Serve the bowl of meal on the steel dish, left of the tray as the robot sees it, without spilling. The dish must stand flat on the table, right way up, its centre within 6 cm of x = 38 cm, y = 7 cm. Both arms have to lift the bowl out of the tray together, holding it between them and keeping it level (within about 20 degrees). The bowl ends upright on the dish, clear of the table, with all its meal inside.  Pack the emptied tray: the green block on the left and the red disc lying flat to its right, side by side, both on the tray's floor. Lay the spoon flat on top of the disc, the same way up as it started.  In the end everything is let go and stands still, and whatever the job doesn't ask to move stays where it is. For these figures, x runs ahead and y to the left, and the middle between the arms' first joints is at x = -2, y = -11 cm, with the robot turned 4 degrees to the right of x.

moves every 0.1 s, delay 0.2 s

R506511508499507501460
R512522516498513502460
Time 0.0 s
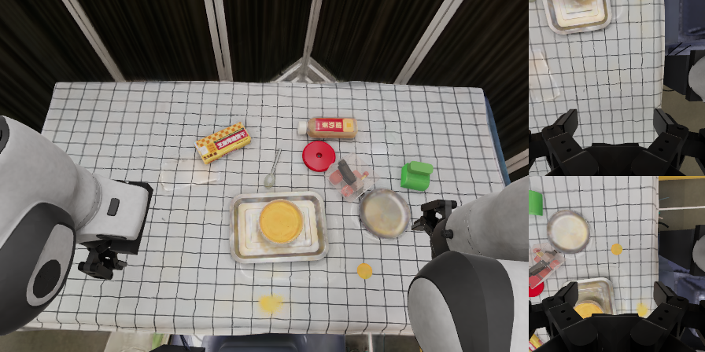C569 R569638268501600499492499400085e559553153 L444641276500600496491496400085e435553161

R516530522497515503460
R515527523497515504460
R513523521497515503460
R514524520497515503466
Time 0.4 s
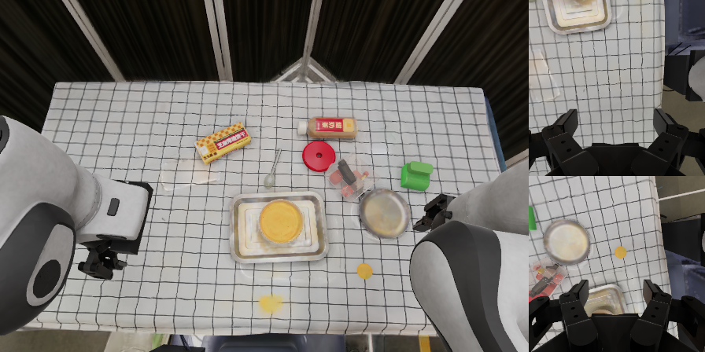C569 R574648275496600496472495404053e559549165 L444641276500600496491496400085e435553161

R514527521497515503475
R514526521498515503485
R515525521497515503494
R514525520497515503500
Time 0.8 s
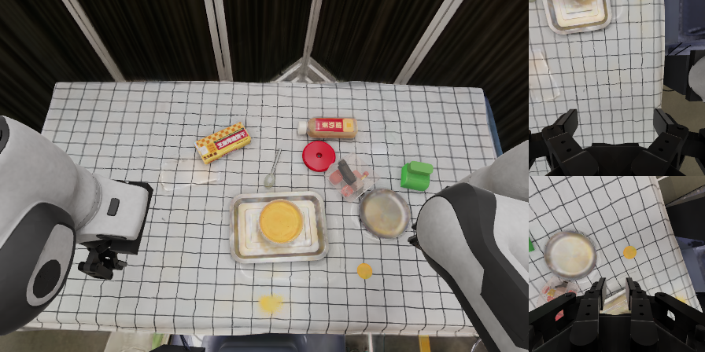C569 R580659283490599493451489413018e562546181 L444641276500600496491496400085e435553161

R514526521497515503500
R514526521498515503500
R514526521497515503500
R515526521497515503500
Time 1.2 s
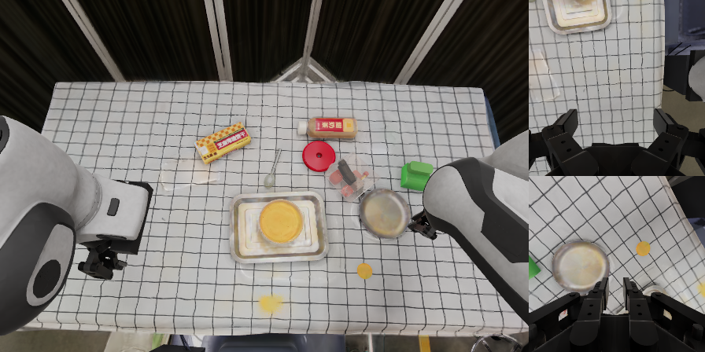C569 R586670290484598491434483427018e566547198 L444641276500600496491496400085e435553161

R515526522497514503500
R514526521498514503500
R514525521497515503500
R514526521497515503500
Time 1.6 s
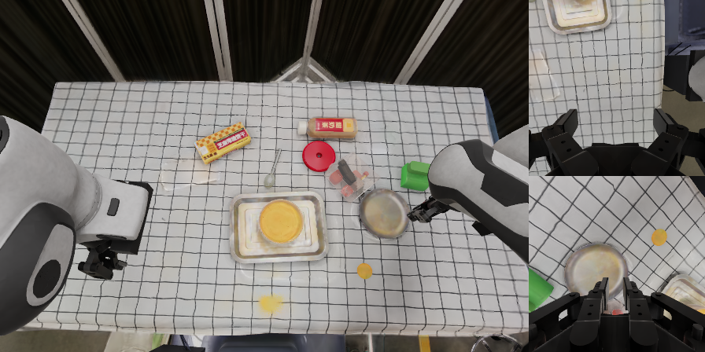C569 R592681299478597491420477444018e571551213 L444641276500600496491496400085e435553161

R514526522497515503500
R515527521498515503500
R514525520498514502500
R512522518498513502500
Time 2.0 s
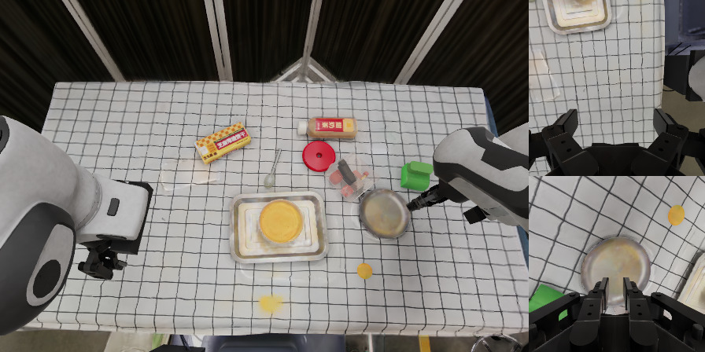C569 R598692306472596493411472465018e575557226 L444641276500600496491496400085e435553161

R508515514498509502500
R507512511499507502500
R507510508499507501500
R506510508499506501500
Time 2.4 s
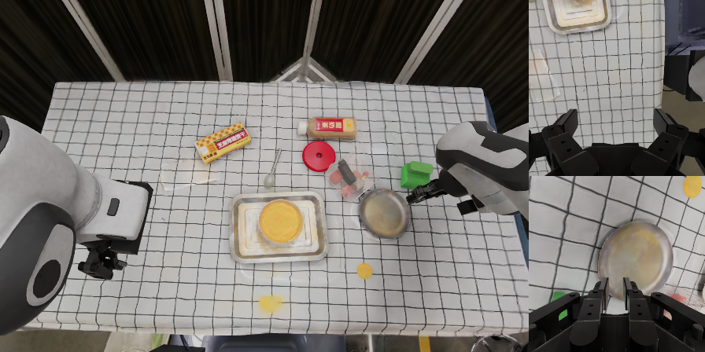C569 R602699312469595495407469479018e579563234 L444641276500600496491496400085e435553161

R505509507499505501500
R504507506499504501500
R503506504499503501500
R502505504
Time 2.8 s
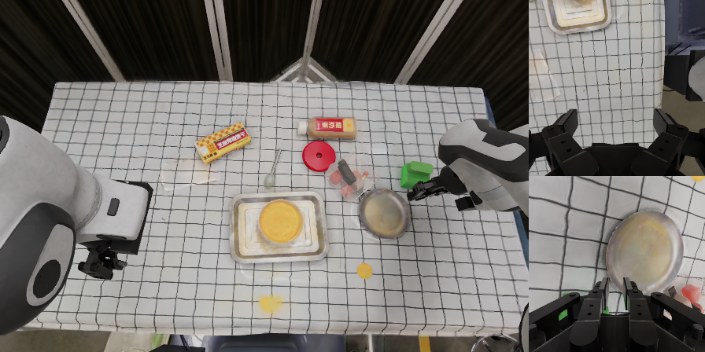C569 R604702315467594496407467487018e581566238 L444641276500600496491496400085e435553161

R503505504499503501500
R504505504499504501500
R503504504
R501502503
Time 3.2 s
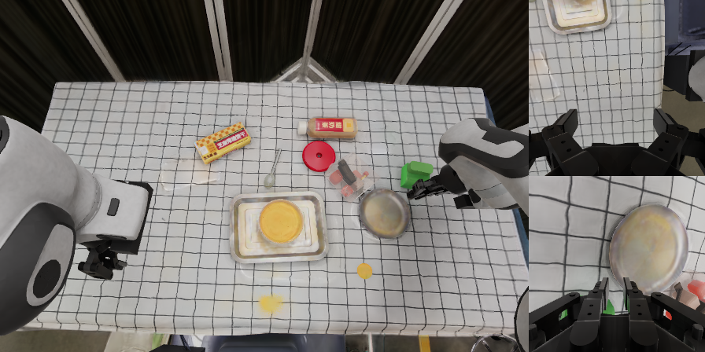C569 R605704316466594496406466491018e582567239 L444641276500600496491496400085e435553161

hold
hold
hold
R500506486
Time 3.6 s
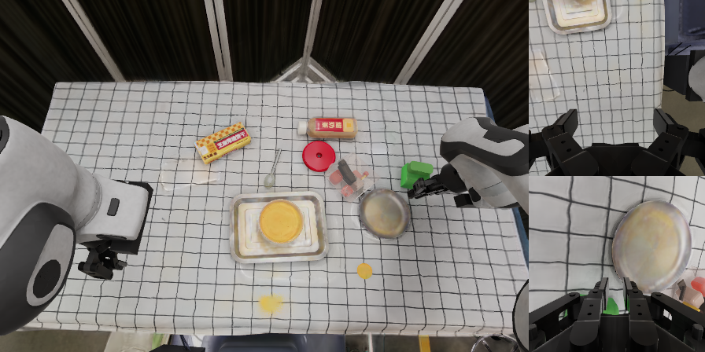C569 R605705317466594496406466491018e582568239 L444641276500600496491496400085e435553161

R500511472
R499514472
R498512484
R496509497
R497509499
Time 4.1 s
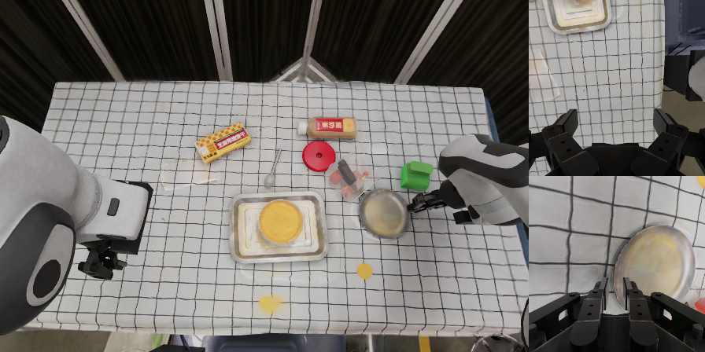C569 R604709308466594496406466492018e582567238 L444641276500600496491496400085e435553161

R499507500
R499505501
R499504501501500500482
R499503500501500500482
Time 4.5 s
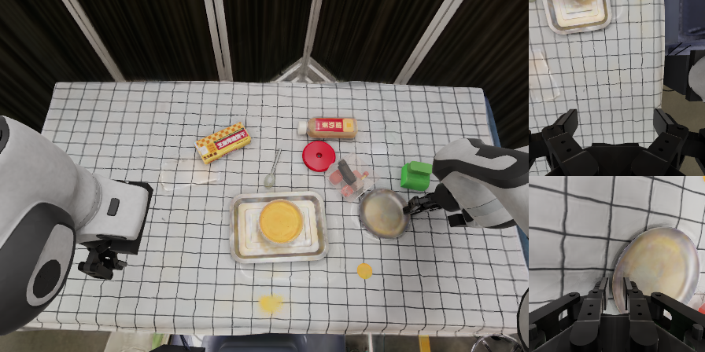C569 R604712307466594496406466492018e582568239 L444641276500600496491496400085e435553161

R499503500500500500486
R500502499500500500493
R500477499500500500493
R500452499500500500493
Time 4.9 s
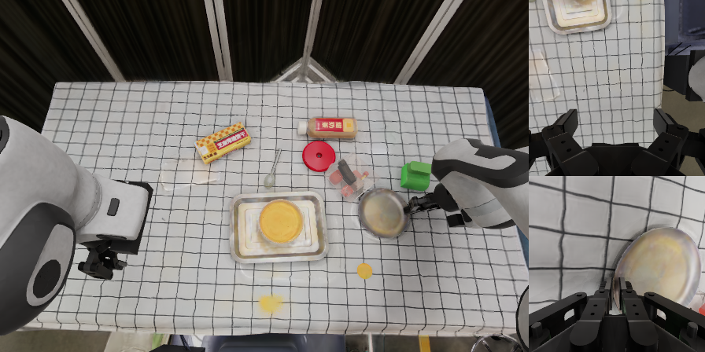C569 R603712307466594497406466491007e582566237 L444641276500600496491496400085e435553161

R500433499
R500435497499500499494
R500447497
R499448498
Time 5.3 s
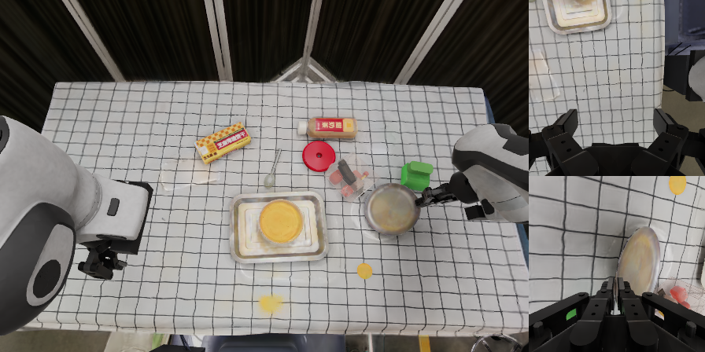C569 R603690308466594497406466491004e578559228 L444641276500600496491496400085e435553161

R500468499
R501491498
R501508498
R501504500
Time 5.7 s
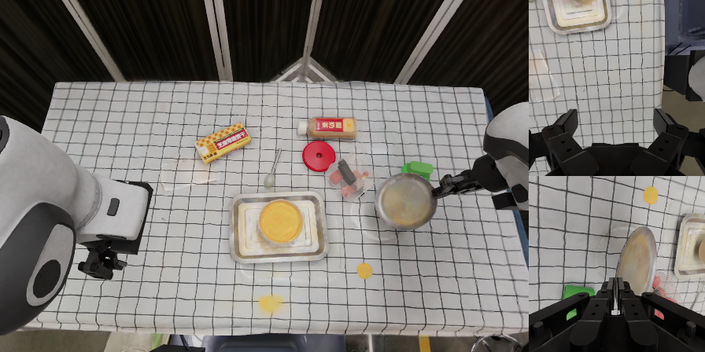C569 R603676307466594496406466492004e576553219 L444641276500600496491496400085e435553161

R500497501
R499498500
hold
hold
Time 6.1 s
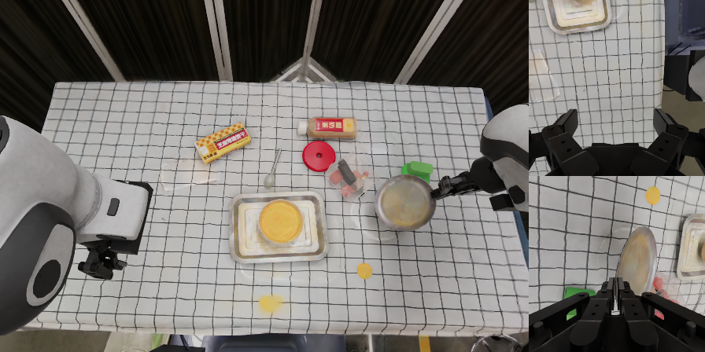C569 R603676307466594496406466492004e576554220 L444641276500600496491496400085e435553161

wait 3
R481484499500498500496
R462469498500497500496
R447459495500496500496
R450465493500496500496
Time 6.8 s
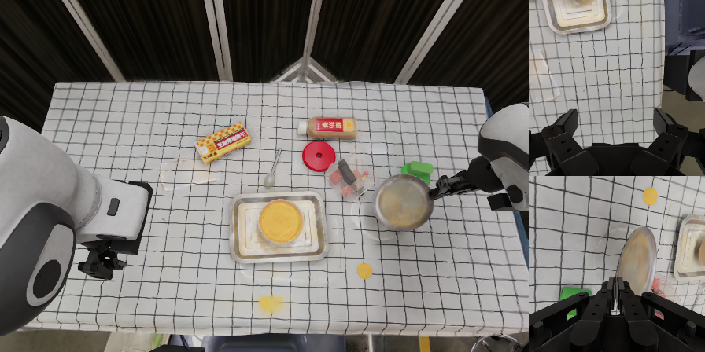C569 R596671308466594496407466489004e574552217 L444641276500600496491496400085e435553161

R460482494500496500496
R465491496500497500496
R467497496500497500496
R466500496500496500496
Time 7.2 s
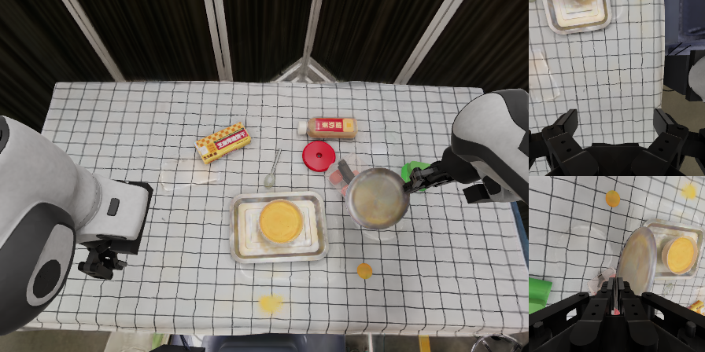C569 R577661306466594494407466484004e568548207 L444641276500600496491496400085e435553161

R465504497500496500496
R465508498500496500496
R467510497500497500496
R467511497500497500496
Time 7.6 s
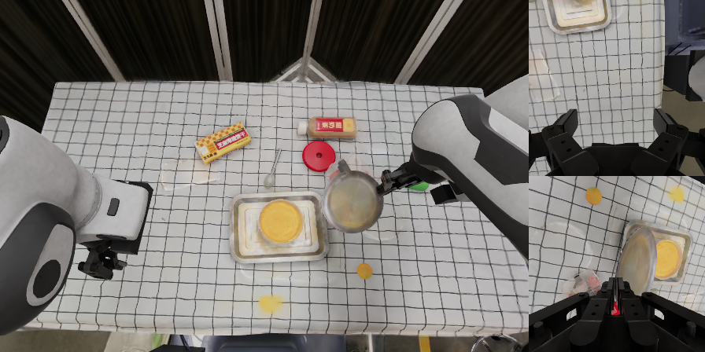C569 R563662305467594491409466478004e565548206 L444641276500600496491496400085e435553161

R467511498501497500496
R466512499501496500496
R467512498500496500496
R467511498500497500496
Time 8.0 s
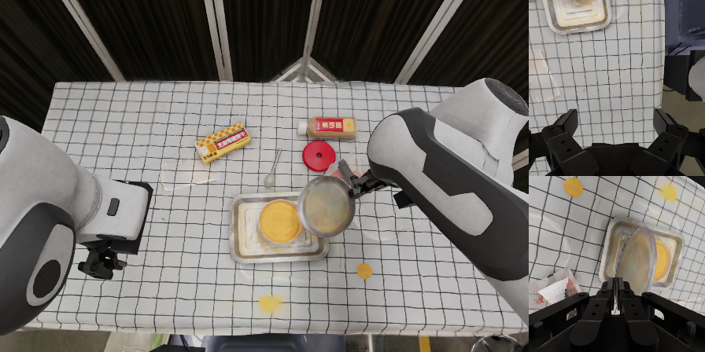C569 R549667304468594490410466473004e563548207 L444641276500600496491496400085e435553161

R467511498500497500496
R467511498500497500496
R466512498500496500496
R467512499500496500496
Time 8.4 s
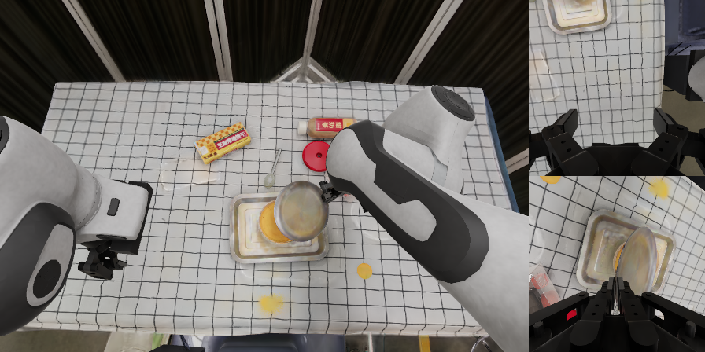C569 R535671303468594488411466468004e560549210 L444641276500600496491496400085e435553161

R467511498500497500496
R467510499500497500496
R467511499501496501496
R466511499500496501496
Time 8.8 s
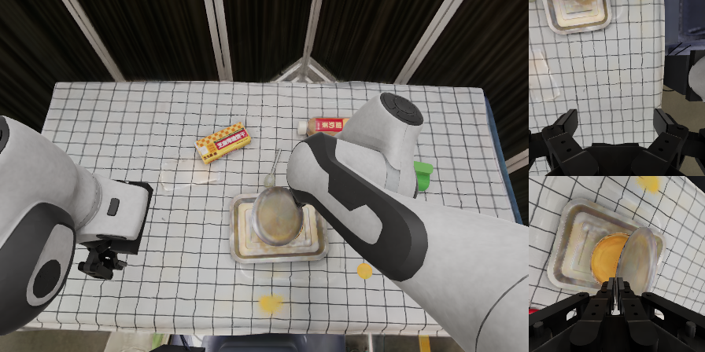C569 R521676302469594486413466463004e557550214 L444641276500600496491496400085e435553161

R467511499500497500496
R466511499500497500496
R467511499500496500496
R467511498500496500496
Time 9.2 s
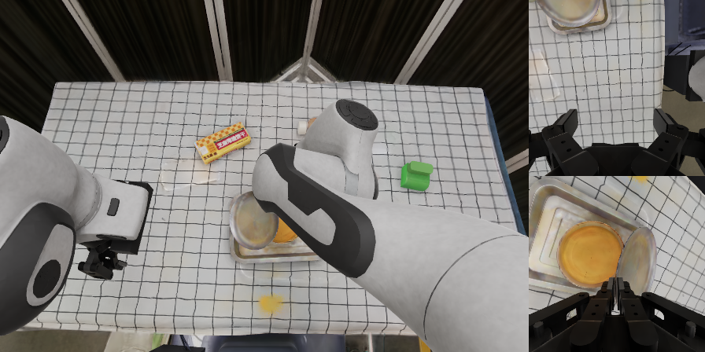C569 R507681301469594485416466459004e554553219 L444641276500600496491496400085e435553161

R468511500500497500496
R467510499500497500496
R467511499500496500496
R467511499501496499496
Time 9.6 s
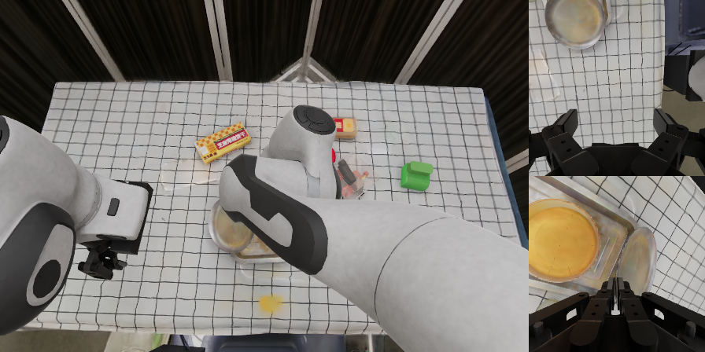C569 R493685300470594483418465454004e550556224 L444641276500600496491496400085e435553161

R467511499500496499496
R467511499500496500496
R468515500500496500496
R471519500500496500496
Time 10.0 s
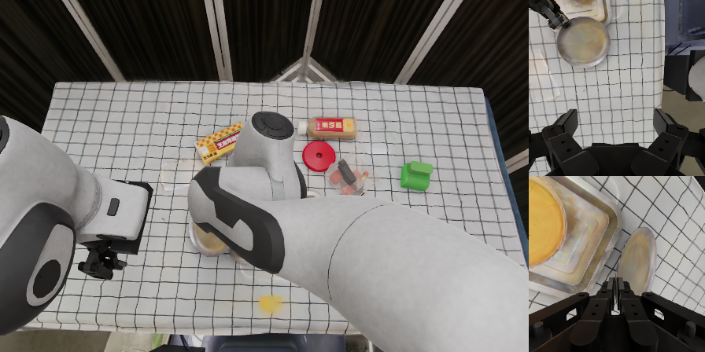C569 R479690299472594481421466449004e545560230 L444641276500600496491496400085e435553161

R477525499
R484525501
R492521501
R495519500
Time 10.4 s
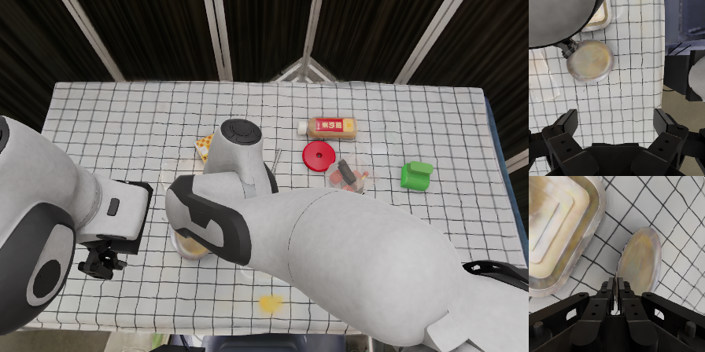C569 R469699299472594480423465447004e540566236 L444641276500600496491496400085e435553161

R498515500
R500515501
R500513500
R499511500
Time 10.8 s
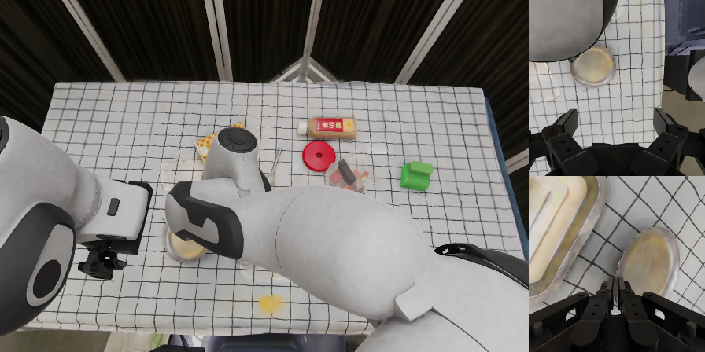C569 R468705299472594480423466447005e538570240 L444641276500600496491496400085e435553161

R499509500
R499506500
R499506500
R500507500
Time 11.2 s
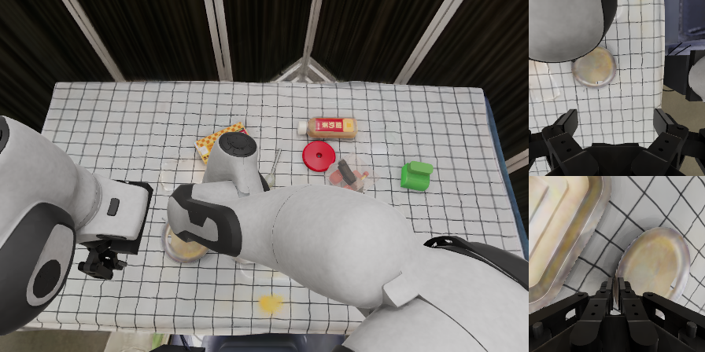C569 R468709299472594480423466447005e538572242 L444641276500600496491496400085e435553161

R500510500
R500507501
R500503501
hold
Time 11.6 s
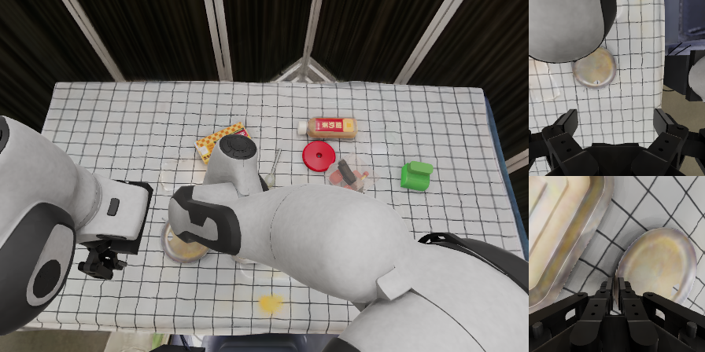C569 R468711299472594480423466447006e537573243 L444641276500600496491496400085e435553161

hold
hold
R500500500500499500514
R500500500500499500512
R507486502500501500512 L509509504499492499460
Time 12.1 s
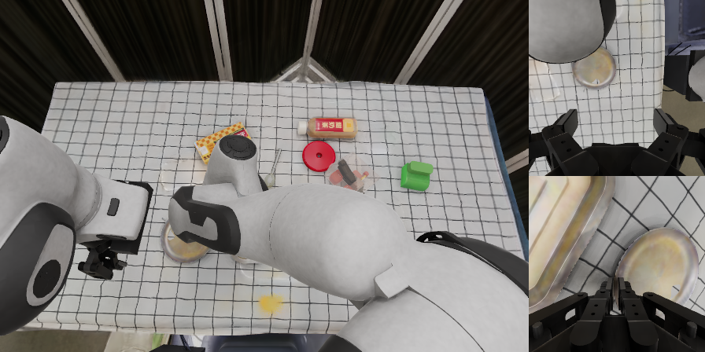C569 R468711299472594480423466446006e538573242 L444641276500600496491496400085e435553162

R513473504 L519518508498483498460
R522466502500505500500 L525525511497481498460
R525471498500508500500 L524524512497481498460
R528480495500509500510 L522521511497481497465
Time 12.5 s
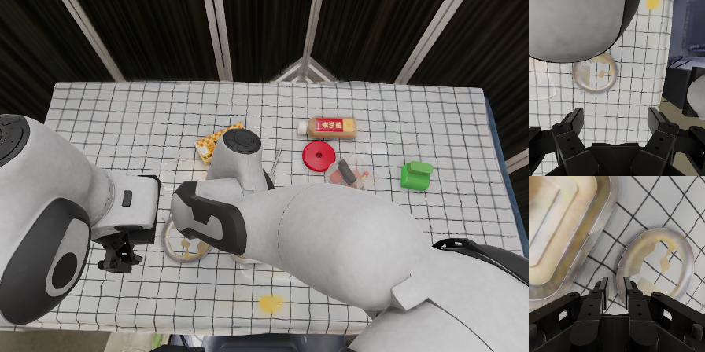C569 R472702301472594481421466449018e540568239 L451648278504600493510493401063e437551167

R528480497500509500510 L522521511497481497474
R531481498500509500507 L523523511497481498483
R533485497500508500500 L523522511498481498492
R534491496500509499500 L524522510498481498500
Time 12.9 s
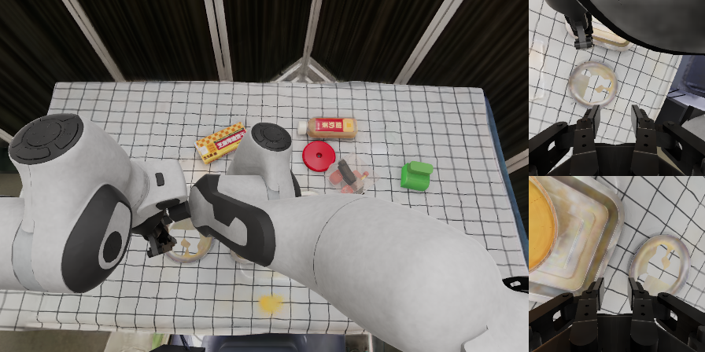C569 R484694301470594485414467460028e546561231 L460656282510599491538488408028e439548178

R534494498501510499500 L523522510498481498500
R534497498501510500500 L523522511497481498500
R535499497501509500500 L523522512497480497500
R536500498500509500500 L523522511497481497500
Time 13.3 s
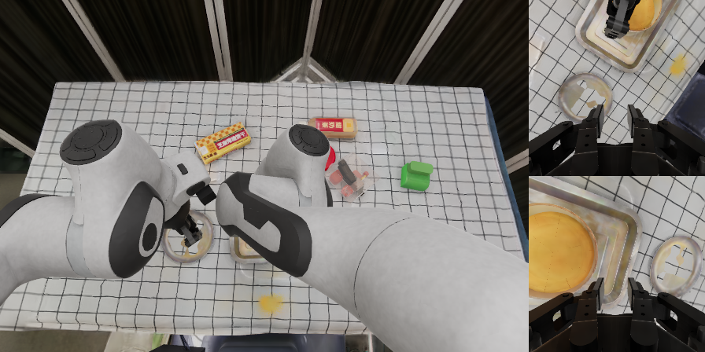C569 R499692300470595490409468473028e550556225 L469666286515598491562483423028e441546188

R535501498500509500500 L524522510498481498500
R534501498501508500500 L525522510498481498500
R535502498501508500500 L525522511498481497500
R534501497501509500500 L523523511497481497500
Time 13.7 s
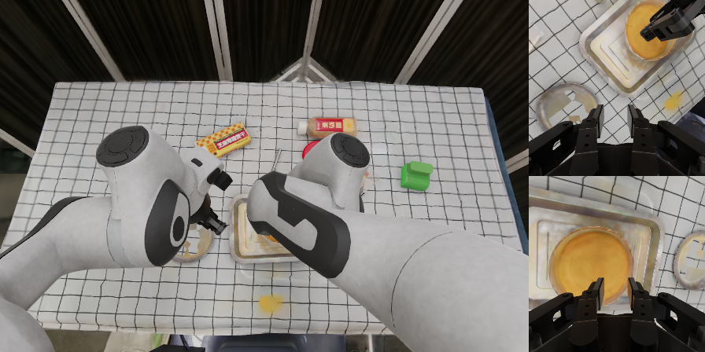C569 R514692300469595494406469485028e554553221 L479674290521597492581478445028e443546200

R535501498500509500500 L523522511497481498500
R529501498501507500500 L524521511497481498500
R522501498500505500500 L522519509498483498500
R512501499501503500500 L515514506499489498500
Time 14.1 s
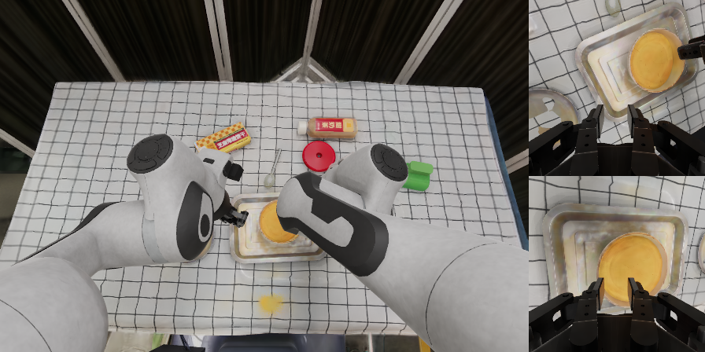C569 R528693299469595498405469497028e557552218 L488683294527596495592473472028e445547211

R504500499 L512511505499491499500
L511509505499491499500
R499499499 L511510505499492499500
L509509504499494499500
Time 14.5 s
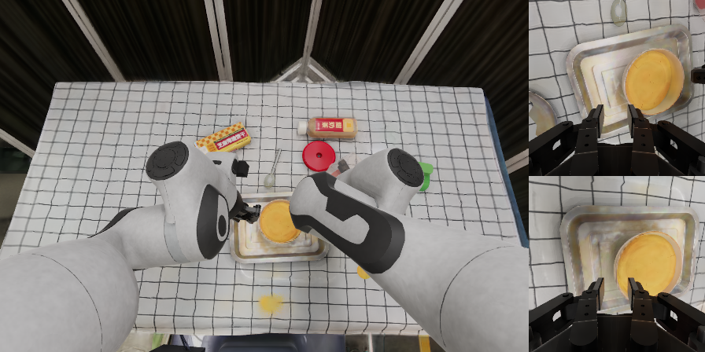C569 R531693299469595500405469500028e558552218 L493688296529596497595471487028e447549218

L507506503499495499500
L506504503500496499500
L506505502500496499500
L506505502500495499500
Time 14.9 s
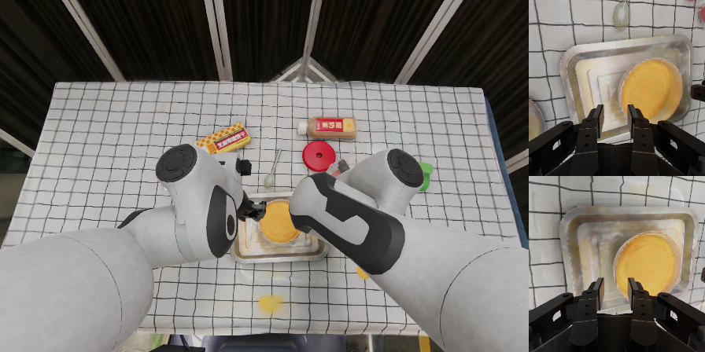C569 R531693299469595500405469500028e558552217 L496691298530595499595470495028e448551222

L506506502499495499500
L505504502
L503503501
hold
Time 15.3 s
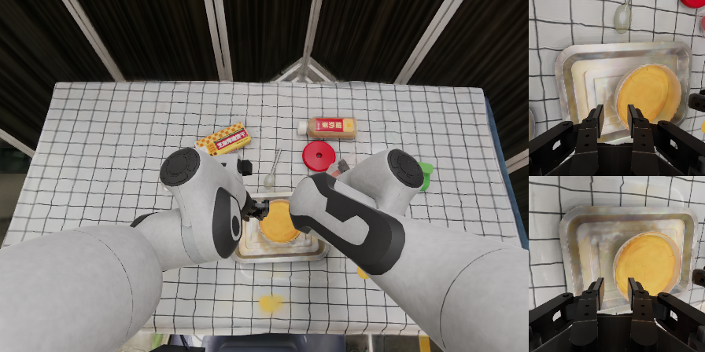C569 R531693299469595500405469500028e558552217 L498693298531595499595469500028e449552224

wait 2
R497509497 L505510498
R495519495 L508520496
R494523496500500500495 L509523497500500500495
R495519501500500500495 L506517501501500500495
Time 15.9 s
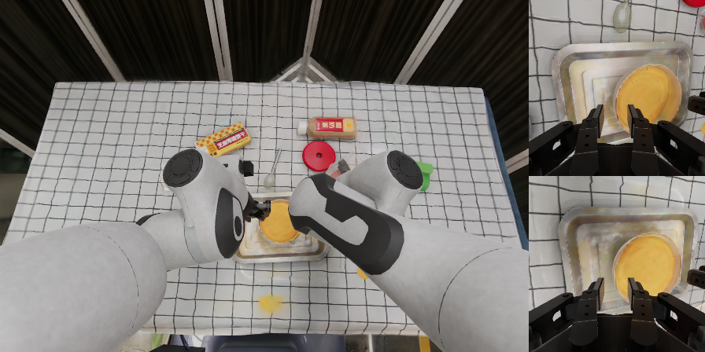C569 R530696297469595500405469500028e557552219 L499697297531595499595469501028e449553227

R496508503500500500474 L503506502501500500473
R497503502500500500477 L501502500500500500477
R499501500500500500481 L500501499500500500481
R499501500500500500490 L500500500500500500490
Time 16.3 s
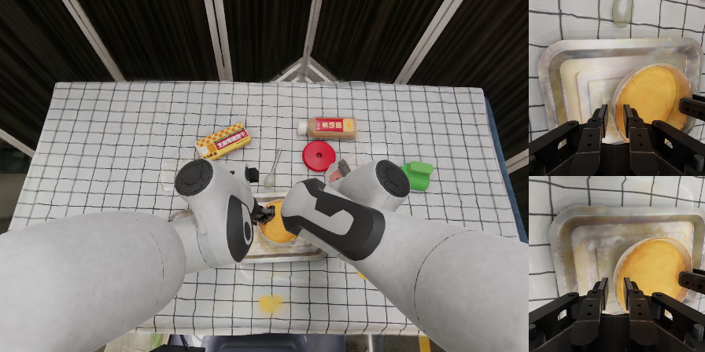C569 R529701297469595500405469499010e557554223 L501701297531595500595469500011e451555232

R499491500500500500493 L501491500500500500493
R499482500500500500493 L501481500500500500493
R499471500499500500493 L500470499499500500493
R498468499 L500468498
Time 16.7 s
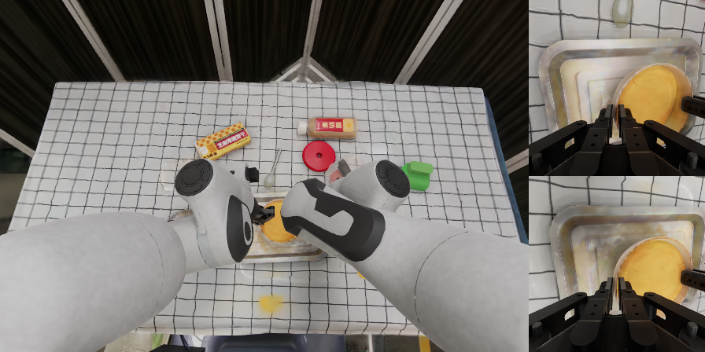C569 R529698298469595501405469500007e557553221 L501698298531595501595469501007e450554229

R499482499 L500481499
R499495499 L501495498
R499504499 L501503498
R499501501
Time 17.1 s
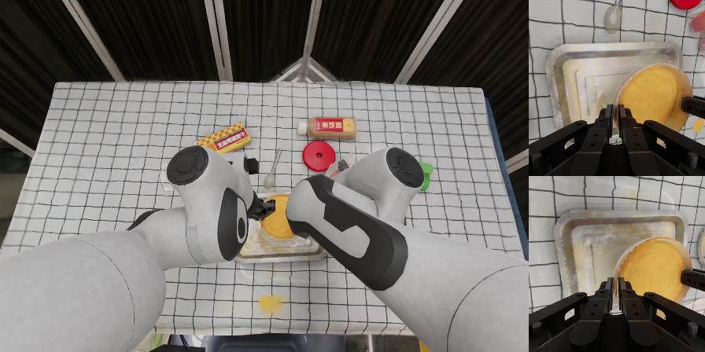C569 R529690297469595500405469500007e557550214 L501690297531595499595469501007e449551222

R499499502
hold
hold
hold
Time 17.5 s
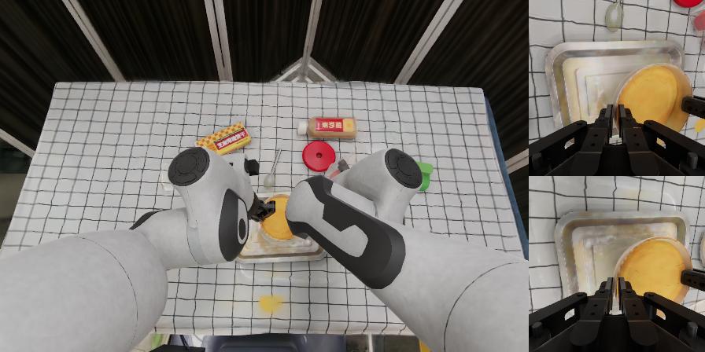C569 R529690297469595500405469500007e557550214 L501691297531595500595469501007e449551222

hold
R484500498 L486499498
R470500496 L471500496
R459501495 L461500494
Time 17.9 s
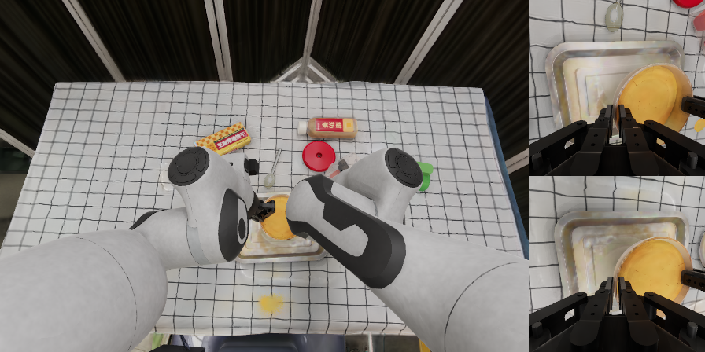C569 R528690297469595499405469500007e557551214 L500690297531595499595469501007e448550221

R462501495 L463500495
R466501496 L467500495
R465500496 L466499496
R464500495 L465499495
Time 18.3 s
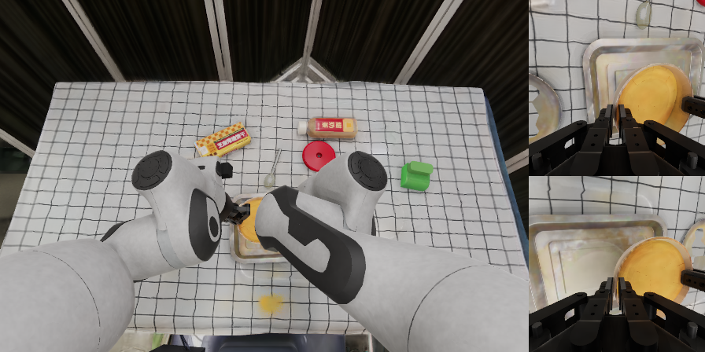C569 R512690295469595499405469500007e553551215 L484690295531595499595469501007e445549217

R464501495 L466500495
R465501496 L466500495
R464501496 L466500495
R464500496 L465499495
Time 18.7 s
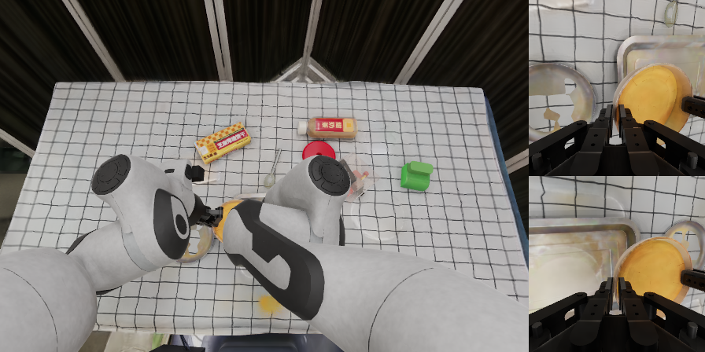C569 R497690293469595499405469500007e550552217 L469691293531595500595469501007e442548213

R464500495 L465499495
R464501496 L465499495
R464501496 L466500496
R466505496 L468503496
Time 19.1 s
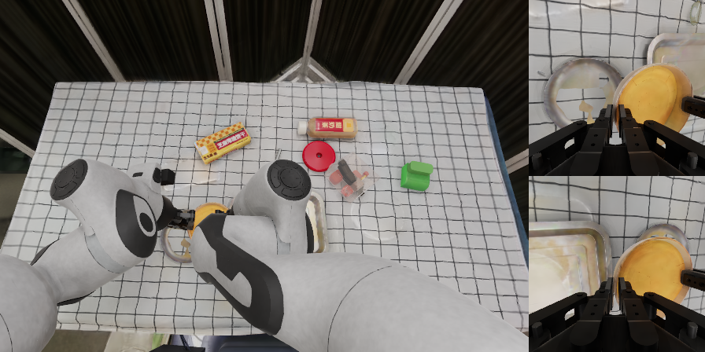C569 R482690291469595499405469500007e545554219 L454690291531595500595469501007e440547211

R470507496 L472506496
R479508497 L480506497
R488511499 L490510499
R494514501 L496513500
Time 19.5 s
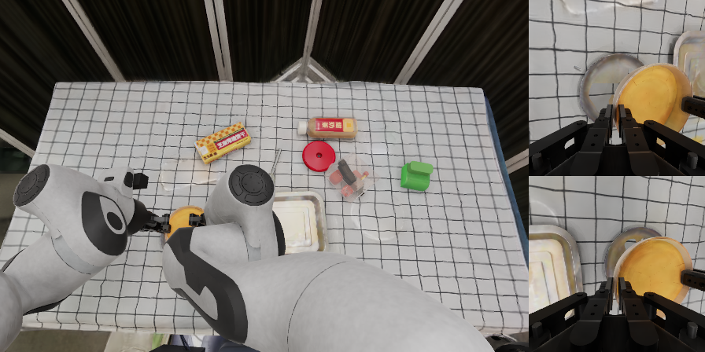C569 R470692290469595499405469500007e541557222 L442692290531595500595469501007e437547212

R496516501 L497515500
R495513501 L497511501
R496508501 L498507501
R497507500 L498506500
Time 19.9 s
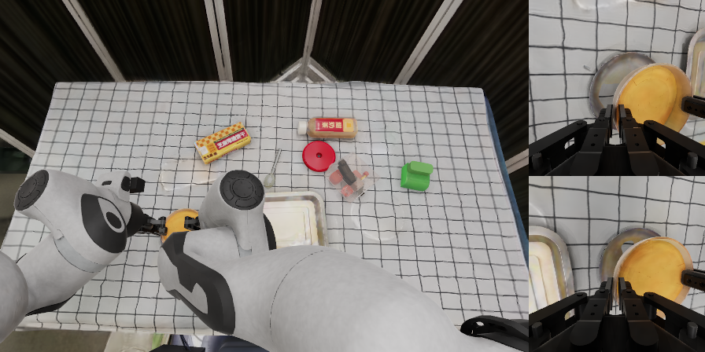C569 R469697290469595499405469500007e539559226 L440697290531595500595469501007e436548217

R498507500 L499506500
R498507500e492503501 L499506500
R499507501e492504501 L500507500
R499507501 L501507500
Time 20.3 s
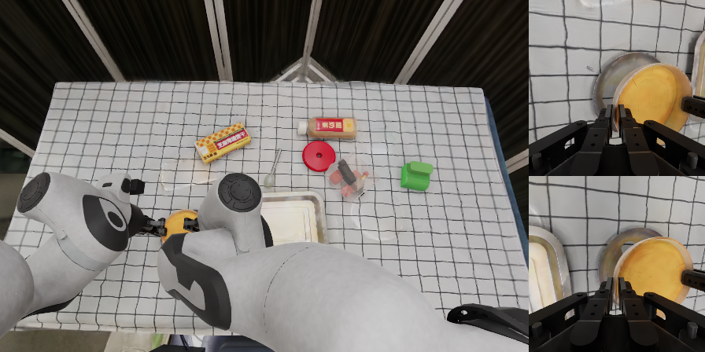C569 R468700290469595499405469500007e537561227 L440700290531595500595469501007e436549220

R500505501 L501504501
R500502502
hold
hold
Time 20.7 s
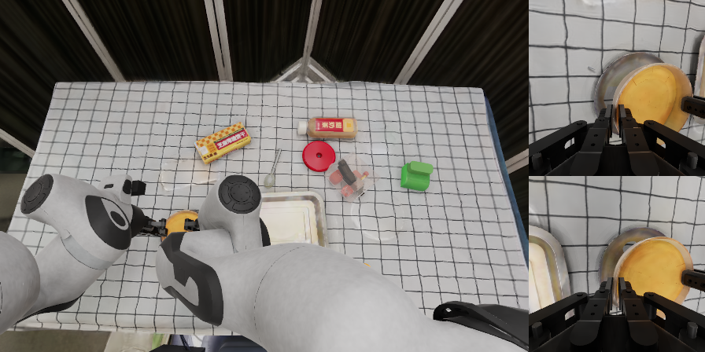C569 R468701290470595499405470500007e536561227 L440701290531595500595469501007e436550222

hold
R500500500501500500517 L501499500500500500517
R500499500501500500517 L501499500500500500517
R507487502500500500516 L499484501500500500516
R517475505500500500507 L494472502500499500508
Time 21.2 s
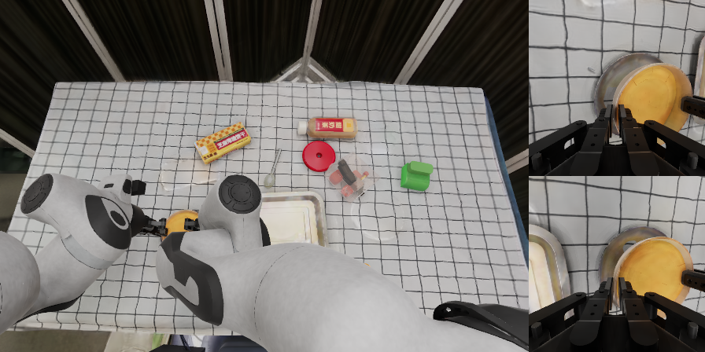C569 R467701290469595500405469500017e537560226 L441701290531595499595469500016e436549219

R529476513 L505471508
R533487516499498500500 L519482513
R533500519 L530498519500498501500
R530498521 L529503520
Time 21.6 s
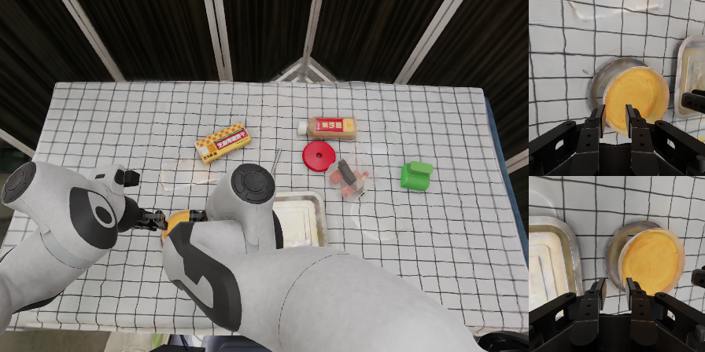C569 R476693294469595500405469498024e541557223 L444690293532595500595468501024e437548213

R528495520500499500476 L525506519501497500476
R530495518500498500476 L526507520500497500476
R532496519500498500480 L528507521500498501480
R532495520499498500490 L528507521500498501489
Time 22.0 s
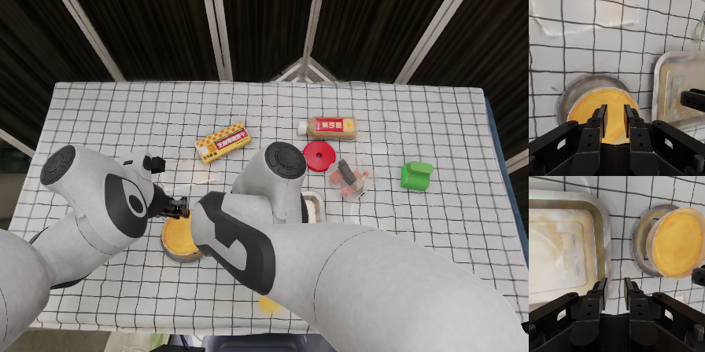C569 R488693303468595499405468497011e545557226 L456691301533594501594467505011e439549219

R530495519 L527507520
R530496519 L526507520500498500500
R530497519500498500500 L527507520
R531497520 L527507521501498500499
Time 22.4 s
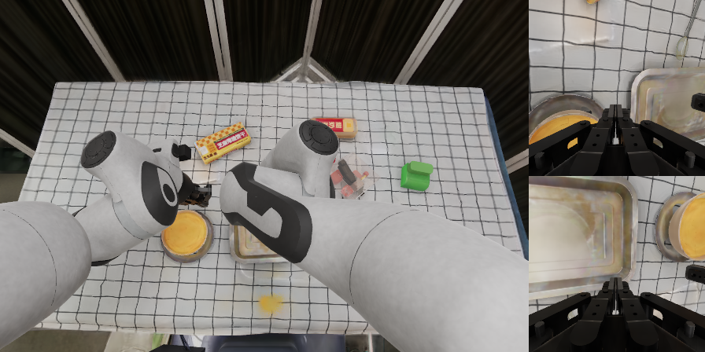C569 R500691311468595498405468495001e549558227 L469693308533594501594467507002e442552226

R531496520 L527507521
R531496520499498499499 L527507520500498501499
R530497519 L527507521500497501499
R530496520499499500499 L526507521
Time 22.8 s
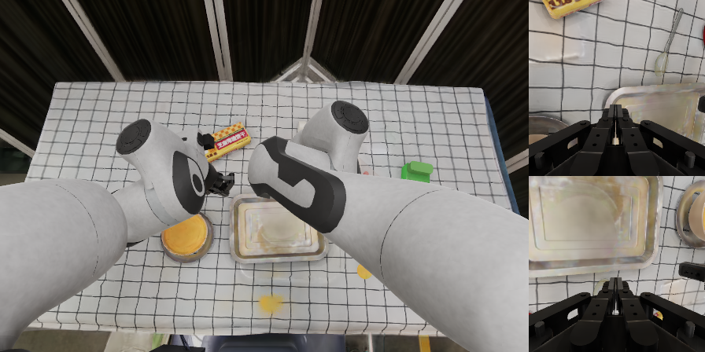C569 R512689319468595498406468492001e553559230 L482695316533594502594467509002e445555234

R531497519 L526508521501498500499
R531496519499498500499 L527508521
R530496519 L527508522500498501499
R530496520499498500499 L527508521
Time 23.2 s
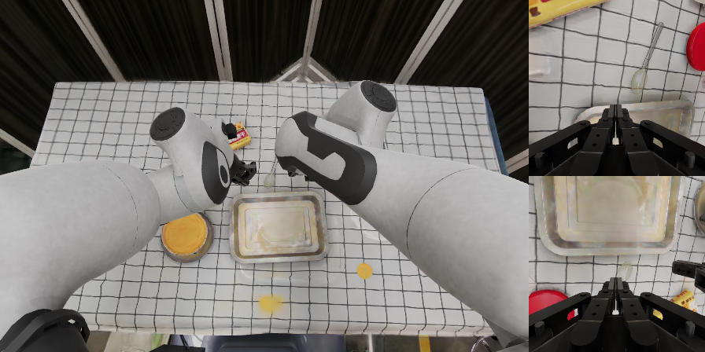C569 R524688328468595497406467491001e556561234 L494697324534594504593466511002e449560240

R531496519 L526507521500498501499
R531497519 L526507521
R531496519500498500499 L526508521501498500499
R531496519 L527508521
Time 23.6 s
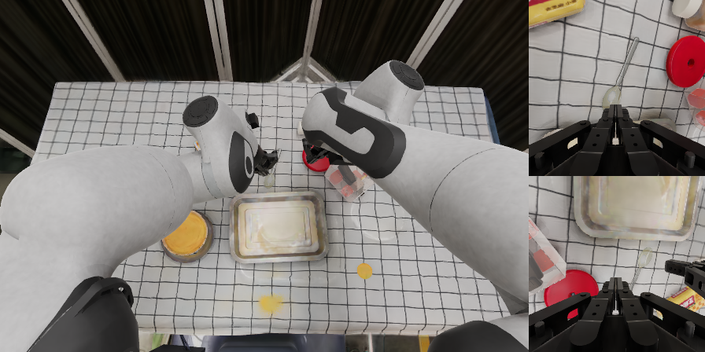C569 R537687336467594496406467489001e560564238 L506699332534594504593466514002e455566247

R531496520 L527509521501497501499
R531497519499499500499 L526509522500497501499
R530503519499498500499 L527512521
R531508519499498500499 L525514521500499501499
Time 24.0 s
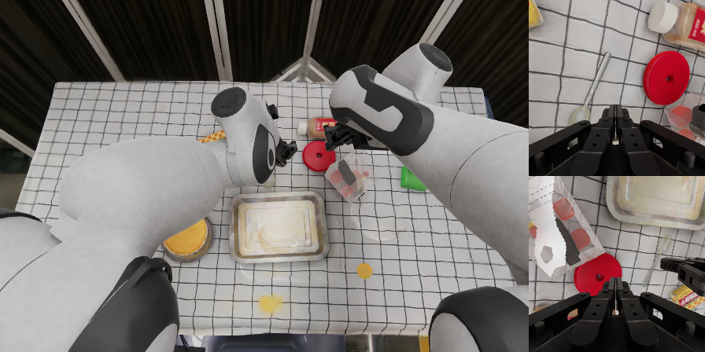C569 R548685345467594496407466487001e564568243 L519701340534594506592465517002e460573252

R527518517499498499499 L516514516
R521523513499498500499 L509511510501499501499
R511516506 L500506505
R507514503499499500499 L498503504
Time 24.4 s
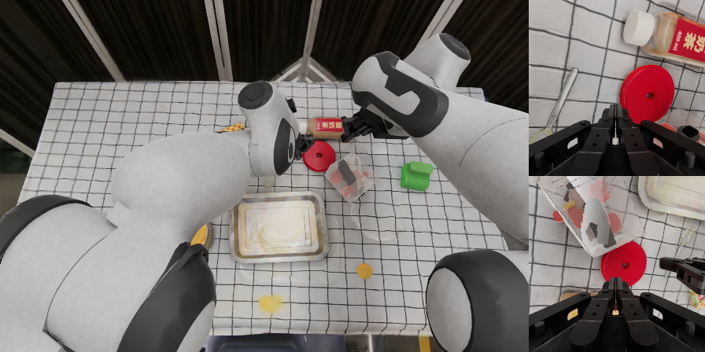C569 R559692352467594494407466484001e567575249 L528705345534594506592466518002e465580256

R504513501 L498503502
R504519501 L498503501
R505516501 L497503501
R504509501500499500499 L497503501
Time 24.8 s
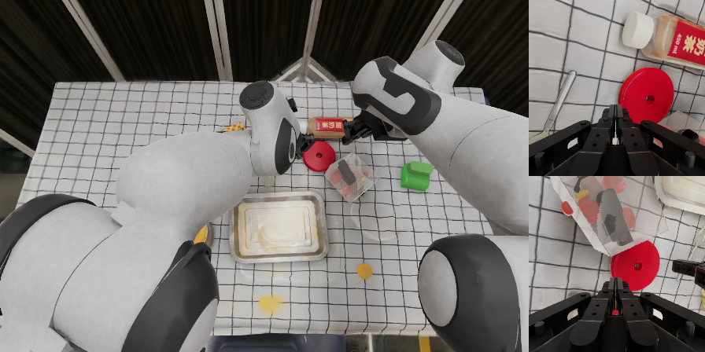C569 R560699352466594493408466483001e568580253 L528706346534594506592465518002e466580256

R503506500 L498503501
R503508499
R502508499
R502505500
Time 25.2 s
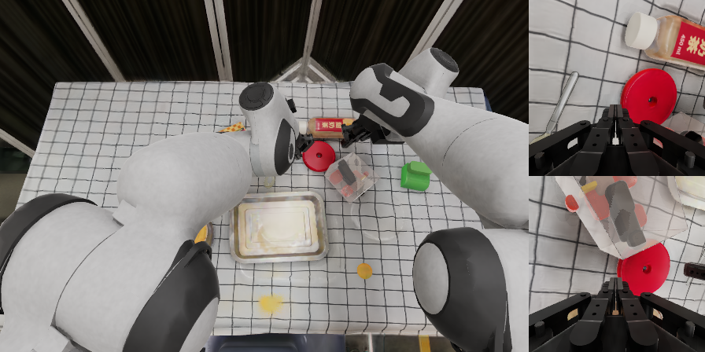C569 R561703353466594493408466482001e569583255 L527706346534594506592466518002e466581256

R502505500
R503507500
R502504500
R502501500
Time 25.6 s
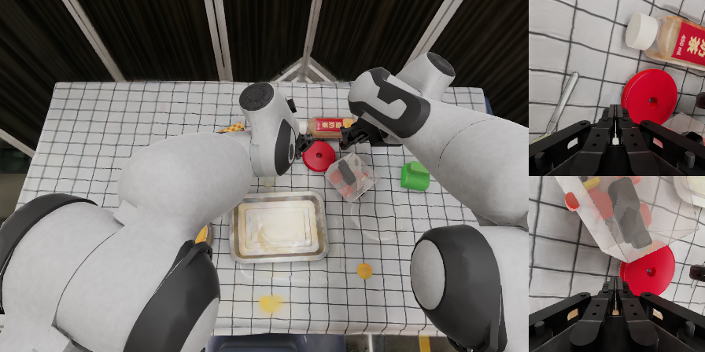C569 R561706353466594493408466482001e569584256 L527706346533594507592466518002e466581256

R502498499
R503498499
R503499498
R503499498
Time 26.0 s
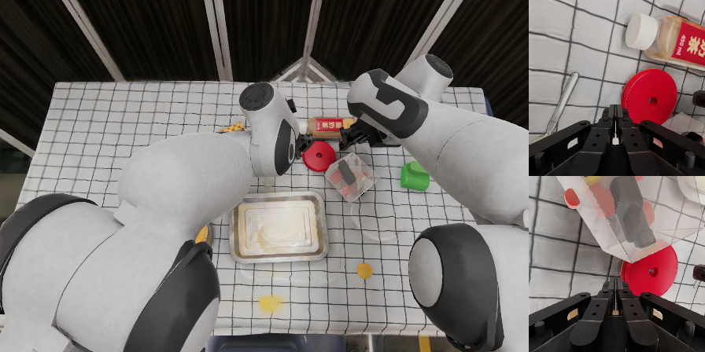C569 R561707353466594493408466482001e569585256 L527706346533594507592466518002e466581256

R502499498
hold
hold
hold
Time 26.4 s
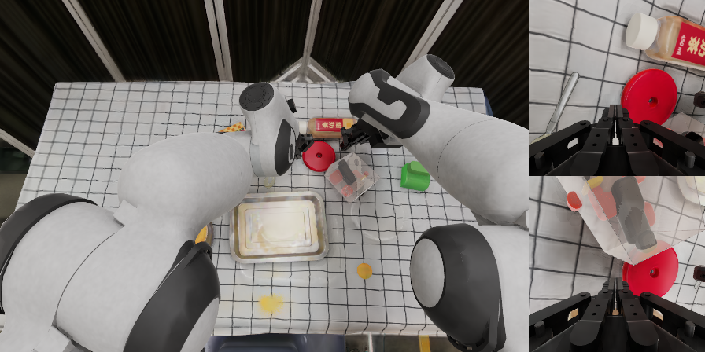C569 R561706353466594493408466482001e569585256 L527706346533594507592466518002e466581257

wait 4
R499507500 L501507500
R498514499 L502514500
R498517500 L503516501
R497514501 L503512502
R496506502 L504505502
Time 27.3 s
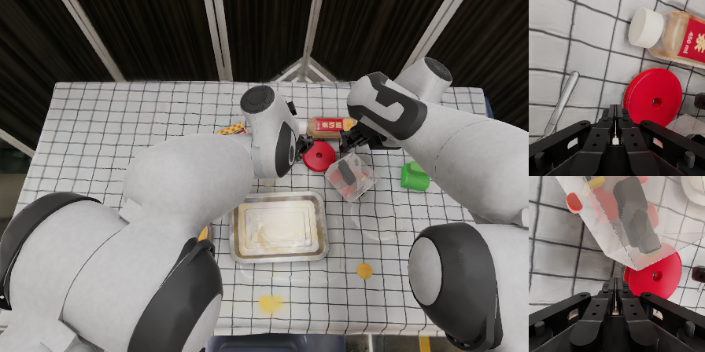C569 R561711352467594492408466483001e569586257 L528711346533594506592466518002e467583258

R495503502 L505503502
R492502501 L508502502
R489502499 L510501503
R492501499 L507500502
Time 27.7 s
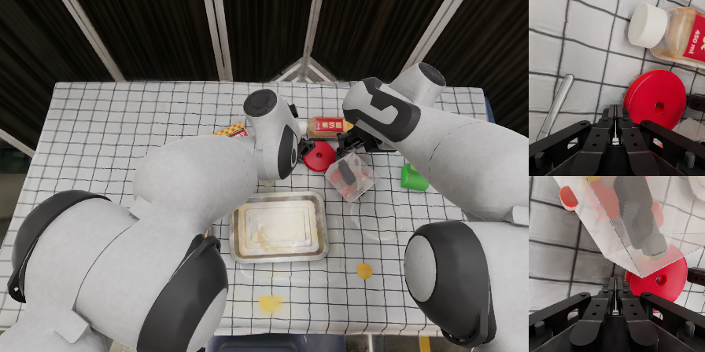C569 R559712352467594492408466482001e568587258 L530712346533594506592466518002e468585259

R493501498 L506500501
R493500498 L506499501
R493499498 L506498501
R492490498 L506489501
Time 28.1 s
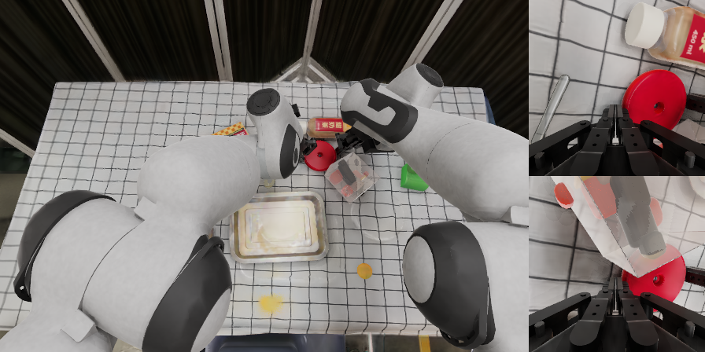C569 R559712352467594493407467482001e568586257 L530713346533594506592467518002e468585258

R492481498 L506480501
R492474498 L505473500
R492475497 L505473499
R492488497 L505485499
R492498497 L506495500
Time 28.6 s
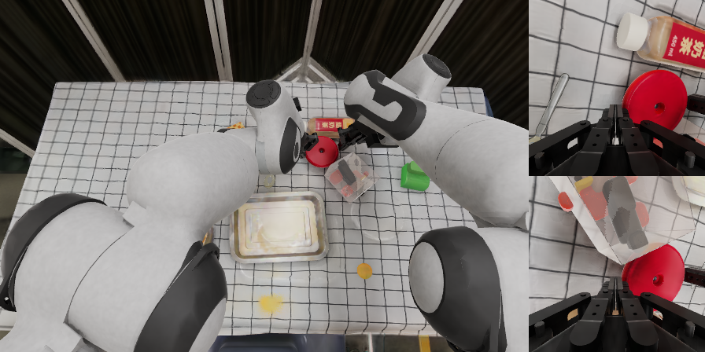C569 R559704352467594494407467482001e568583255 L530705347533594506592466518002e467582256

R492503498 L506501500
R493502499 L506499501
R493500500 L506497502
R493500499 L506497501
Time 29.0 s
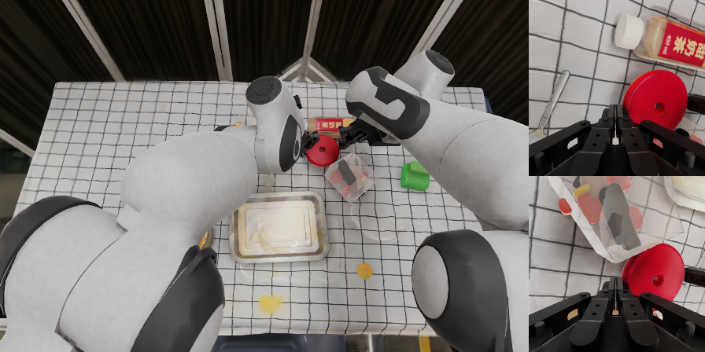C569 R559702352467594493407467482001e567581254 L530703346533594506593467518002e467580255

R492500499 L506498501
R492501499 L506498501
R481494496500502501499 L494491500500502499499
R470487493500504501499 L482485500500504499499
R462483489500505501499 L474480497500506499499
R464485487500506501499 L476481494500506498499
R470490482500507501499 L483486488500507498499
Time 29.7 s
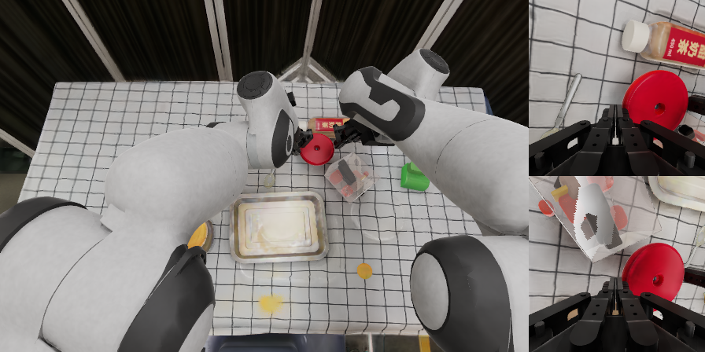C569 R551698350468594495406467487001e565577251 L521699347533594504593467513002e463577254

R470492478500507501499 L484488484500507499499
R473494472500507501499 L487492478500507499499
R477497469500506502499 L490495475501506499499
R483502466501506502499 L497500471501506498499
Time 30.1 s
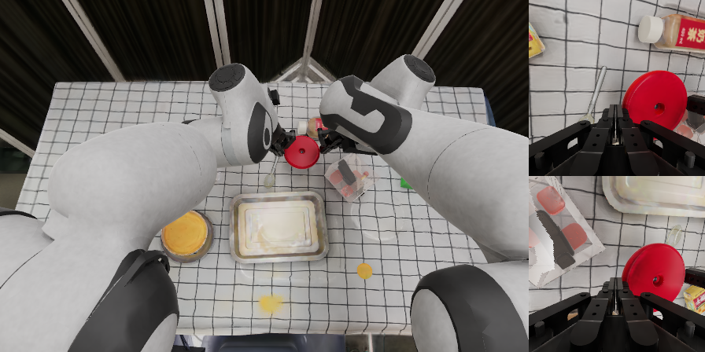C569 R543694343467594497406467495001e561570245 L513695342533594501594467505002e458571251

R486504466501506501499 L500501470501505498499
R490505465501505500499 L503503469500505498499
R490506466500504501499 L504504470500505499499
R492506466500505501499 L505505470500504499499
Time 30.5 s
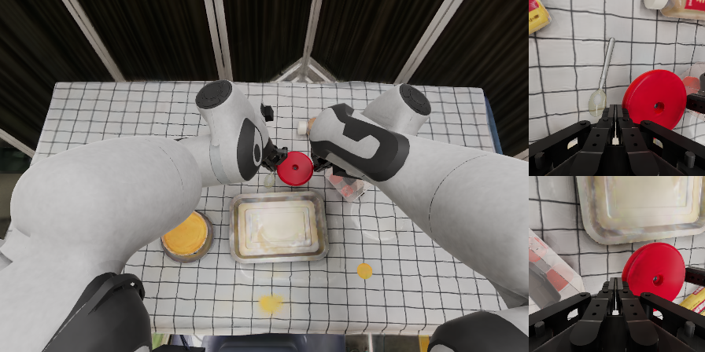C569 R539695328467594501406467504001e560562236 L509696329533594498594467496002e455565245

R492507466500505501499 L506505470501504499499
R491506465501504501499 L505505469501504499499
R490506466501504501499 L505505470500505499499
R491506466501504501499 L505504470500505499499
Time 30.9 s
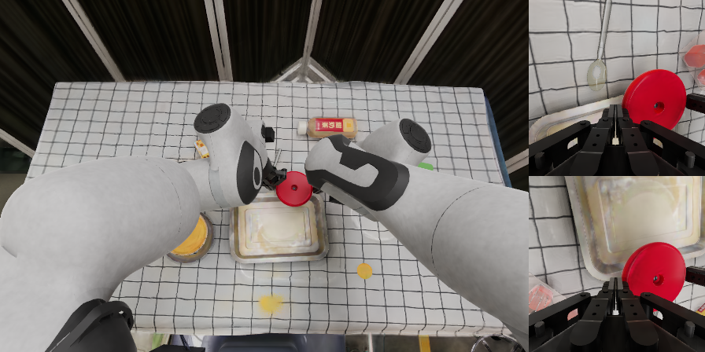C569 R538699314467594503406467511001e559558230 L508699317533594496594467490002e454562241

R491505467500504501499 L505504470500504498499
R492502480 L506501481
R492505485501502501499 L506505485501502499499
R492509486501503502499 L506508487501503499499
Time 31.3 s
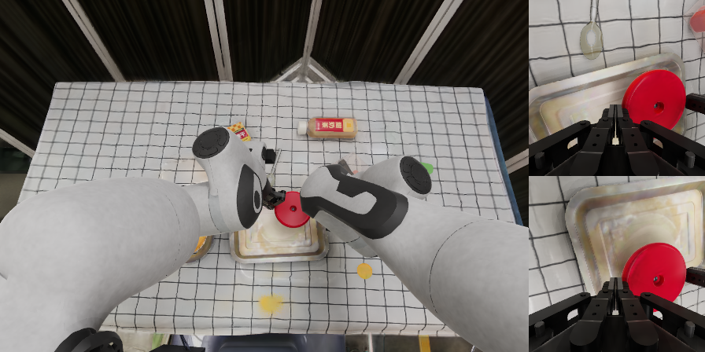C569 R537701301468595505407467516001e558555225 L508701306533594494593466485002e454560239

R492512481500503501499 L506511482500504499499
R492506490 L506505490
R492505499 L506505497
R492509500 L506508498
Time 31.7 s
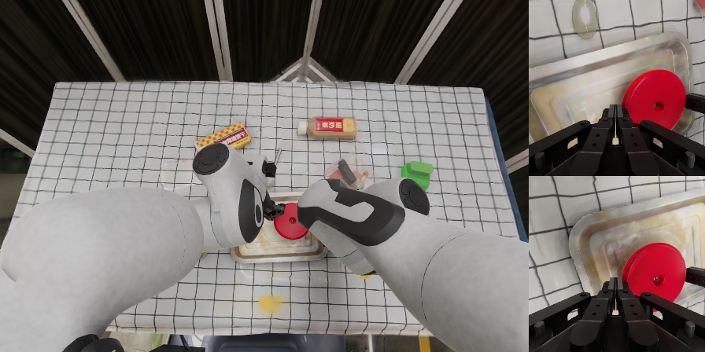C569 R537705295468594506408467519001e558555225 L508705301533594493592466481002e454560239

R493512499 L507511497
R493509501 L507508498
R493506501 L507505498
R492506501 L506505498
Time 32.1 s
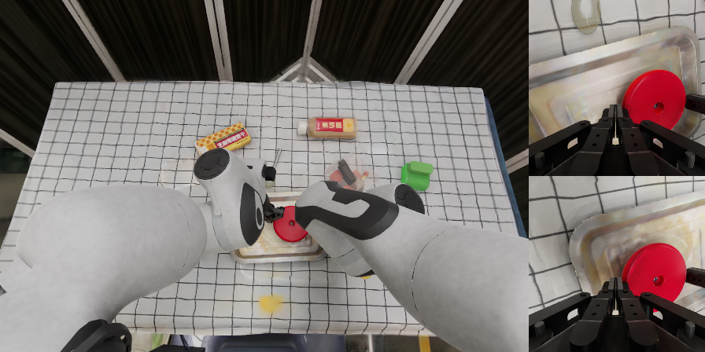C569 R537708294468594506408467520001e558556227 L508708300533594493592467481002e454561241

R492507500 L506507497
R493507501 L506506498
R493503502 L507503499
R493500502 L507500499
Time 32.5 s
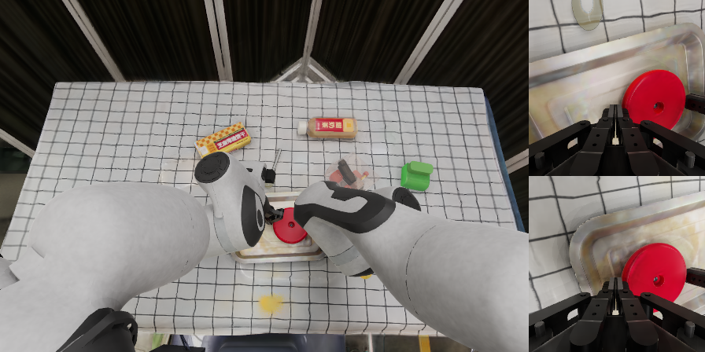C569 R537711294468594506408467519001e558558229 L507711300533594493592466481002e455563243

R493499502 L507499499
R493500501 L506499498
R493500501 L506499498
R493500501 L506499498
R493499501 L506499499
R493499501 L506499499
R498499501 L501498500
R504498500 L495497501
R510484501500499501499 L492485508500500501499
R515471501501498500499 L490473515501501504499
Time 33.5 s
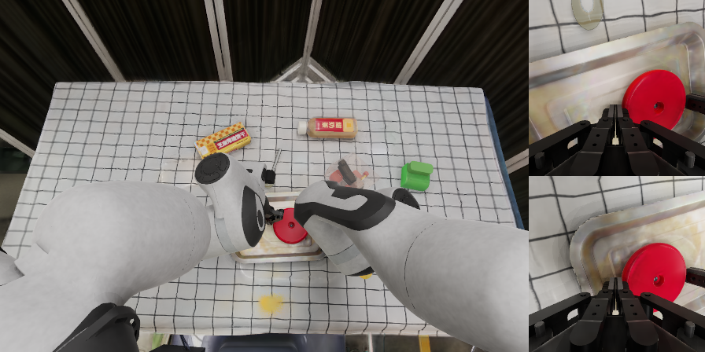C569 R537711294467594506408467519001e558557228 L507711300533594493592466481002e455562242

R518466505501491499499 L497477525501502508499
R521473509502484497499 L502491531502502511499
R525480514501482496499 L503504536502503513499
R525479515502483496499 L502503537503503513499
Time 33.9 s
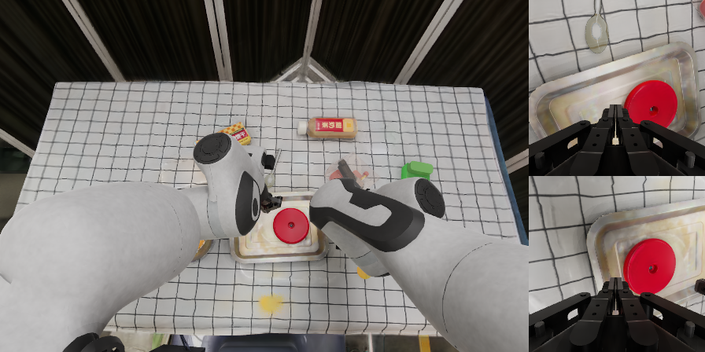C569 R544699296468595505405468506001e560553220 L506703309524597495594475478002e456561239

R524478514502483497540 L502499537503503513540
R526480515502483496540 L502502536503503513540
R529485516501482496540 L502509528502502510540
R529488518502482496540 L501511523501501507537
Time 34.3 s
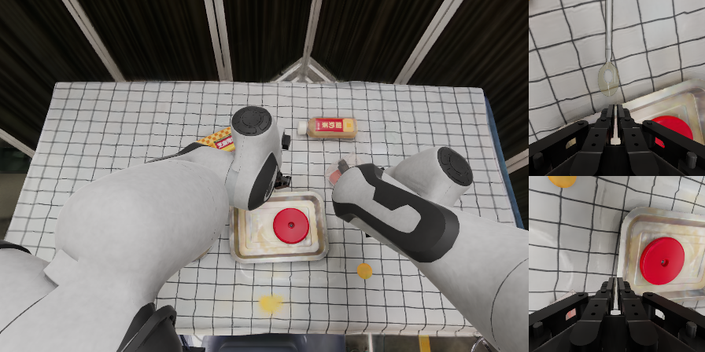C569 R555691302473596500406474480014e563551217 L507704324506600498596494472013e463567244

R529493518502482497533 L499507511500500503528
R531497519502481496524 L499501504500500501520
R532501519502481496515 L500498499500500500511
R531502520502482496506
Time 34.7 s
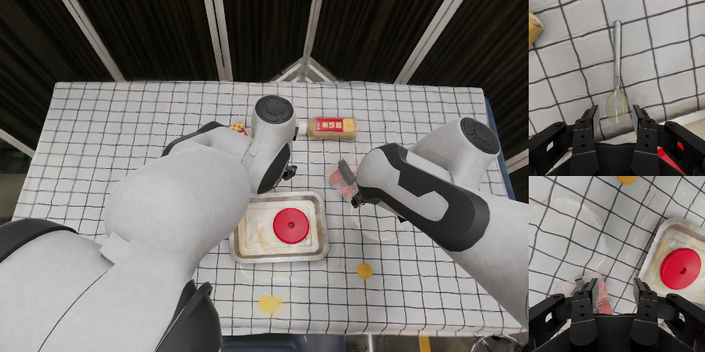C569 R566687308479598498412480457045e565552219 L507707330500600499596500471043e468572247

R530505519502483497500
R530506519502483497500
R530507519502483497500
R531507519502483496500
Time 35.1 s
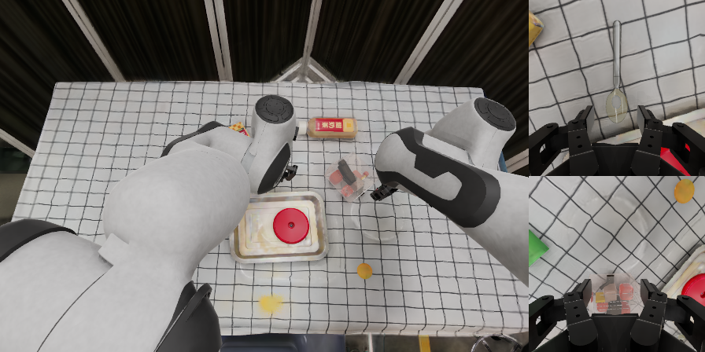C569 R580688316486599496428487432056e569556226 L507707330500600499596500471050e468571247

R530507519502483496500
R530507519502483497500
R531507519502483497500
R530506519502484497500
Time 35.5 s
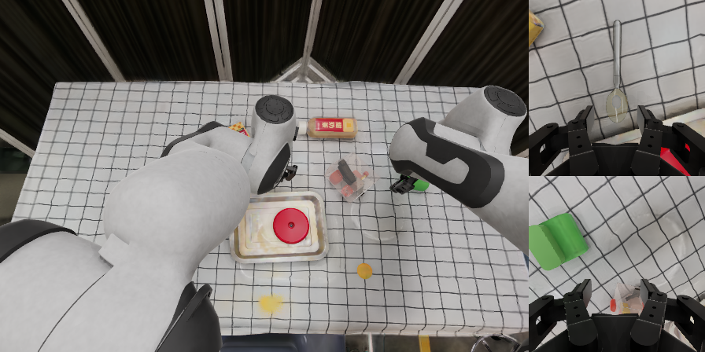C569 R593691323492600496447493416056e572560232 L507707330500600499596500471050e468571247

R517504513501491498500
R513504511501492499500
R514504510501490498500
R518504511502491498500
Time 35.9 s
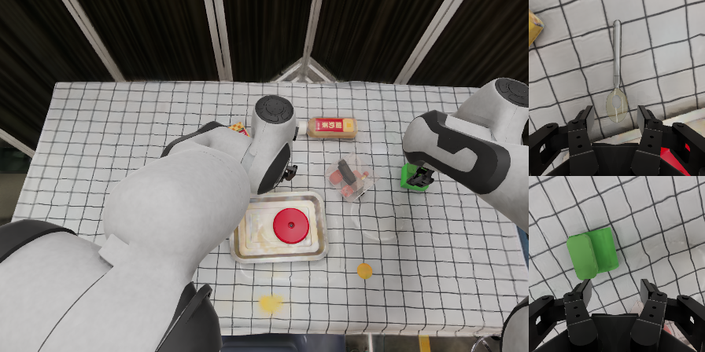C569 R602693328496600497461496408056e575564237 L507707330500600499596500471050e468571247

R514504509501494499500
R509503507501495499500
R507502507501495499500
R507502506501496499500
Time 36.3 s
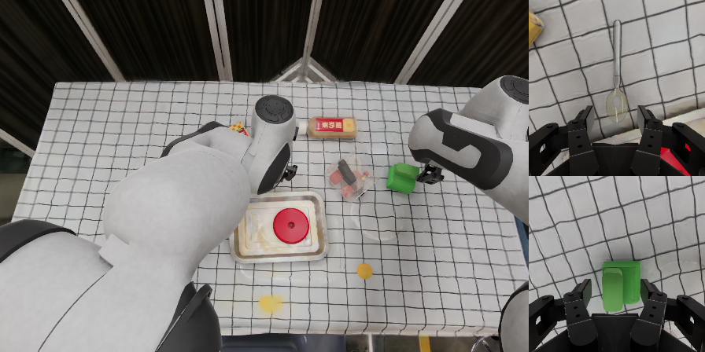C569 R608694332499600499472498404056e577566239 L507707330500600499596500471050e468571247

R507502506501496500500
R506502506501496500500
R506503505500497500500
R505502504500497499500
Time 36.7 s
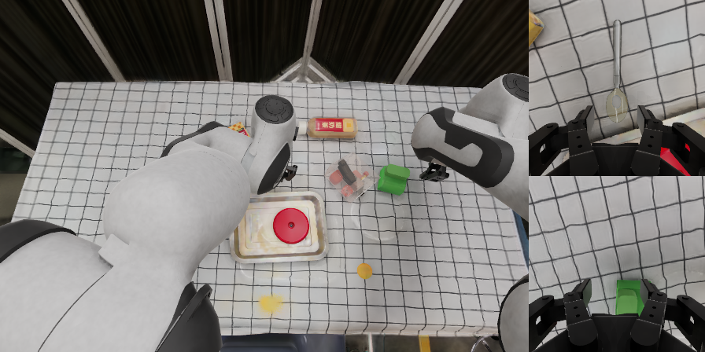C569 R610694333500600499477499403056e578567240 L507707330500600499596500471050e468571247

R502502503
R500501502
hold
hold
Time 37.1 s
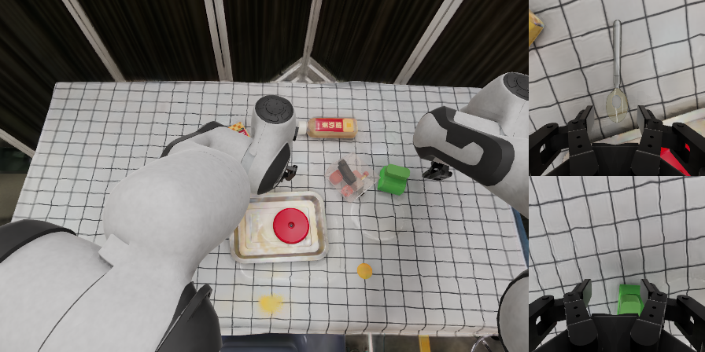C569 R612695334501600499480499402056e578568241 L507707330500600499596500471050e468571247

hold
R487501500501502500500
R477500498501503500500
R475500496500503500500
R482498496
R489499497500502500500
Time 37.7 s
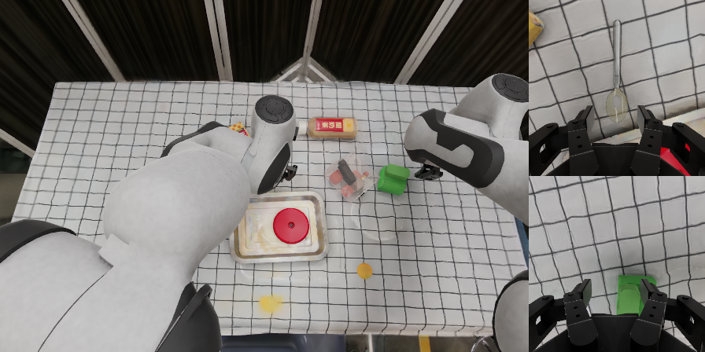C569 R604695334501600500477500403056e577567240 L507707330500600499596500471050e468571247

R488500496
R488499497500502500500
R491499498
R493499499
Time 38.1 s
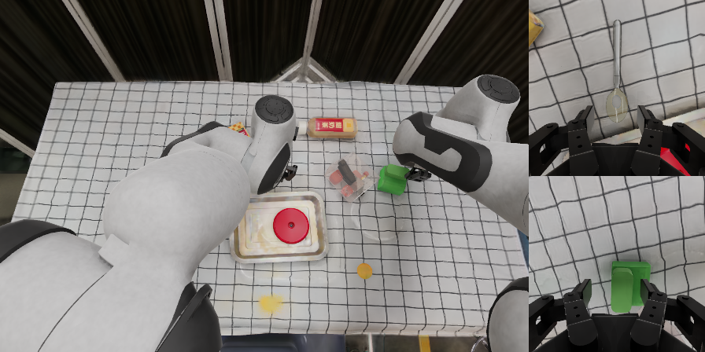C569 R599695333500600499475500403056e574566240 L507707330500600499596500471050e468571247

R493500498
R493500498500501500500
R493499498
R496499499
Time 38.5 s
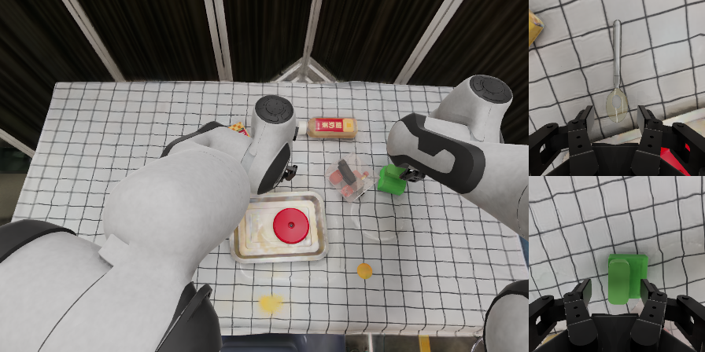C569 R597695333500600499474499404056e573566239 L507707330500600499596500471050e468571247

R498499499
hold
hold
hold
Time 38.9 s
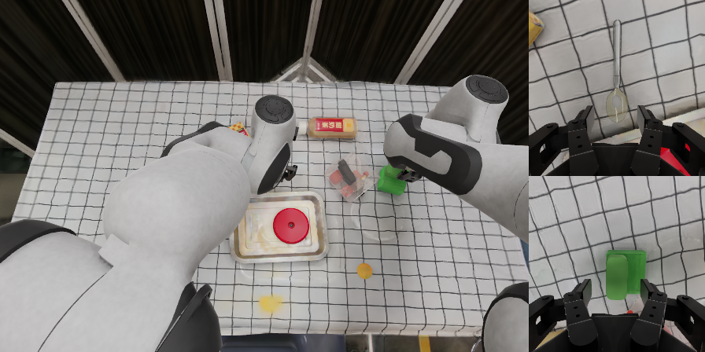C569 R596695333500600499473499404056e573565239 L507707330500600499596500471050e468572247

R502508499501502500500 L500508499
R503516498 L501515499
R503521499500501500492 L501518500501500500494
R501518501500500500492 L502514501501500500494
R500509502500500500491 L501506501
R499504501 L501503501
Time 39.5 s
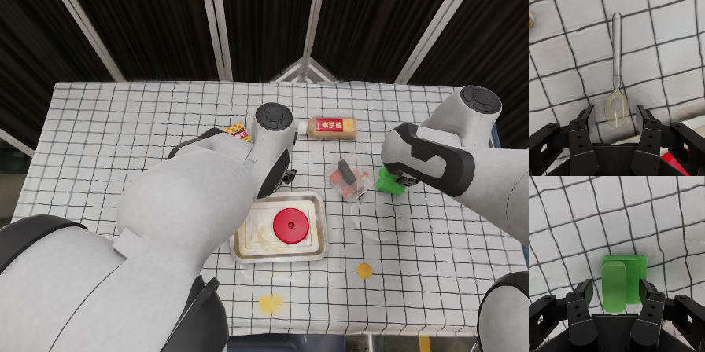C569 R597702332501600500472500404048e574567241 L507712329500600500596500471043e469574248

R499502501500500500460 L501503502500500500460
R499502501500500500460 L501503502500500500460
R500501501500500500460 L501502502500500500460
R500501501500500500470 L500501501500500500469
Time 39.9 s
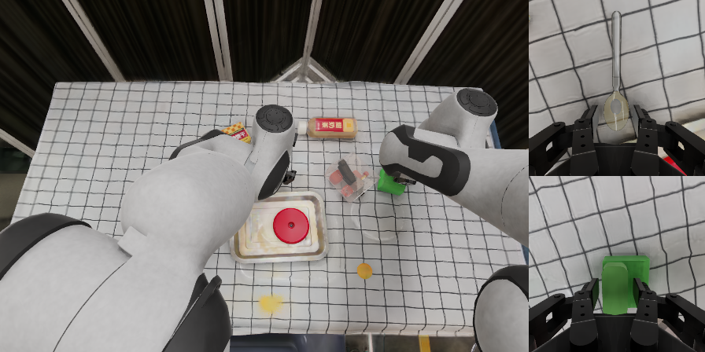C569 R596703332501600500472500404030e574568242 L507713329500600500596500471031e469574249

R500476501500499500477 L500481501500500500473
R500451501500497500477 L500461501500500500473
R499432499500496500477 L500445499500500500473
R499435497499496500490 L498448497
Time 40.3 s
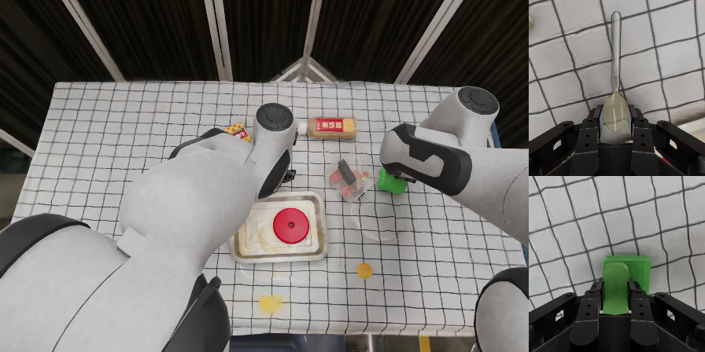C569 R597695333501600500473501404024e573566239 L508706330500600500596500471027e468572247

R500471497 L499476498
R500495499 L499496499
R500507500 L499506500
R500502500 L500502501
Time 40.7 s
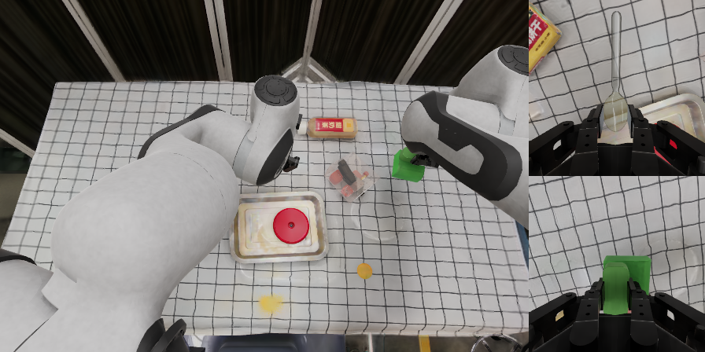C569 R596677332501600500477500403024e571558230 L507692329500600500596500471027e464564240

R500497500 L500498501
hold
hold
hold
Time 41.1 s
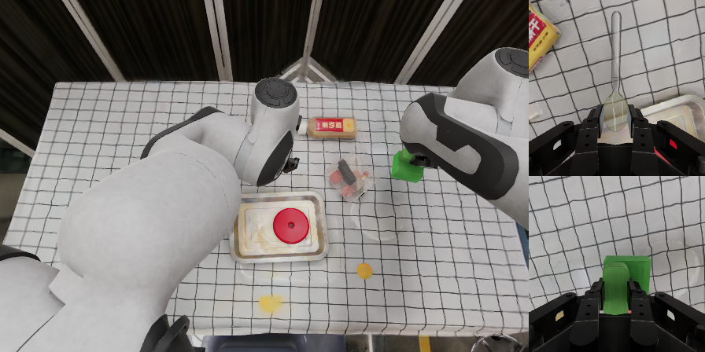C569 R596678332501600500477500403024e572559231 L507693330500600500596500471027e465565241

hold
hold
R495502486500499500490 L504503486
R490503472500497500490 L509506472
R486503463501496500490 L512508463
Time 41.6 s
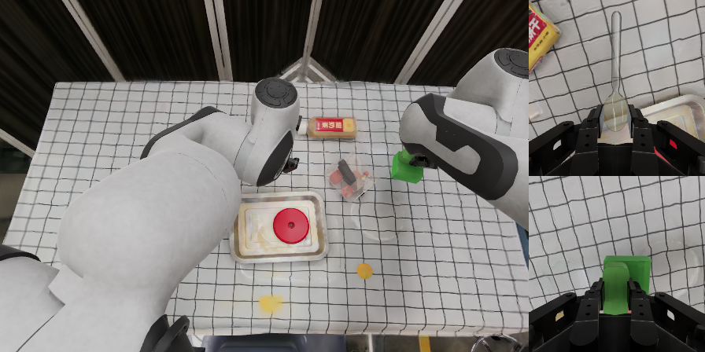C569 R596679331501600499477499403024e571558229 L507694328500600499596500471027e465564240

R486502465501497500490 L511508466
R485503468500497500490 L508508469
R483504469500496500490 L509508468
R478503471501496500490 L511508466
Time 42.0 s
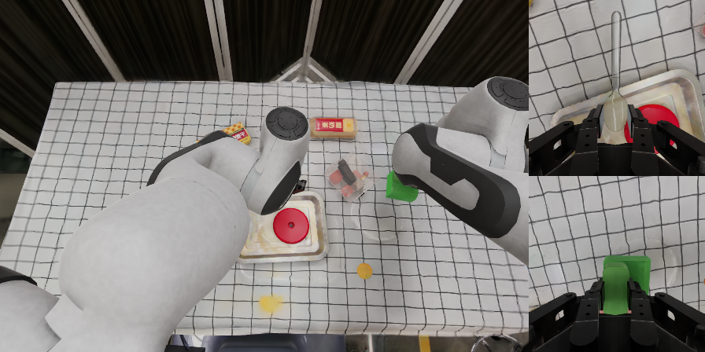C569 R590680317501600499483499402024e569553220 L512697314500600499596500471027e466561235

R476504473501496500490 L510509467
R473504478 L508511470
R475503484500499500490 L507511475
R481502490 L506508482
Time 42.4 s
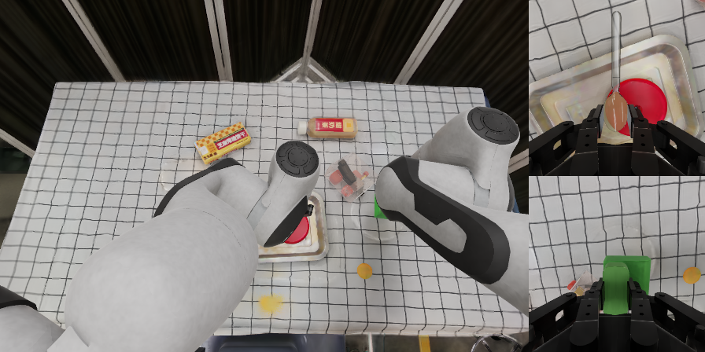C569 R581682307501600500488500401024e567550214 L516700302500600499596500471027e466560231

R493501495 L505507487
L503508489
L503508490
L503507492
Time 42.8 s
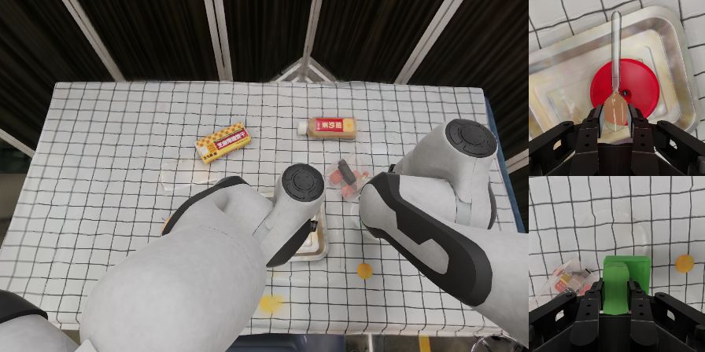C569 R575683304501600500489500401024e565549211 L518704293500600500596500471027e468560230

L503505494
L502505495
L502505495
L503506495
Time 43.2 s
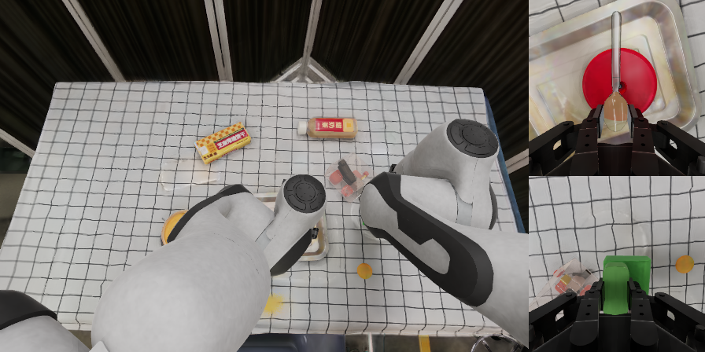C569 R575683304501600500489500401024e565549211 L519707290500600500596500471027e469560229

L503506495
L502504497
L501502500
hold
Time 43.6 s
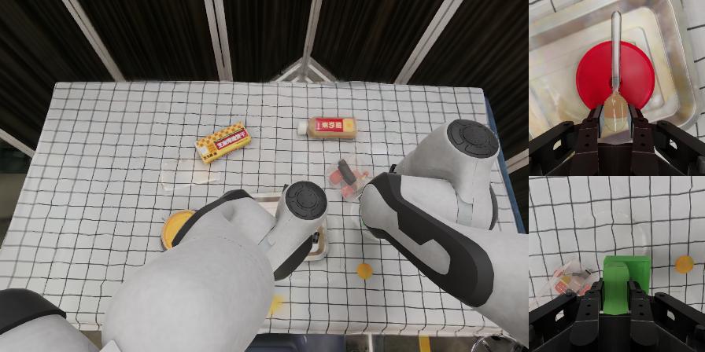C569 R575683304501600500489500401024e565549211 L520708288500600500596500471027e470560230

hold
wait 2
L500500500500500500517
L500500500500500500517
R485501499500498500490 L497485499500500500517
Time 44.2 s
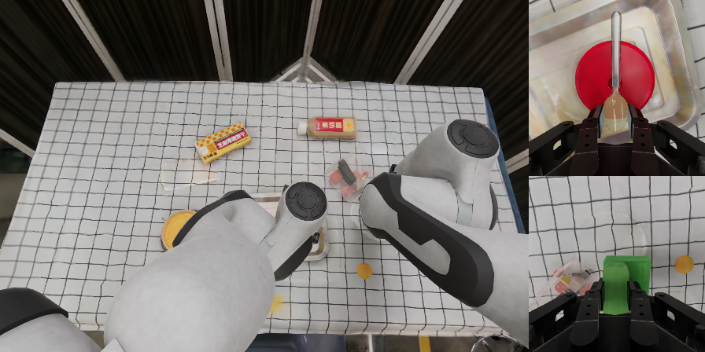C569 R575683304501600500489500401024e565549211 L520708289500600500596500471027e470560229

R470503499 L494471499500500500510
R460504498500498500490 L484463498
R463504498 L476468497
R467503498500499500490 L470479496499500500540
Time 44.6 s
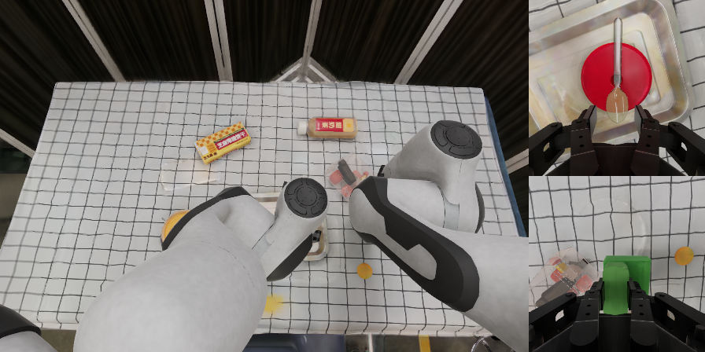C569 R565684303501600500492500400024e563549211 L518699289500600500596500471044e465556225

R465504499 L469482496500500500540
R464505499500498500490 L468484496500500500537
R465505499 L466486495500500500529
R466504500500499500490 L466487495499500500521
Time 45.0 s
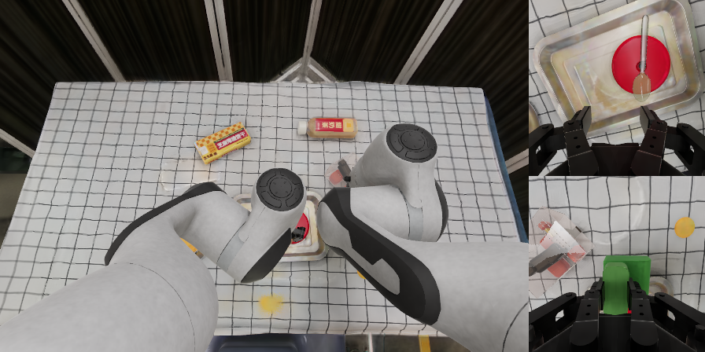C569 R551685302501600500494500400024e560549211 L505691288500600500596500472064e455551218

R464504500 L466486496500500500512
R464505500500499500490 L467486496
R464505500500498500490 L466487495
R465504500 L466487495
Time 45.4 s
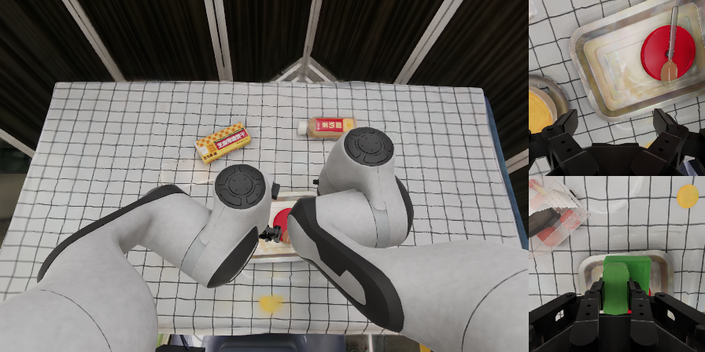C569 R536686302501600500496500400024e557550213 L491686287500600500596500472085e446548210

R465504500500499500490 L466486496
R465505499500498500490 L467486495
R464505499 L467487495
R464506500500499500490 L467487495
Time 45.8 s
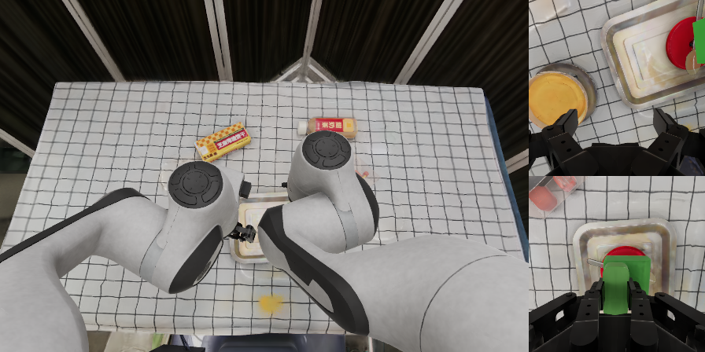C569 R522688301500600500499500400024e554552216 L477680286500600500596500472085e437546202

R464507500500498500490 L467487495
R467512500 L468487495
R472514500500499500490 L471489495
R481512501 L480492497
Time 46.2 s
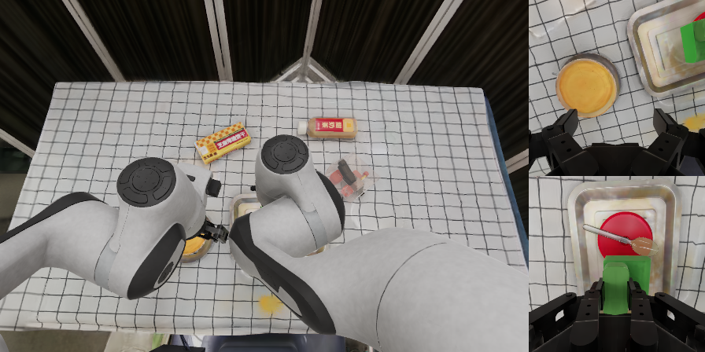C569 R507691300500600500502500400024e551554221 L464675285500600500596500472085e431546194

R488512501500499500490 L485494497
R492513501 L487495497
R492515500 L486495497
R493513501500499500490 L488495497
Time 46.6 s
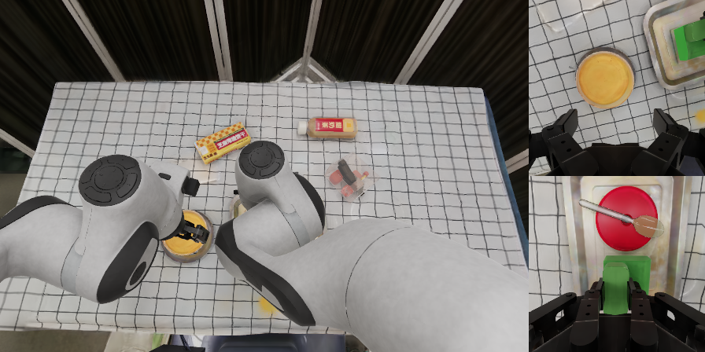C569 R502696300500600500503500400024e548556225 L456672284500600500596500472085e428547188

R495509502 L492497497
R496507502 L493497498
R497508501 L494498498
R499508501 L495498498
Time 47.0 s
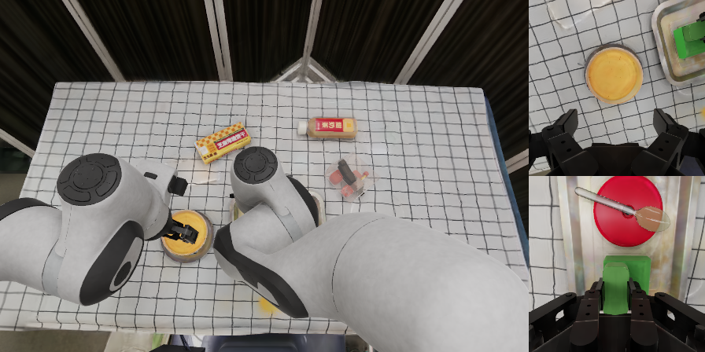C569 R499700300500600500505500400024e547559228 L452671284500600500596500472085e426547185

R499509501 L495498498
R499507501 L496498498
R498504501 L497499498
L500500498
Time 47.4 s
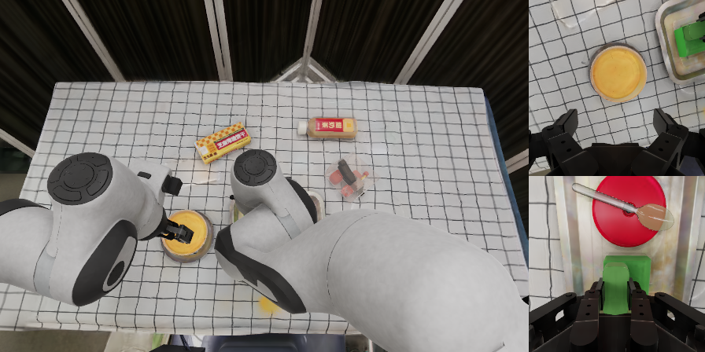C569 R499703300500600500505500400024e546560230 L450670284500600500596500472085e426547184

L500500498
hold
hold
hold
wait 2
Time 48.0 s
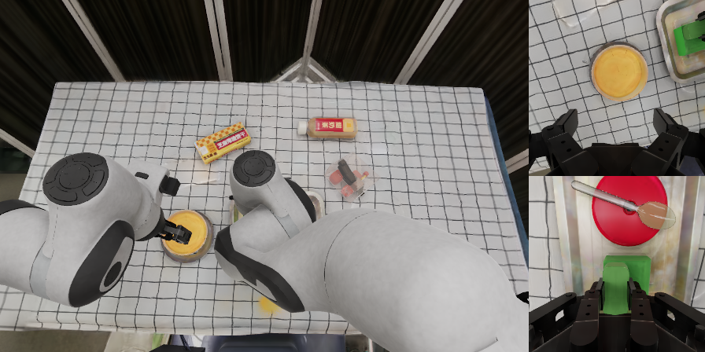C569 R499703300500600500504500400024e546560230 L450670283500600500596500472085e425547183

hold
R500500500500499500522
R500500500500499500522
R506476499500500500522
R512452499500500500514
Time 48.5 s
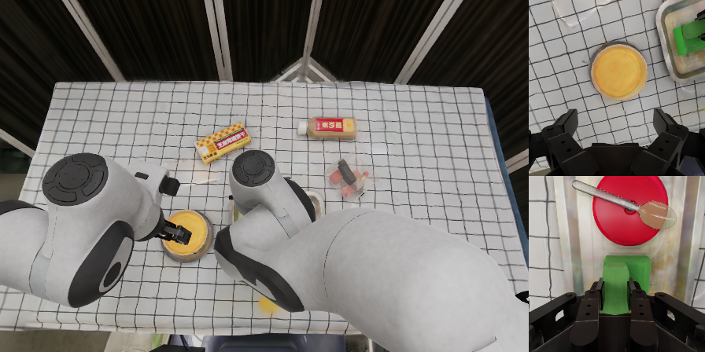C569 R499703300500600500505500400032e547558228 L450670283500600500596500472085e425547183

R530442496499500500505
R542454493
R551471494499500500540
R550471495500499500540
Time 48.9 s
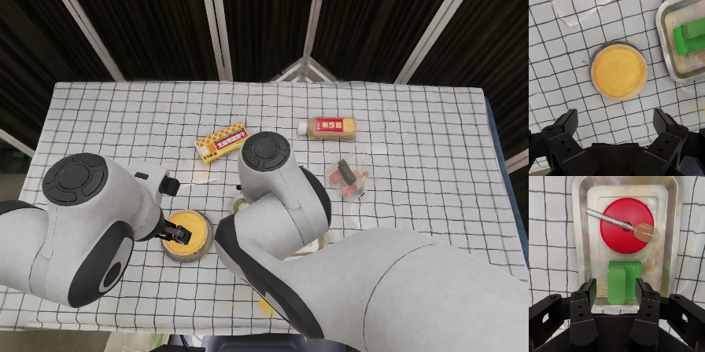C569 R510684300501600500504500400045e551552216 L450670283500600500596500472085e425547183

R549466494500499500536
R549466493500500501527
R532480495500500501518
R513492497500499501509
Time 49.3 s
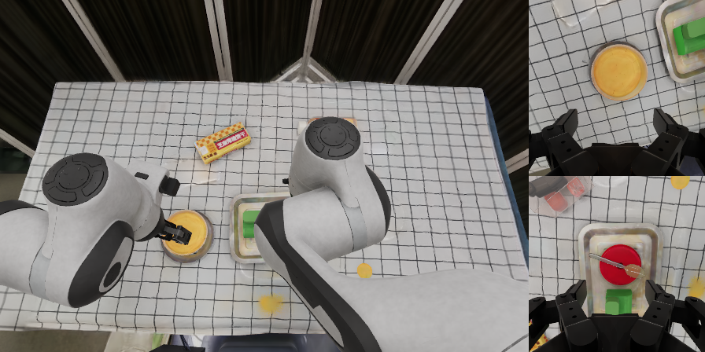C569 R531671299501600500504500400076e556547203 L450670283500600500596500472085e425547183

R498501498
hold
hold
hold
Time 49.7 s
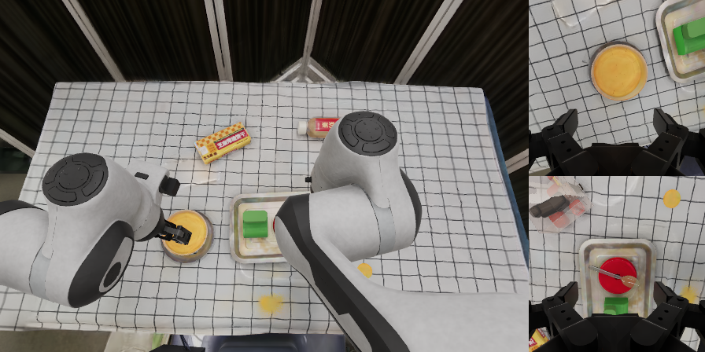C569 R534669298501600500505500400085e558546198 L450670283500600500596500472085e425547183

hold
hold
hold
hold
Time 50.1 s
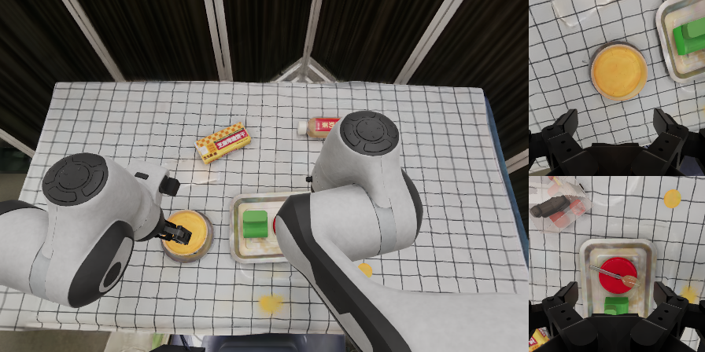C569 R534669298500600500505500400085e558546198 L450670283500600500596500472085e425547183

hold
hold
hold
hold
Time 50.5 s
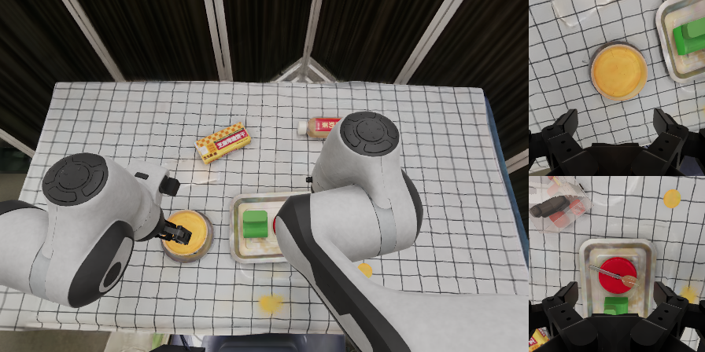C569 R534669298500600500505500400085e558546198 L450670283500600500596500472085e425547183

hold
hold
hold
hold
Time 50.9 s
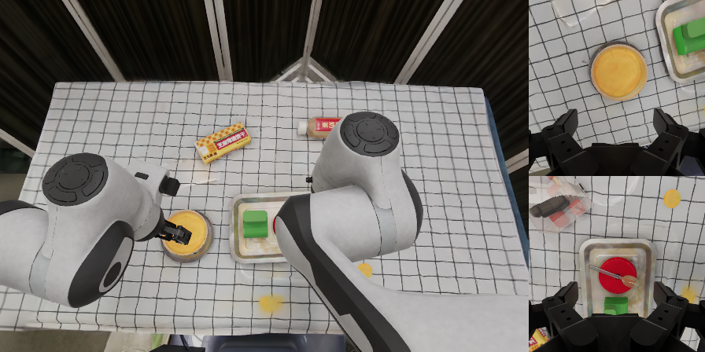C569 R534669298500600500505500400085e558546198 L450670283500600500596500472085e425547183

done
